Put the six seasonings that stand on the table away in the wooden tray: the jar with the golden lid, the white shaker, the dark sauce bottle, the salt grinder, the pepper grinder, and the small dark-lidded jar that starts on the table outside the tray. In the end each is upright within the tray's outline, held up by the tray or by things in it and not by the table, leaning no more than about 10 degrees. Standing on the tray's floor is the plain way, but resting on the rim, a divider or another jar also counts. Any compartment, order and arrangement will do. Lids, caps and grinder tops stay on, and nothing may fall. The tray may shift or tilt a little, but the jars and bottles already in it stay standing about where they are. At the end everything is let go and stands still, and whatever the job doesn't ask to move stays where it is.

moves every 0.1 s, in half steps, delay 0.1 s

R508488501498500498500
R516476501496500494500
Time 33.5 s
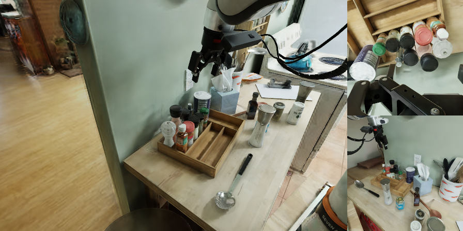C535 R524571405488598513422498438088e616496310

R548478505491500493500
R577484510491500491500
R620504517491498491500
R652520519491498491500
R678538515493498490500
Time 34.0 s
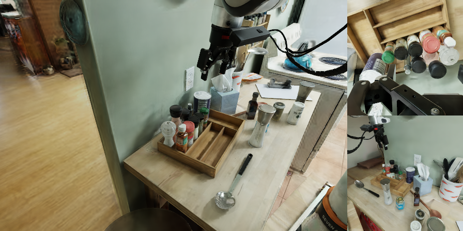C535 R537571408493600507421498439088e618496309

R689552510493498490500
R691560504493496492500
R689566500493496492500
R672566498496496494500
R654564497496496494500
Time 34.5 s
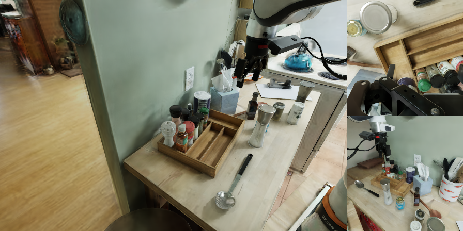C535 R572582412499600500420499440088e624497305

R622562499
R596558503
R564552501506496502500
R542544501506496502500
R524526498506496502500
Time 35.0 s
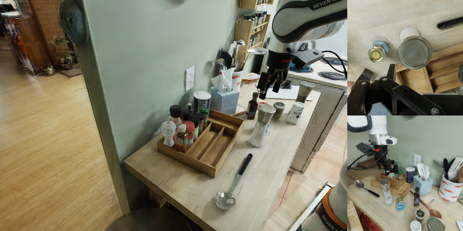C535 R589593412500600497420498439088e626498303

R514510499506496500500
R510500501506496500500
R508496503506496502500
R508496503506496502500
R508496501506496502500
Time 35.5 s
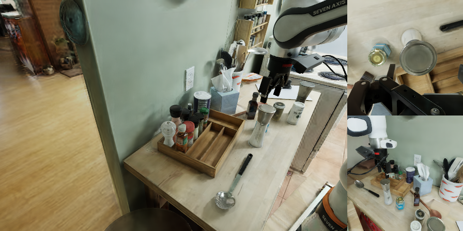C535 R590595412500600498421499439088e626498302

R508498499
R508498497
R504500498
hold
hold
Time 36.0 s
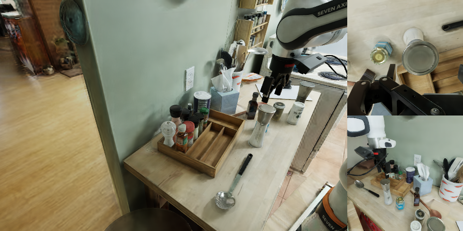C535 R591595412500600500422500438088e627498301

hold
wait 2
R500522504
R500542506
R500570506
R500590506
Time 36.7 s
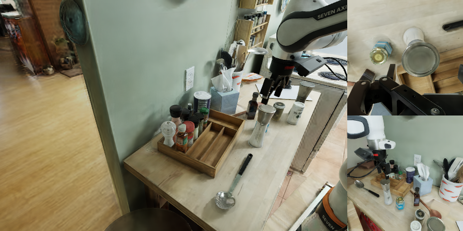C535 R591599412499600501422500438088e627498302

R500586506
R500574504
R500546506
R500524506
R500510506
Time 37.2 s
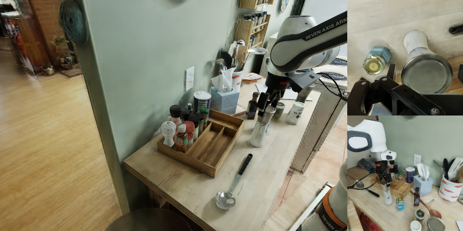C535 R591611412499600500422500438088e624497306

R500504506
R500504504500500498460
R500504504498500498460
R498504504498500498460
R498502504498500500460
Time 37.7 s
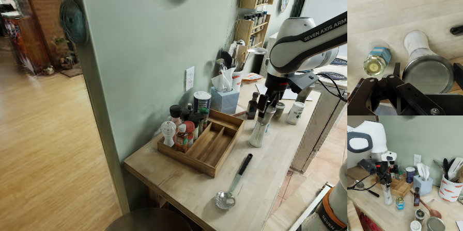C535 R591611412500600500422500438065e624497307

R498500504500500500460
R498500504500500500460
R498500504500500500460
R498500502500500500460
hold
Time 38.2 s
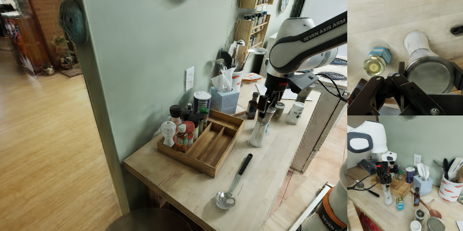C535 R591611413500600500422500437064e624497307

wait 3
R500482500
R500462500
R496426502
R494394504
R477382514500502500490
R461384521
R429408541
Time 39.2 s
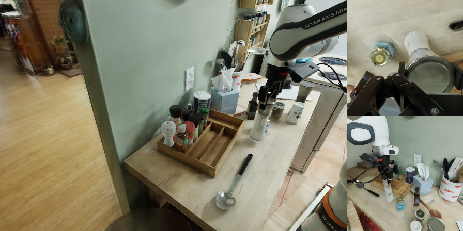C535 R590600417501600500422501437064e623496309

R400432561500506502490
R372460587498508502490
R355480607494508500490
R354496613494508498490
R360504612494506498490
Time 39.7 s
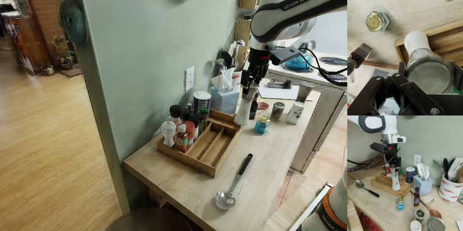C535 R571593431500600502422501438064e615496321

R379506597496506500490
R398502584496506502490
R424498558498506502490
R443494538498506504490
R461484517498506504490
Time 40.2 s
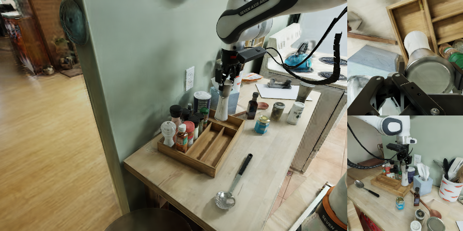C535 R555599447502600501422502438064e602499340

R474476504498506504490
R480470495498506504490
R483468489498506506490
R485468487498506506490
R485468487498506504490
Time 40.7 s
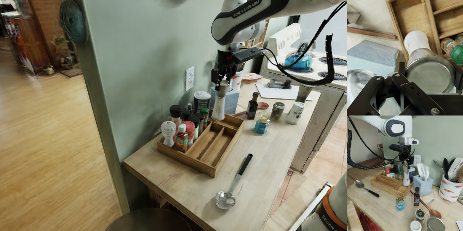C535 R553600449502600501421502439064e599500343

R489472487
R493478486
R499486488
R505494492
R506500496
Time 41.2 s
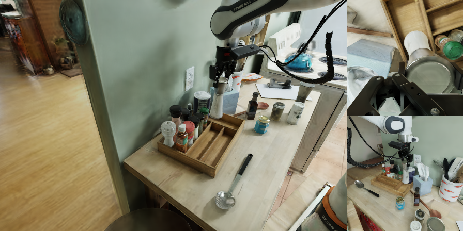C535 R551596448500600500420500440064e599500342

R506504496
R502506496
R502506496
R500504498
hold
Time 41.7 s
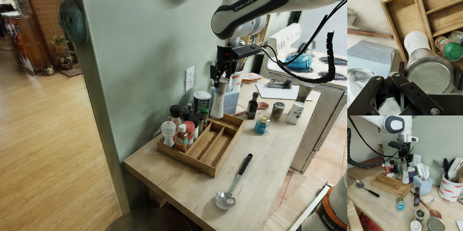C535 R551597447501600499420500441064e600499342

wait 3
R498506504
R498512506
R497516508
R497520508
R497524508
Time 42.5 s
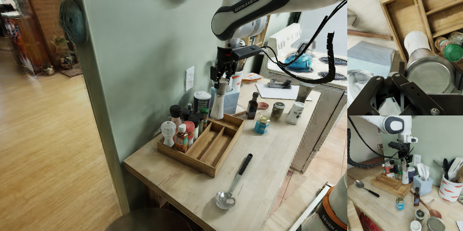C535 R552597447501600499420500441064e600499342

R497526508
R495528510
R495528510
R495530512
R495530512
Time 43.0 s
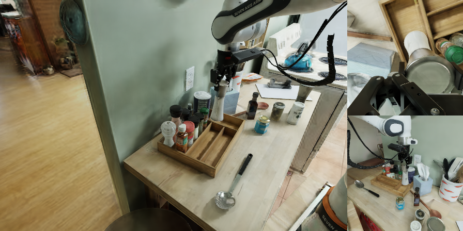C535 R552601446501600499420500441064e600499342

R493532513
R493532513
R493532513
R495526514
R495526514
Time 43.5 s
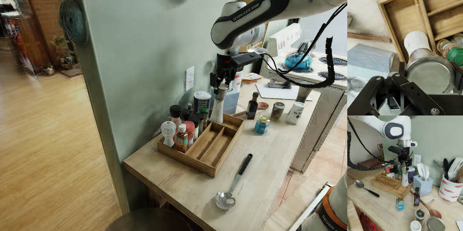C535 R552604446501600499419500441064e599500343

R495526514
R495530512
R495532512
R495532512
R495532512
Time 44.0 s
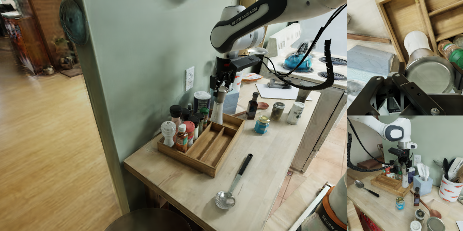C535 R552608446501600499419500441064e598500344

R495530514
R495530514
R495532512
R495538512
R497544512
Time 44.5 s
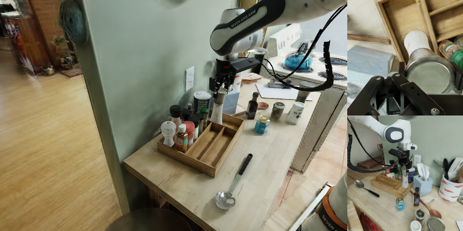C535 R551609446500600500419500441064e598500344

R500500500500500500490
R500500500
hold
hold
R500500500500500500524
R500500500500500500524
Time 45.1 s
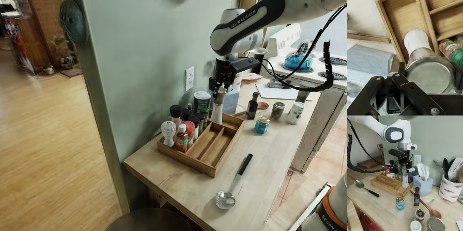C535 R551609447500600500419500441064e598500344

R500500500500500500524
R500500500500500500517
R502488498498500498509
R502474498
R509448491498504498500
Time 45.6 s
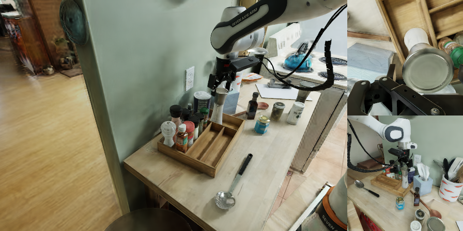C535 R551607447499600501419500441088e599500342

R517424489498508498500
R538426477498514498500
R558438466498516498500
R593470453498524496500
R622500443498530494500
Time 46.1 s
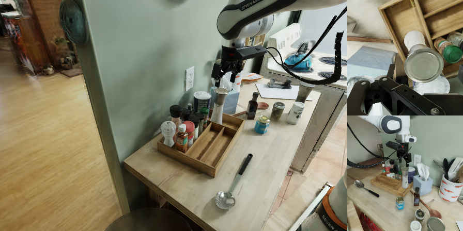C535 R556594443498600500415498448088e605497336

R652534439500540494500
R668554442500546496500
R669572456502546498500
R664584470502546498500
R641592486504540498500
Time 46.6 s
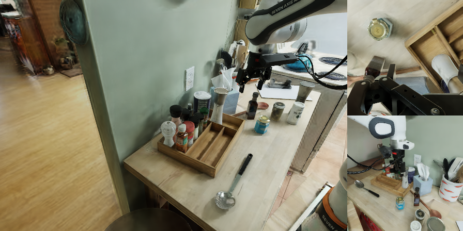C535 R586602435499600498404498473088e613495327

R620596497504534496500
R587592506504522496500
R563590511502516496500
R537578515502508494500
R523566516500504494500
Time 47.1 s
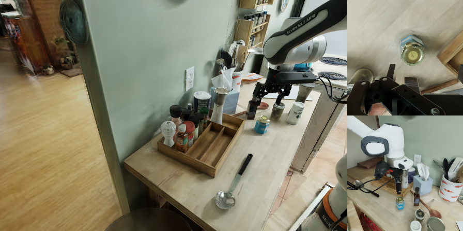C535 R602617433498600500401498489088e614496327

R513546515
R509528515
R507518514
R507512514
R507510514
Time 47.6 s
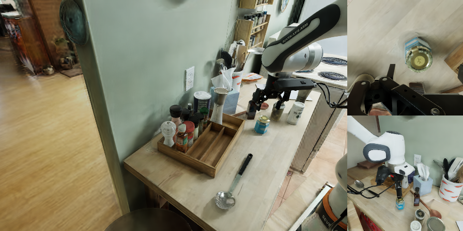C535 R603621433500600499401500489088e613496331

R507510514
R507510512
R505508510
R501504508
R498500506
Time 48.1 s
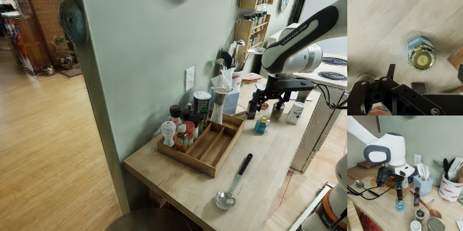C535 R604623434500600500401500490088e613496332

R498498504
hold
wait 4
R500520498500498500500
R500540498
R500566498
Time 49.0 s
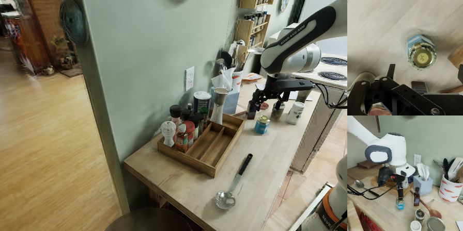C535 R604624435501600500401501489088e612497335

R498588496
R498588496
R496578496
R498550498500496504500
R498526498500494504500
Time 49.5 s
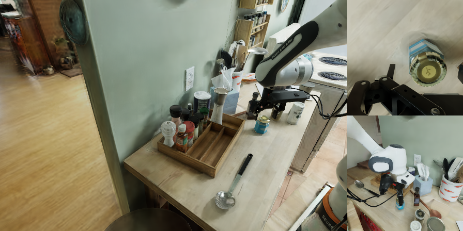C535 R604637435502600499401502490088e608499342

R496510498502496504500
R496502498502496506500
R496500498502496506460
R496500496500496506460
R498502496500498504460
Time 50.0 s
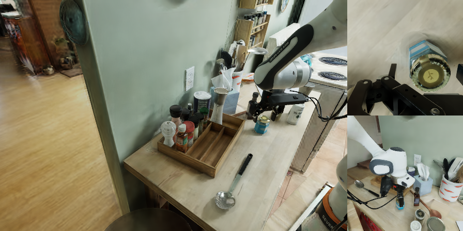C535 R604638435501600499401501488075e607499344

R500502496500498502460
R500502496500500502460
R502500496500500500460
R502500496500500500460
R502500496500500500460
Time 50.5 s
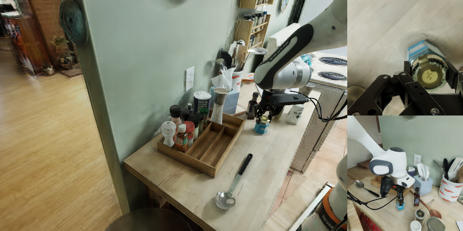C535 R604639435500600499401500487051e607499344

R502500496500500500460
hold
hold
hold
hold
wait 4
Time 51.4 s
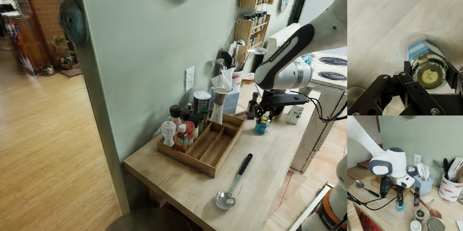C535 R604639435500600500401500488051e608499342

R498482498
R498462498
R487430493500508500490
R477398492500516500490
R448388478502528500490
R425388465502536500490
R390410444502550498490
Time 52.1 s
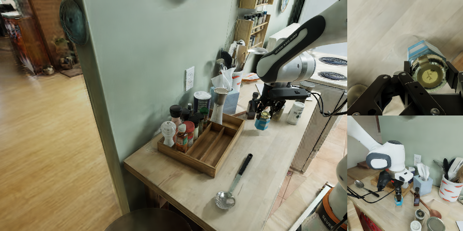C535 R599627432499600499400499497051e611497335

R364434424502562498490
R345460411502570496490
R341476405500574496490
R351488413500566496490
R364492422500560498490
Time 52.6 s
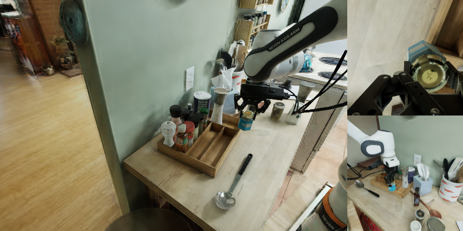C535 R571621417500600499406500535051e611495323

R385498436500546500490
R400500449500536502490
R425504467502524502490
R443508482502516502490
R462506495502510504490
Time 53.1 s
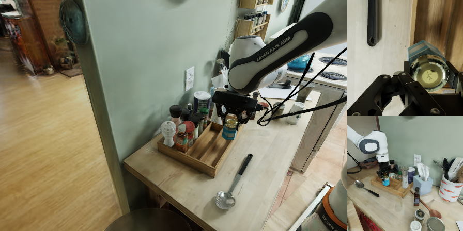C535 R555623406502600499414502552051e609495321

R472502502500508504490
R476498506500506504490
R476494508500506502490
R476494508500506502490
R476494508500506502490
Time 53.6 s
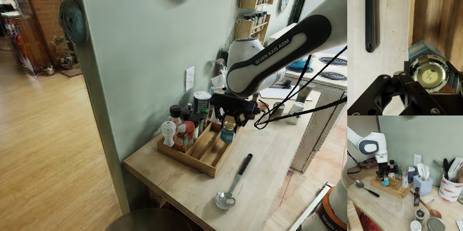C535 R554624405501600499415501553051e608495321

R479494510
R483494509
R491496509
R496498504
hold
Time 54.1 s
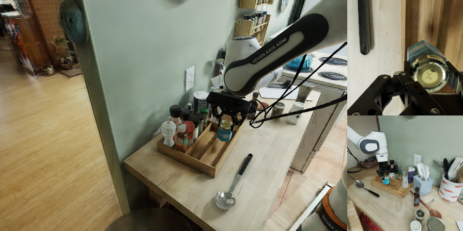C535 R551624406500600500416500555051e608495322

hold
R504500498
R504498498
R504498498
R504498498
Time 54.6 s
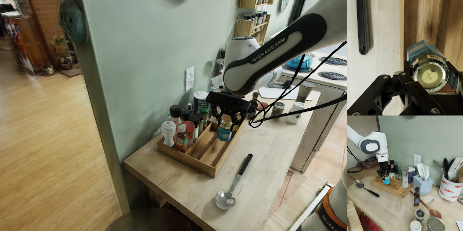C535 R551624406500600500416500555051e608495323

R502498498
R502498498
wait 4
R500504500
R496510500
R496514500
R496520500
R496524502
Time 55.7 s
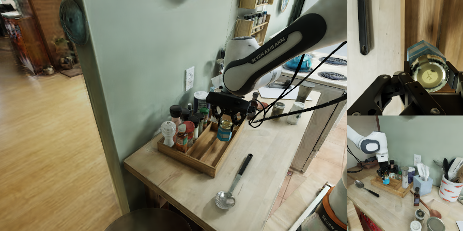C535 R551624406501600499416501555051e607495323

R496528504
R496528506
R496528506
R496530504
R498530504
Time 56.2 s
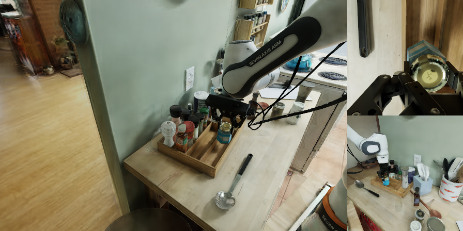C535 R551627405501600498416502555051e606496325

R500530502
R500532502
R500526502
R500526502
R500528502
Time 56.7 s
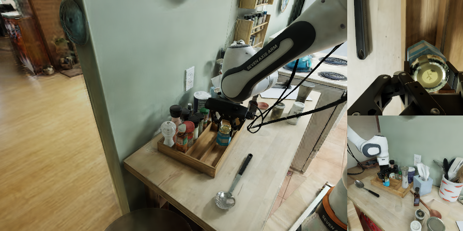C535 R551631406501600497416502555051e605496328

R500530502
R500532502
R500532502
R500532502
R500532502
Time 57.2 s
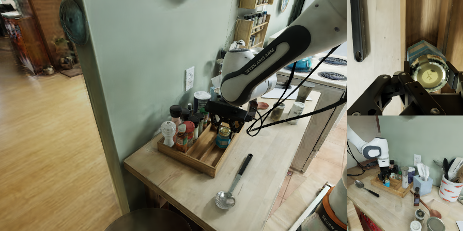C535 R551634406501600498416502555051e603496330

R500532502
R500532502
R500532500
R500500500500500500490
R500500500
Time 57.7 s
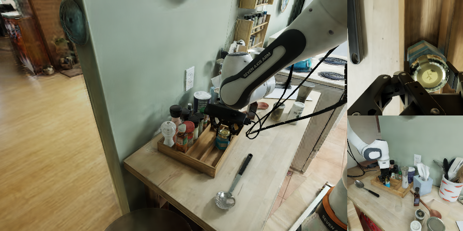C535 R551636406501600498416502555051e602497332

hold
hold
hold
hold
R500502500500500500536
R500500500502500500536
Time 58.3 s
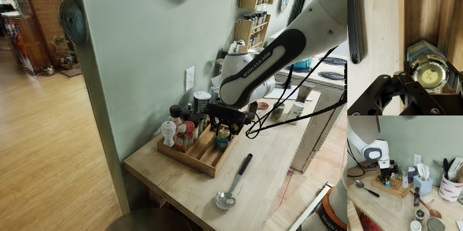C535 R551636406501600498416502555051e602497331

R500482500502500500536
R500464500502500500529
R506430502502494500521
R510402503502486500512
R530388520502474502500
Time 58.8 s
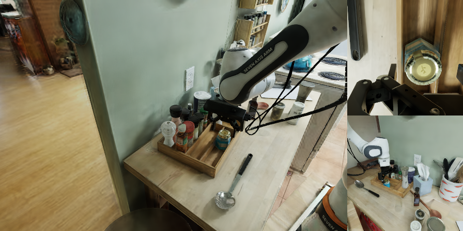C535 R550629407501600498416502554088e605496328

R547388537502466502500
R577398569502452502500
R599410595502440500500
R617426618502428500500
R624438629502422498500
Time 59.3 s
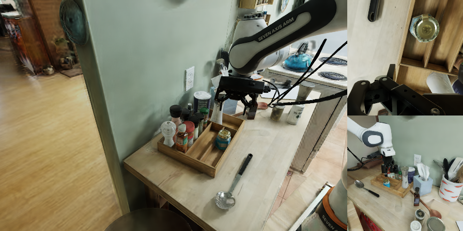C535 R562609419499600499404499527088e611495322

R624450635502418496500
R623460642502416496500
R619472644502420494500
R617482646500426494500
R604498637500438494500
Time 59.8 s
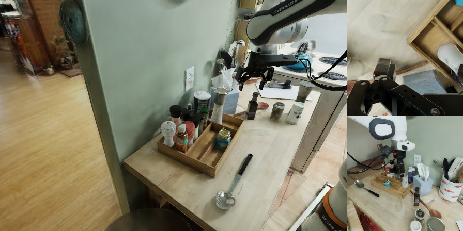C535 R585598443498600501403498478088e611496330

R591510628498448494500
R570532603498464496500
R552548584498476496500
R532554558498486498500
R519554541498490498500
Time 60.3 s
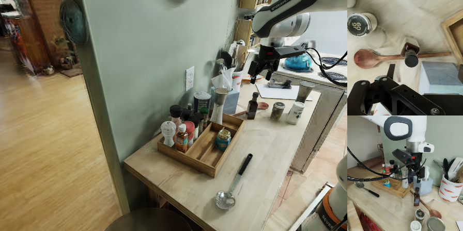C535 R599601459499600500410499457088e608499343

R508540529500494498500
R506526524
R505516520
R503510518506496502500
R503510518506496502500
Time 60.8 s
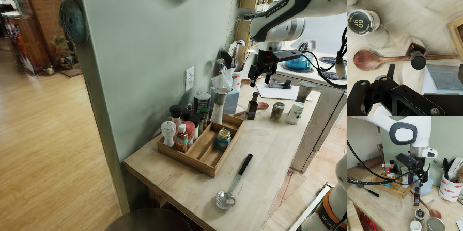C535 R599604461500600498410500456088e606501348

R505512514
R505512508
R502508502
R500504500
hold
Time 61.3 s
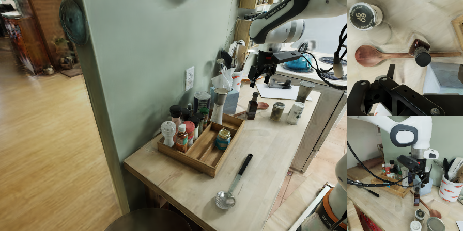C535 R600606463500600500411500454088e606501349

R498498496
R498498496
R498498496
R498498496
R500498496
R500498496
R500498496
R500498496
R500498496
R500498496
R500498496
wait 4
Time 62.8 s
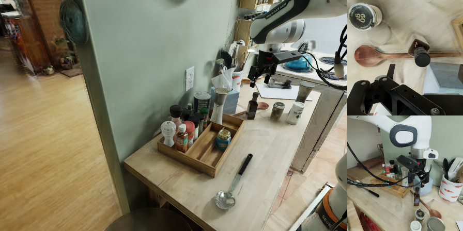C535 R600605463500600500411500454088e606501349

hold
hold
R498520502500502500473
R498540502500502500473
R498564502498502498476
R498582504498500498486
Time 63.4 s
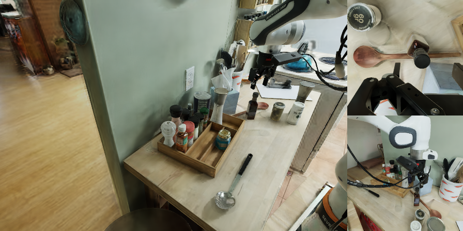C535 R600609462499600501411500455066e606501349

R501580508498500498495
R501572510
R501546512
R501526512
R501512512
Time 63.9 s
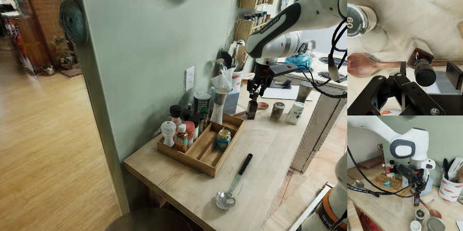C535 R600619462500600500411500455061e604503353

R501508510
R501506510500500500460
R501508510500500500460
R501506510500500500460
R501504508500500500460
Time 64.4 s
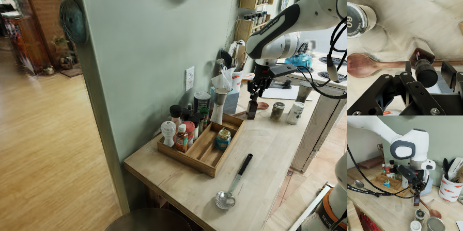C535 R600620462500600500411500455038e604503353

R501502508500500500461
R500500506500500500471
R500500502500500500472
R500500500500500498472
R500500500498500500472
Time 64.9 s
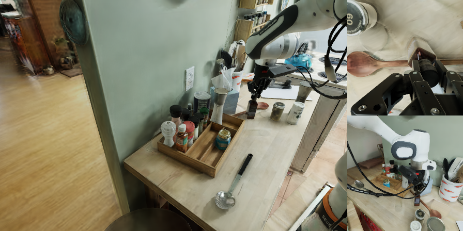C535 R600620463500600501411500455028e604504354

hold
R498480496
R498462494
R484434477498506500490
R471408460500514500490
R440394422500528498490
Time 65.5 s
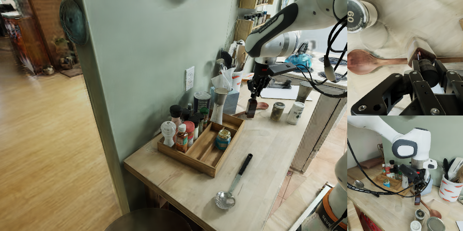C535 R598617463499600500410499456028e604503352

R416388390500538498490
R395400357500550498490
R388414336500558498490
R391436325500560498490
R395450325502560496490
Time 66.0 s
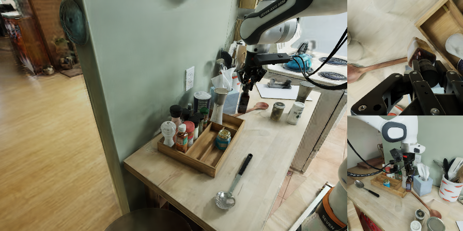C535 R577601445498600499401498483028e607497336

R412474340502552496490
R425490355502544496490
R452516385502534496490
R472536412504526496490
R490542445504518496490
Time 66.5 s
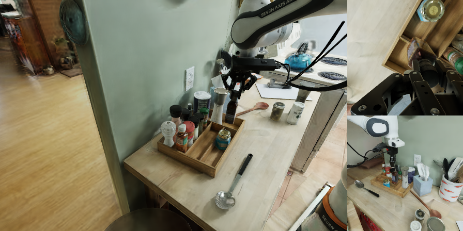C535 R559600422499600498400499508028e611495323

R502542466506512498490
R507524479506508498490
R507510487506506498490
R505500490506504498490
R505496492506504498490
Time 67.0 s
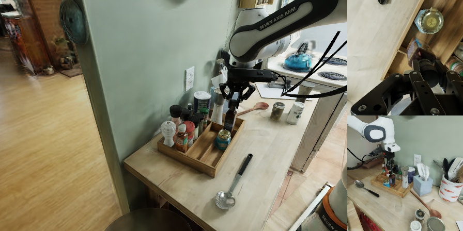C535 R559606419499600498401499511028e611495322

R505496492506504498490
R505496492506504498490
R505496490
R505494492
R506494494
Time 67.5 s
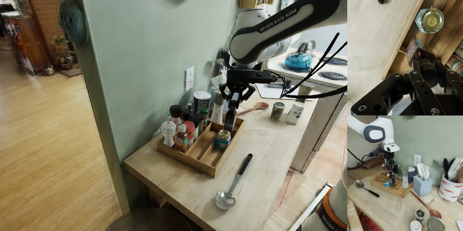C535 R559606419500600500401500513028e612495321

R504494496
R502498500
R502500502
hold
hold
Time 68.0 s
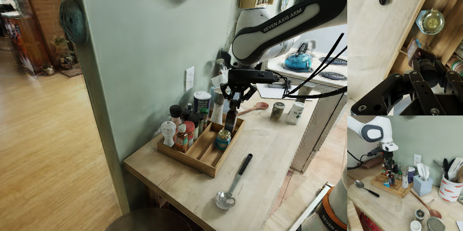C535 R560605418500600501401500513028e613495319

hold
hold
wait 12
R496504500
R494510498
R492514497
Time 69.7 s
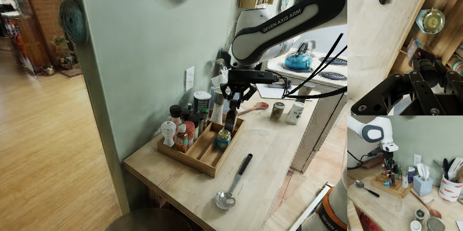C535 R559606418500600501401500513028e612495320

R494518496
R498522496
R500522496
R500524494
R501524492
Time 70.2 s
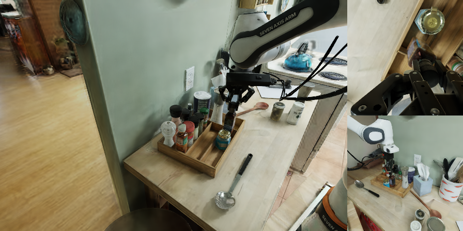C535 R558609419501600500401500513028e611495322

R501526492
R501526490
R501526490
R501524490
R501524490
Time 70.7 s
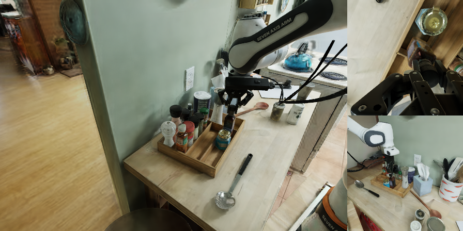C535 R558613419501600500401501512028e610495324

R501520490
R503520490
R503522490
R503522490
R501524490
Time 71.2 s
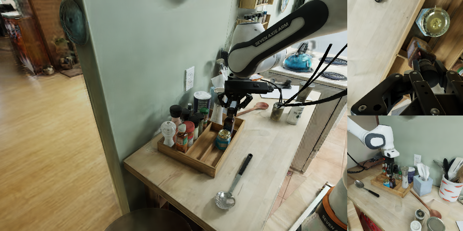C535 R558616419501600501401501512028e609495325

R501524492
R501524492
R501526490
R503526490
R503532488
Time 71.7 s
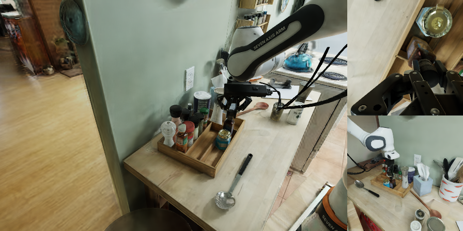C535 R558618419501600501401500512028e608496326

R503538488
R503544486
R505550486
R500500500500500500490
R500500500
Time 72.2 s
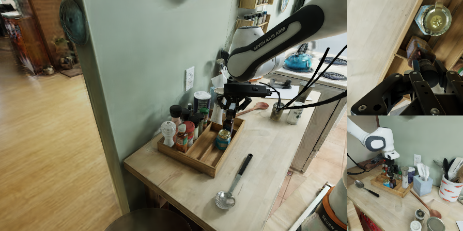C535 R558618420500600502401500512028e608496326

hold
hold
R500500500500500500540
R500500500500500500540
R500482500498500500540
R502464500498500500540
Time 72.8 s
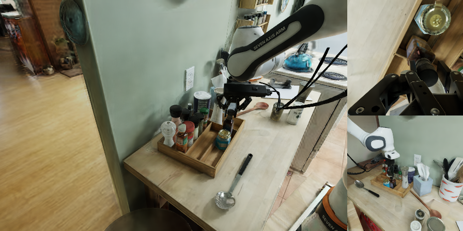C535 R557618420500600503401499512045e609495326

R512446505498500498540
R523432512496500498534
R556428530496498498525
R586432546496498500516
R623442561496496500507
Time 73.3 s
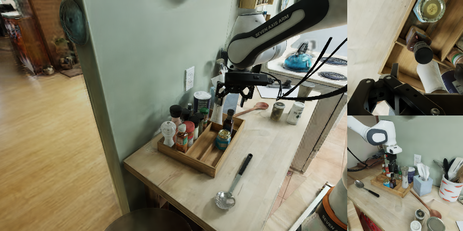C535 R561607427500600503401499512088e610495325

R645450570496494498500
R660458571496492498500
R662464571494492498500
R659472569494492498500
R660478571494490498500
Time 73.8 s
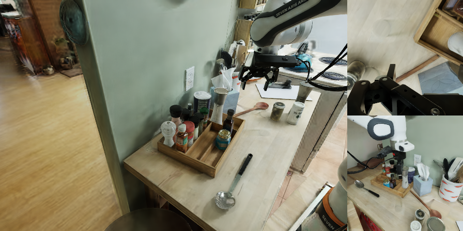C535 R591598442499600503400499509088e613496328

R659484569494490498500
R659486569492490499500
R659488567492490501500
R657488567492490501500
R655490565494492502500
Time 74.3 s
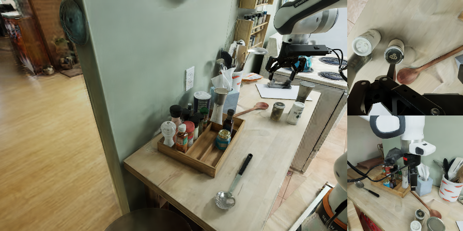C535 R624593455502600502400502503088e614497337

R653492565494492504500
R641498558494494504500
R630502553494494504500
R605510544494496504500
R589516538494498504500
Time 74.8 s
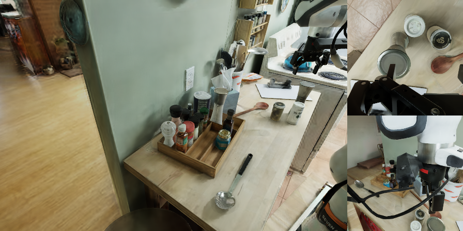C535 R653591464502600502400502500088e615501350

R558524528496498504500
R535528519496498506500
R513522511496498506500
R500514506498500506500
R494506502498500506500
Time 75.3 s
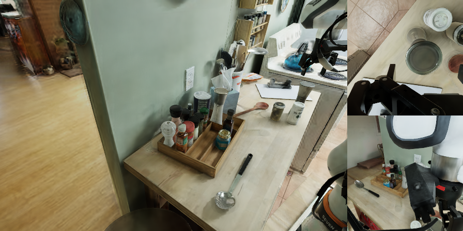C535 R662595468503600500400503499088e615505358

R492502501499500508500
R492502499499500508500
R492502497499500508500
R496504498498500506500
R498504498
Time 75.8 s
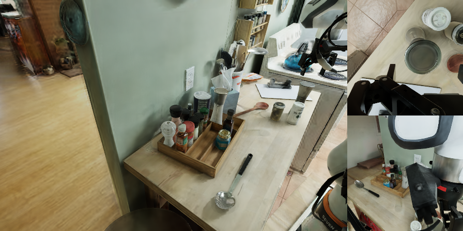C535 R662595468501600500400501499088e615505359

hold
hold
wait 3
R500520500
R502540498
R502568498
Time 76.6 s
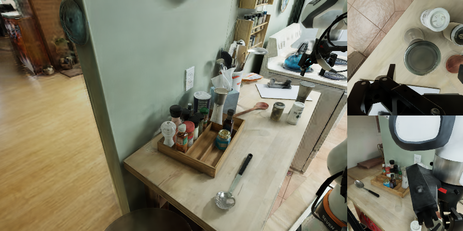C535 R661596468500600499400500498088e616506360

R502590500
R502588500
R502576500
R502546500
R500522500506500500500
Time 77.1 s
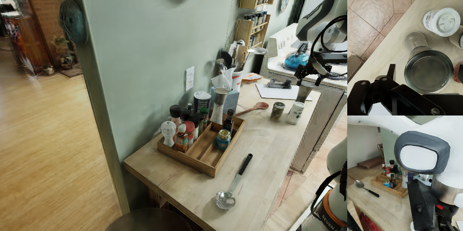C535 R662611468500600497400500499088e615509364

R500506500506500500500
R500502498506500500500
R500502498506500500460
R498502498506500500460
R498502496504500500460
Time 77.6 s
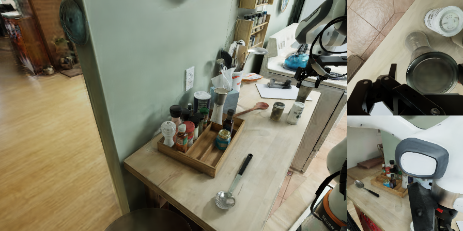C535 R662612468500600498400500499075e615509365

R496500494504500500460
R495496492502500500460
R496498494502500500460
R496498494500500500460
R496498496500500500460
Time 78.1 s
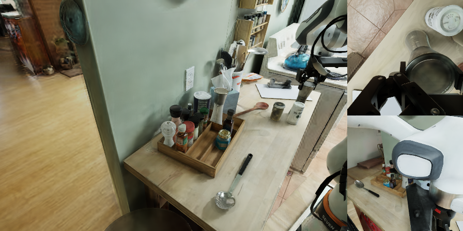C535 R662612468500600500400500499061e615508363

R498498498
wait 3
R500480500
R500460500
R496422506
R493386513498498498490
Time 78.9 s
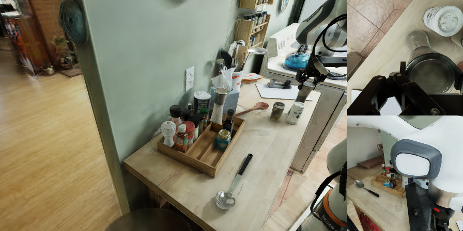C535 R661610468499600501400499498061e615507362

R474364530498496498490
R457356543498494498490
R419370550498492496490
R389384552498490494490
R360406538496486494490
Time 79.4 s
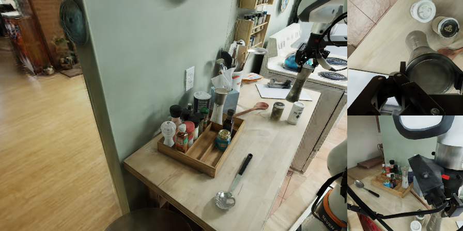C535 R650586473498600502400498491061e614505358

R343418521496484494490
R337430496496484494490
R338438476498484494490
R340446451498482496490
R343454433498482496490
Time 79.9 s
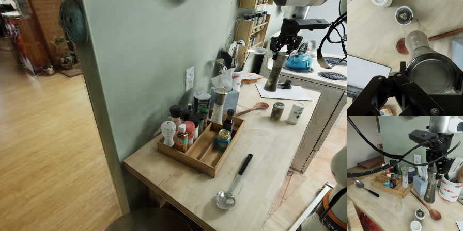C535 R616575474499600501403499476061e609503353

R347468413498482496490
R352478398498482496490
R361496386498484498490
R369510377500484498490
R389534380502488498490
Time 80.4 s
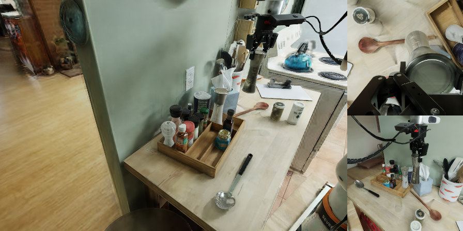C535 R584571457499600498408498461061e607498340

R403554385504490498490
R433580405504492498490
R454598421504494498490
R478600449
R494596470
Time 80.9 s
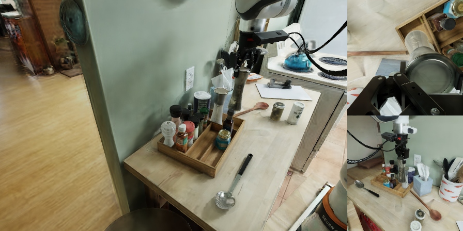C535 R568586438500600498412499453061e609496330

R503572490504506500490
R506550502504506500490
R505524510504506500490
R503506514504506500490
R501496516504506500490
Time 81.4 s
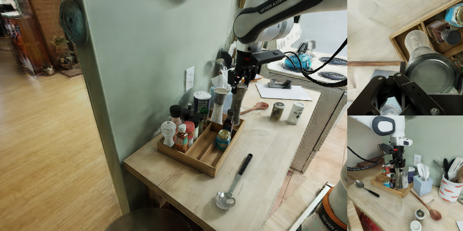C535 R568598435500600498412499452061e609496329

R501492516504506500490
R501492516504506500490
R503492516504506500490
R503492514
R503494512
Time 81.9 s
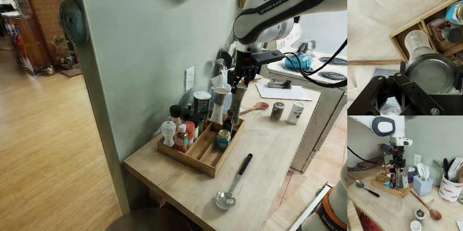C535 R568598436500600500411500454061e609496329

R503494508
R502494506
R500496504
hold
hold
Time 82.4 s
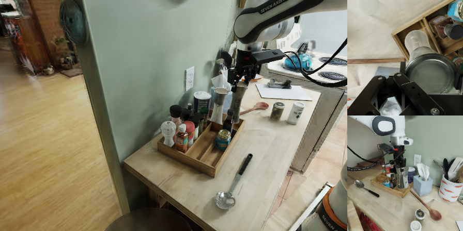C535 R568597437500600501411500455061e610496329

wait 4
R502508500
R504514500
R504518498
R504524498
R504526498
R502530500
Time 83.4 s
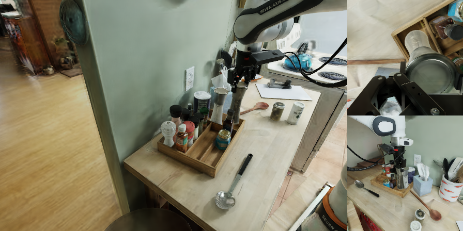C535 R568598437500600500411500455061e609496329

R500530500
R500532502
R500532502
R500530502
R498530502
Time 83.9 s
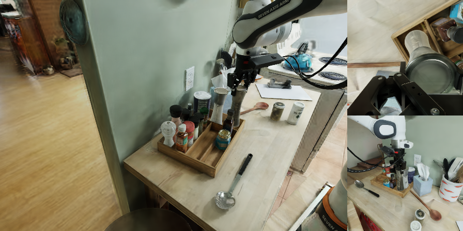C535 R569602437501600499411500455061e608496331

R498530502
R498530500
R498528500
R498528500
R498528500
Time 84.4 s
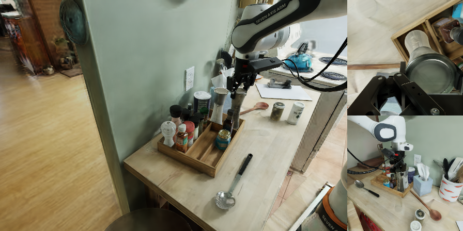C535 R569605437501600499411501455061e608496332

R498528500
R498530500
R498530500
R498532500
R498532500
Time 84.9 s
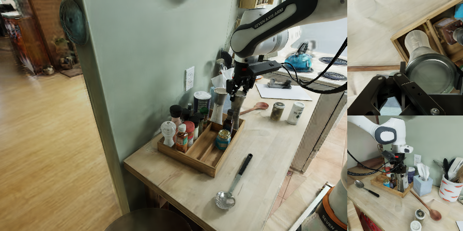C535 R569609437501600499411501455061e607496333

R498532500
R498530500
R498536498
R500500500500500500490
hold
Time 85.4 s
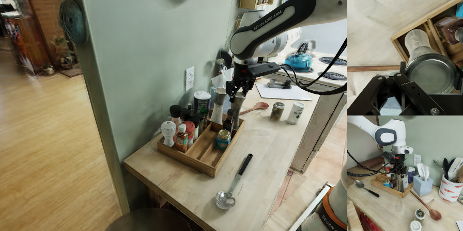C535 R569609437501600500411501455061e607497334

hold
hold
R500500500500500500527
R500500500500500500527
R500500500500500500527
R500500498500500500521
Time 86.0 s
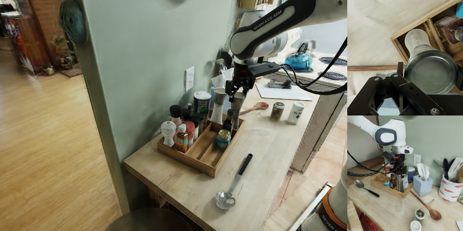C535 R568609438501600500411501455076e607497334

R502486496498500500512
R502470494
R506440496
R510418497
R528418500500498502500
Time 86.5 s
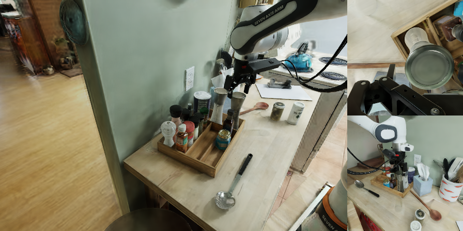C535 R568602438501600500411501455088e608496332

R544430503
R577458508500494500500
R603482513498490500500
R634508518498486500500
R654524523498484502500
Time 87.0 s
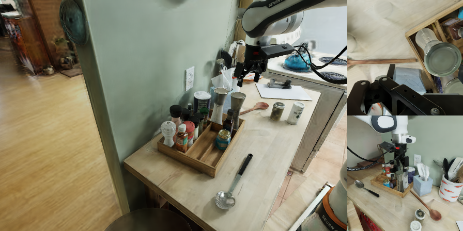C535 R582593441501600500411501454088e612496328

R666540524498484502500
R668550524500482502500
R667560530500482502500
R663566534502480502500
R659570537502482502500
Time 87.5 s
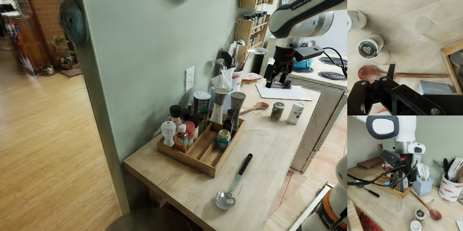C535 R615598445501600499415500448088e615496331

R655570541502482502500
R639566542502486502500
R627562543502488502500
R603556543502490502500
R587552540502492502500
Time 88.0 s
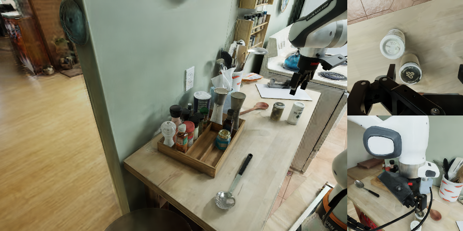C535 R643608448501600498418500442088e615498340

R563546536504494502500
R544542531504494504500
R524532524504496504500
R514522521504496504500
R507514518504496502500
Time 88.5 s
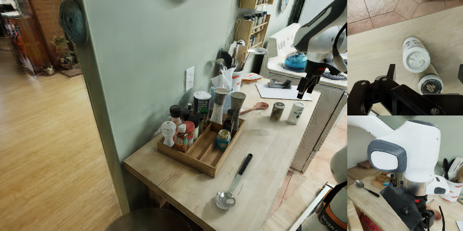C535 R651613451501600498419500441088e615500347

R505512518504496502500
R505510516504496504500
R505512514504496504500
R505512512
R505510508
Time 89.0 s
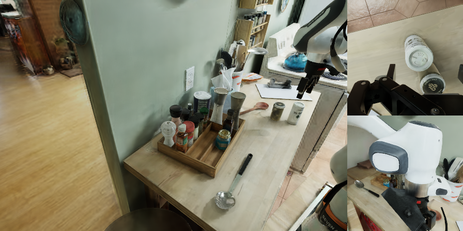C535 R651614452500600499420500440088e614501349

R502506504
hold
hold
R496496500
R496496500
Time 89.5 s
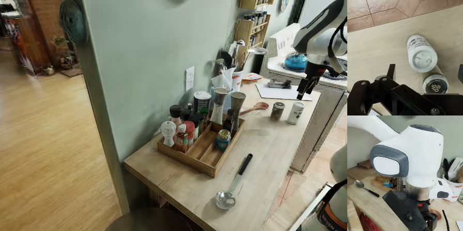C535 R652615453500600500420500440088e614501350

R496498498
R496498498
R498498496
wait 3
R498498496
R498498496
R498498496
R498498496
R498498496
R498498496
R498520496500502500495
R500540496500502500495
R500574496
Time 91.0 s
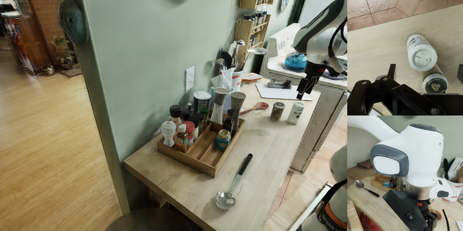C535 R651616452499600499420499440083e614502351

R502600502
R506604506
R511596507
R511566509
R511540511
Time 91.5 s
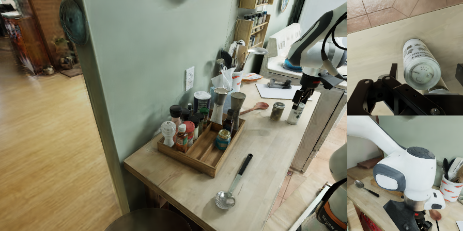C535 R650630451499600499419498441083e613504356

R511520511
R509510511
R509508509502496498460
R509510509502496498460
R507510510502498498460
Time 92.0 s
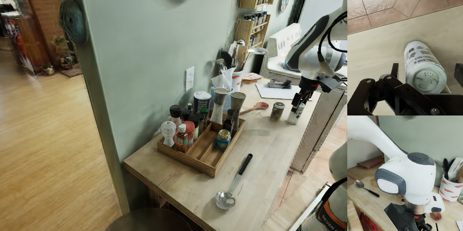C535 R651632452499600499420499441070e613505358

R507510508500498498460
R504508506500500498460
R502504504500500500460
R502504502500500500460
R502504502500500500460
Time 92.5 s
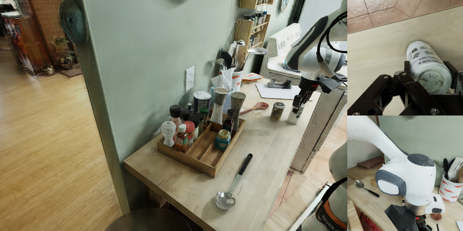C535 R651632452500600500420500440051e613505358

R502504502
R502504502
R500486500
R496468496
R476446478498502498490
R457426459498506498490
R416414422498516500490
R384408390498526502490
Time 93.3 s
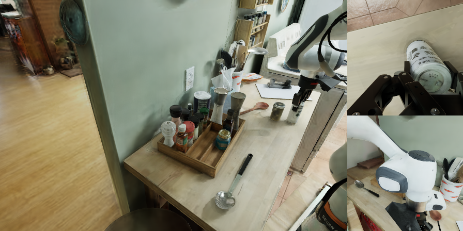C535 R648628452502600500419501441051e613503353

R356414360500538504490
R340422345500544504490
R334432340502552504490
R336440339502556504490
R340448341502560502490
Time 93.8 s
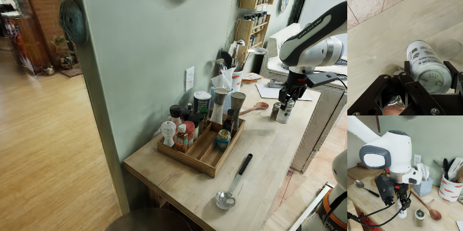C535 R620618433500600499406500465051e616496330

R344452345502562500490
R347458351502564498490
R351462356502566498490
R350466362502568498490
R350470366502568498490
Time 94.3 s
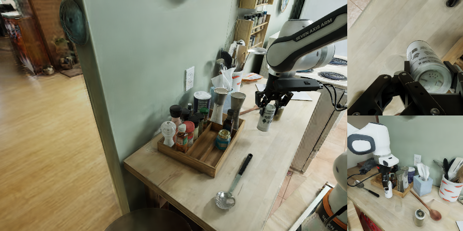C535 R588612412500600499400500503051e617496308

R350474372500566498490
R351478376500564498490
R353484384500558498490
R356490390500554498490
R367500403500546498490
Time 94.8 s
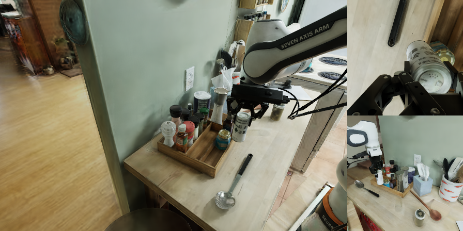C535 R556610392499600500408499539051e616498300

R374504419500540498490
R395518441500528498490
R413532458500520498490
R444538474498514498490
R467538484498510498490
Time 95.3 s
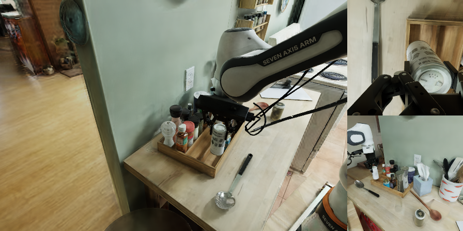C535 R536615380500600501415499552051e612497301

R485524493498508498490
R494510494500506500490
R498498496
R502490496
R502488494
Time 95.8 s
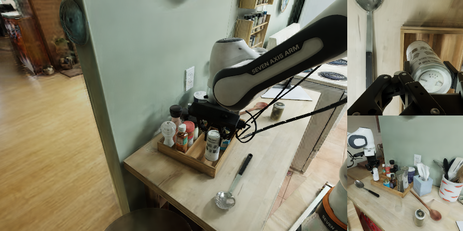C535 R534619380499600499415500553051e608496306

R504488494
R504490494
R506490494
R508492495
R510494497
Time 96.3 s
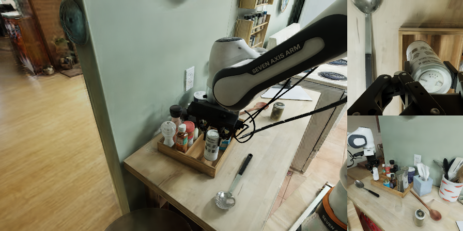C535 R532618379499600500416499555051e609496306

R512498497
R512500497
R510502499
R508502499
R504502502
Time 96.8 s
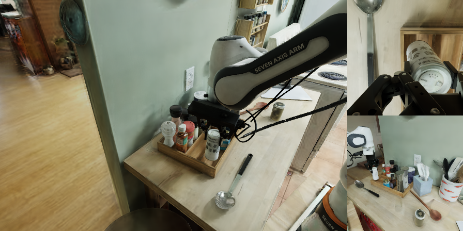C535 R534617379499600500416500555051e610496305

hold
hold
hold
hold
hold
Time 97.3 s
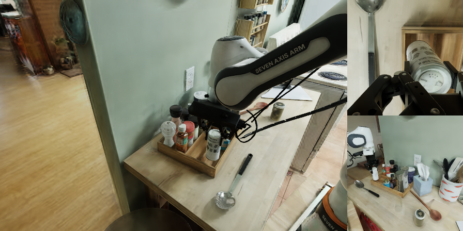C535 R534618379500600500416500554051e610496305

R494504500
R490508503
R486512503
R484514503
R484520503
R482526505
R482524505
R488522503
R494520498
R498518496
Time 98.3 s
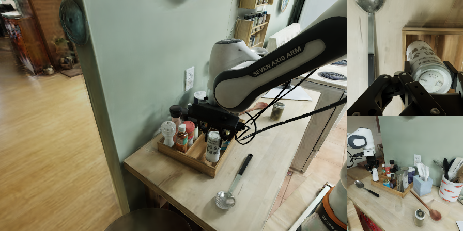C535 R534620379501600499416501554051e609496306

R500518496
R498520496
R498526496
R498532496
R498538496
R500500500500500500490
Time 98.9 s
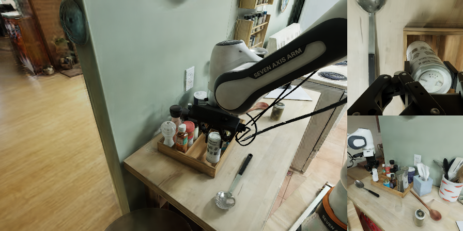C535 R534620379500600500416500554051e609496306

R500500500
R500496500
R500496500
R496490500
R494486502
R492480503
R490478505
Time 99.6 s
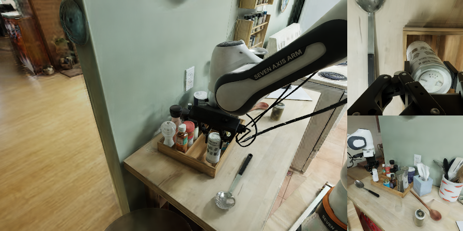C535 R534620378500600500416500554051e609496306

R484480507
R481484509
R479488510
R479492510
R480502507
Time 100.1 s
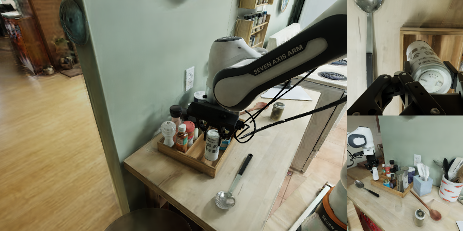C535 R533617379500600501415500553051e609496306

R484512505
R486520505
R486524505
R484522505
R488520505
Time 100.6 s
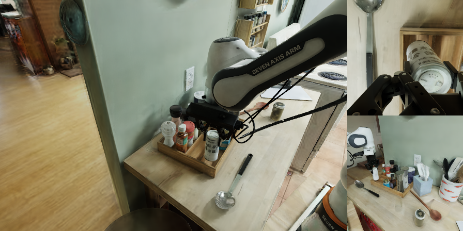C535 R533619379501600499416501554051e609496307

R492516503
R496516500
R498516498
R496520500
R494524500
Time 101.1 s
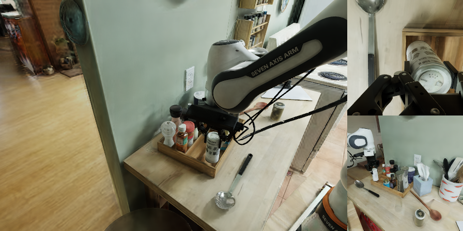C535 R534620378502600499416502554051e608496308

R492526503
R490528501
R488530501
R486532501
R484534503
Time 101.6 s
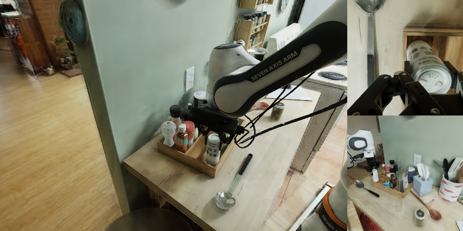C535 R534623378501600499416501554051e607496309

R484534505
R482532507
R484532507
R486532507
R486532507
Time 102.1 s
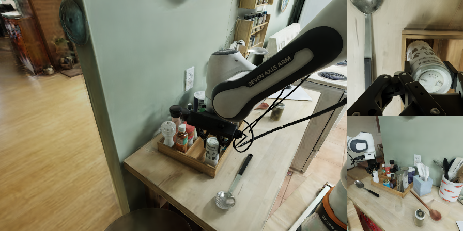C535 R533627378501600499415502553051e605496312

R488532507
R488532507
R490532507
R490532507
R490532507
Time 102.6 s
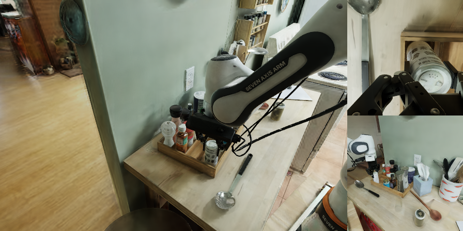C535 R533630378501600499415502553051e604496314

R490536507
R490542507
R492548505
R500500500500500500490
hold
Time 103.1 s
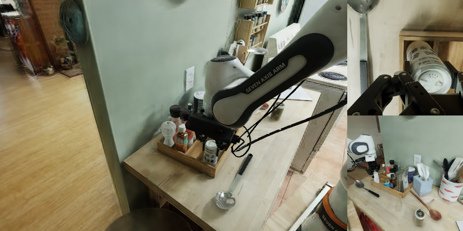C535 R533630379501600500415501553051e604496315

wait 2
R500500500500500500537
R500500500500500500537
R500480500500500500537
R500460500500500500530
R502422500500500500521
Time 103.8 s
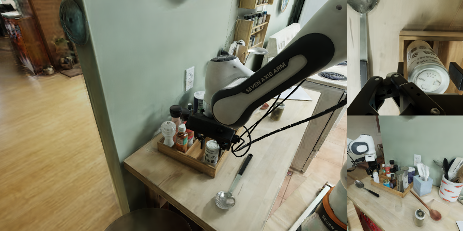C535 R533629379502600500416501553075e605496312

R502388500500500502512
R514370503
R527366506
R554386520
R573408533496498504500
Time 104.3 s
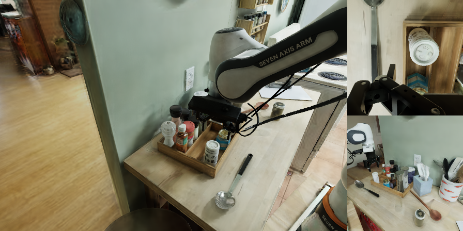C535 R537608381503600502416501555088e613497302

R604440557496498504500
R628462579496498504500
R648486600
R656504605
R654516609
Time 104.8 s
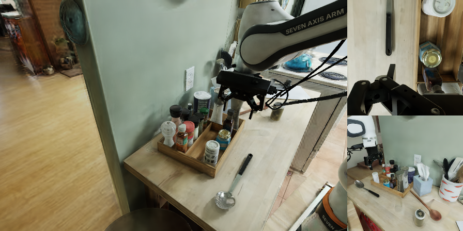C535 R561599396500600501417500555088e619499296

R650524611
R643530618
R640536628
R636538637
R635540645
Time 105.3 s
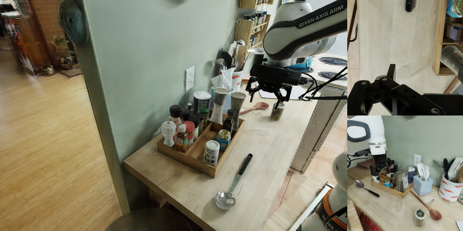C535 R590602415499600501417499555088e617497304

R635544651
R638548654
R636552657
R634556659498498498500
R619558654
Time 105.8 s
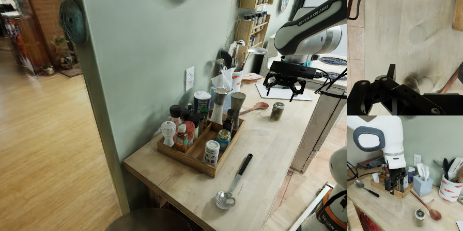C535 R616607437500600501417500555088e614496326

R605560647
R582562630
R563562618
R539560589
R521558567
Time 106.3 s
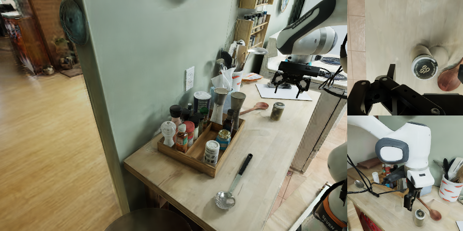C535 R632616456501600499417501556088e613500347

R509544545
R504530534
R502518526
R502512522
R501512520
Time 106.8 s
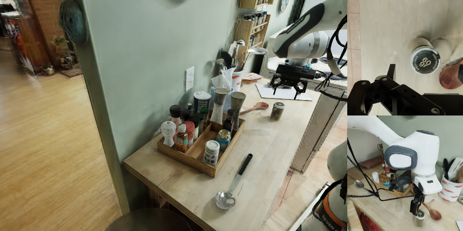C535 R633619459501600499417502555088e612503354

R501514518
R501514516
R501512512
R499508508
R496504504
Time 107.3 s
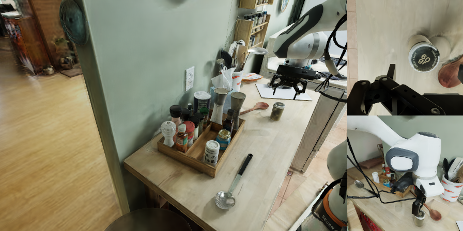C535 R633621462500600500416500555088e612504355

R496500502
R498496498
R498496498
R500498496
R500498496
R500498496
R500498496
R498498496
R498518496
R496538496
R498566496
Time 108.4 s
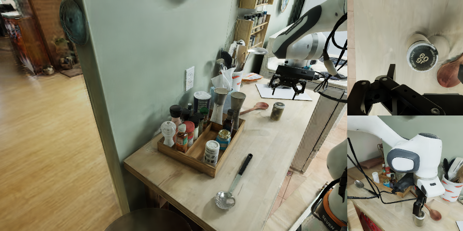C535 R633622462500600500416500555088e612505357

R500592496
R502592498
R502580500
R502552502
R502528502
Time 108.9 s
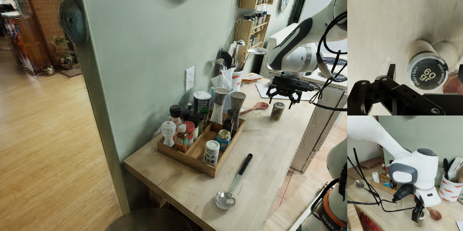C535 R632636462500600500417500555088e611507362

R502512502
R502504500
R502504500500498500460
R500504500500498500460
R500504500500500500460
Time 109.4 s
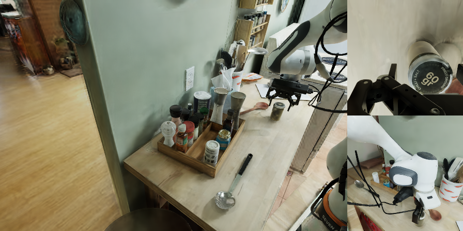C535 R633637462500600500416500555075e611508363

R500504500500500500460
R500504500500500500460
R500504498500500500460
R500504498500500500460
R500504498500500500460
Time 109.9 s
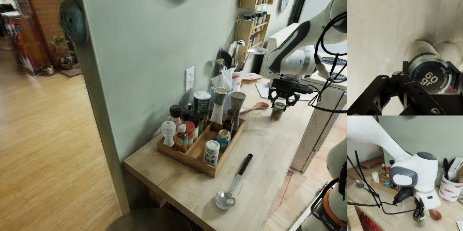C535 R633637462500600500416500555054e611508363

R500504498500500498460
R500504498
R498486496
R496468494
R480442475
R463414457
R432390423
R408376392
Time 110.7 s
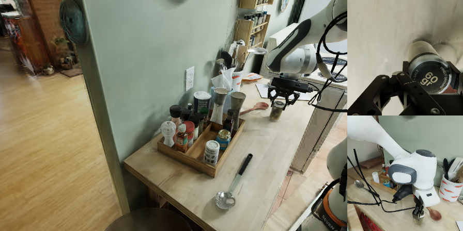C535 R629632460500600501416499554054e611505357

R390374368
R381380354
R377390349
R379398348
R379404352
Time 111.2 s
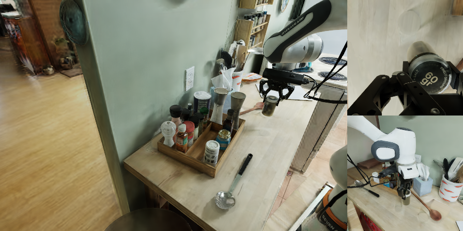C535 R605615440499600500415499553054e612497333

R381408356
R382414360502506496490
R384418364502506496490
R380424368502506496490
R376428371502506498490
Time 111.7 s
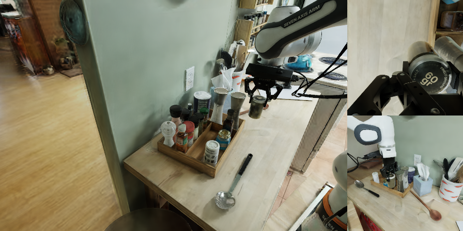C535 R579603417500600499415500552054e615496311

R371438377500506500490
R369448383500506500490
R380470398500508500490
R391488414500508498490
R413518436500508498490
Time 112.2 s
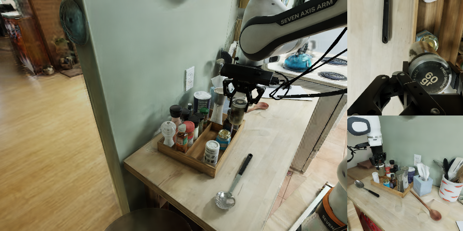C535 R553597398499600500415499552054e616497301

R429542455500508498490
R448574478500508500490
R461600491498506500490
R474604498498506500490
R482596501498506500490
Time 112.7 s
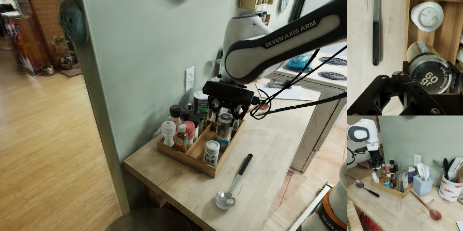C535 R544612392500600500415500552054e612496306

R486570501498506500490
R488546501500506500490
R488520503
R490500503
R492490503
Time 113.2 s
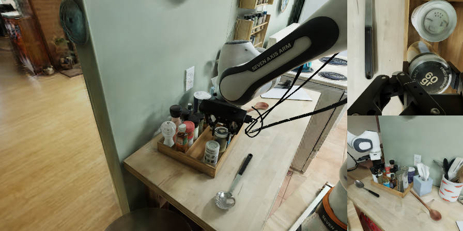C535 R543624392500600499415501553054e608495314

R492486503
R494486502
R494486502
R494486502
R494486502
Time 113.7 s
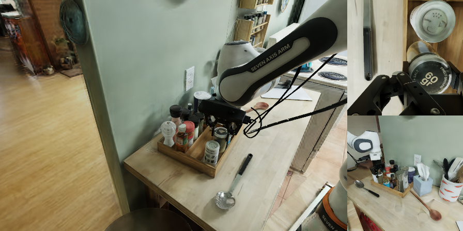C535 R542624392500600499416500554054e607495314

R498488502
R502490500
R506494500
R506498498
R506500498
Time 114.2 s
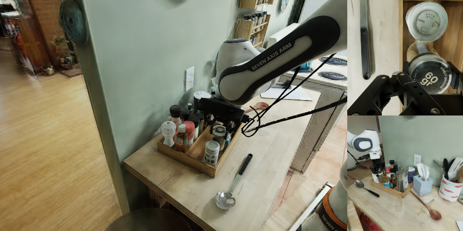C535 R542622392500600501416499555054e608495314

R506500498
R504500498
hold
hold
hold
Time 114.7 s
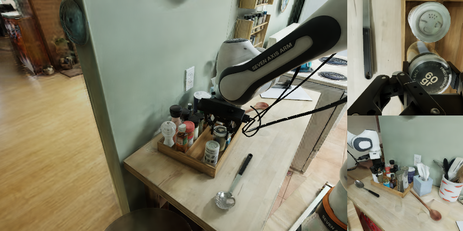C535 R542622392501600500416500555054e608495314

hold
R496504504
R492508505
R488512507
R486514507
R486520507
R486526507
R486526507
R490524505
R494522502
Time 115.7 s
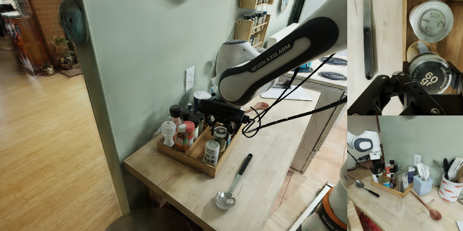C535 R543623392501600499416502555054e607495314

R500522500
R502522500
R500526500
R498530502
R498534502
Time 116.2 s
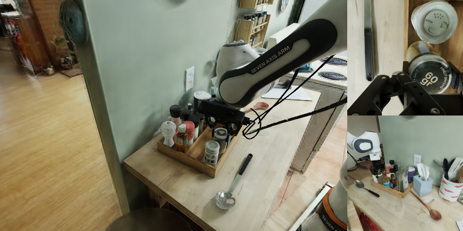C535 R543624391501600499416501555054e607495315

R498538500
R498540500
R496542500
R496542500
R494540502
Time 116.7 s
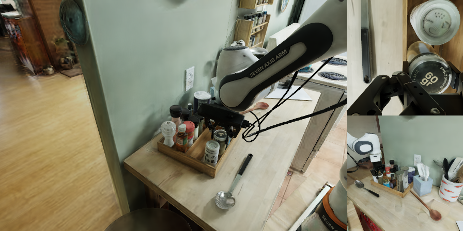C535 R543628392501600500416501555054e606495317

R492538503
R492538503
R492538503
R492538503
R492538503
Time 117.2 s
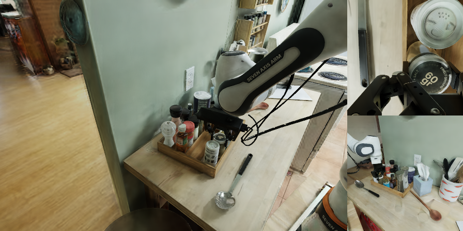C535 R543632392501600499416502555054e604496320

R494538502
R494538502
R494538500
R494536502
R494540500
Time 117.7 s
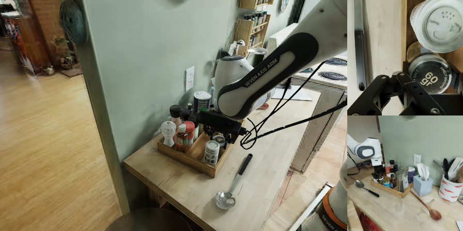C535 R543634392501600500416501555054e603496323

R494546498
R500500500
R500500500
hold
hold
R500500500500500500524
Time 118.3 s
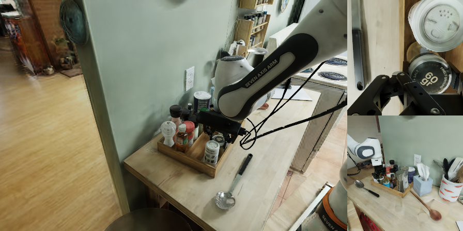C535 R542634393501600500416500555054e603496323

R500500500500500500524
R500480500500500500524
R500462498498500500518
R500428496498500502509
R498400496
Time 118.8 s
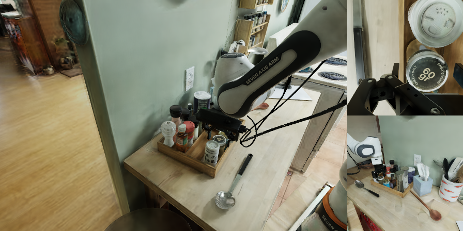C535 R542630393501600500417501555079e605496319

R500392496
R502392496
R504418496
R502442496
R500472496
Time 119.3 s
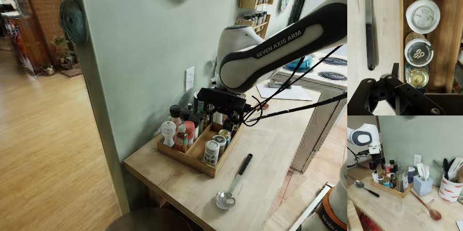C535 R542611393501600502417500556079e611496309

R498492496496496502500
R498504496494496502500
R496508498494496502500
R496508498496496502500
R494508500
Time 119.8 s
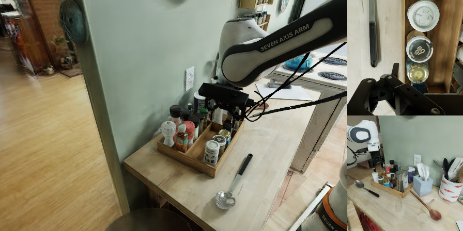C535 R543609393501600501417500555079e612496306

R494508500
R496508500
R496508500
R496506500
R494504500
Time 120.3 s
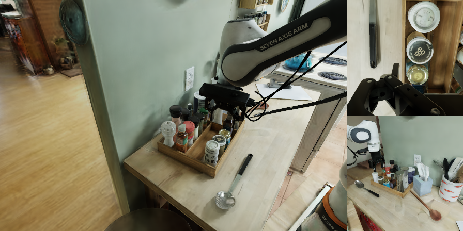C535 R543610392501600500416501554079e612496307

R494502502
R494500502
R496500502
hold
hold
hold
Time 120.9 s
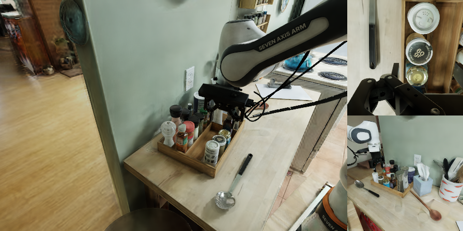C535 R542610393500600500416501554079e612496308

hold
hold
hold
hold
hold
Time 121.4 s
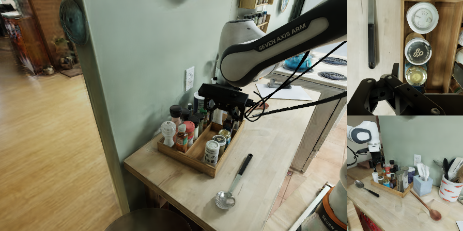C535 R542610393500600500416500554079e612496308

hold
hold
hold
hold
hold
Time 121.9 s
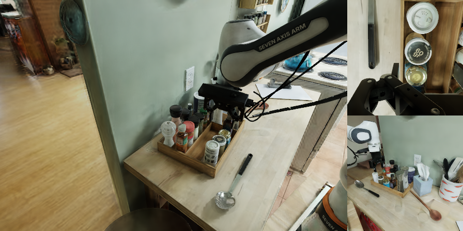C535 R542610393500600500416500554079e612496308

hold
hold
hold
hold
hold
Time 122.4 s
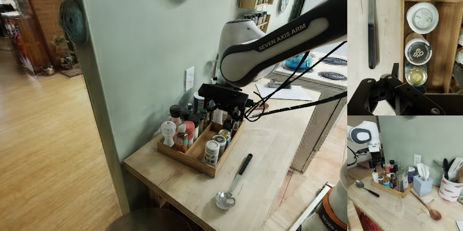C535 R542610393500600500416500554079e612496308

done
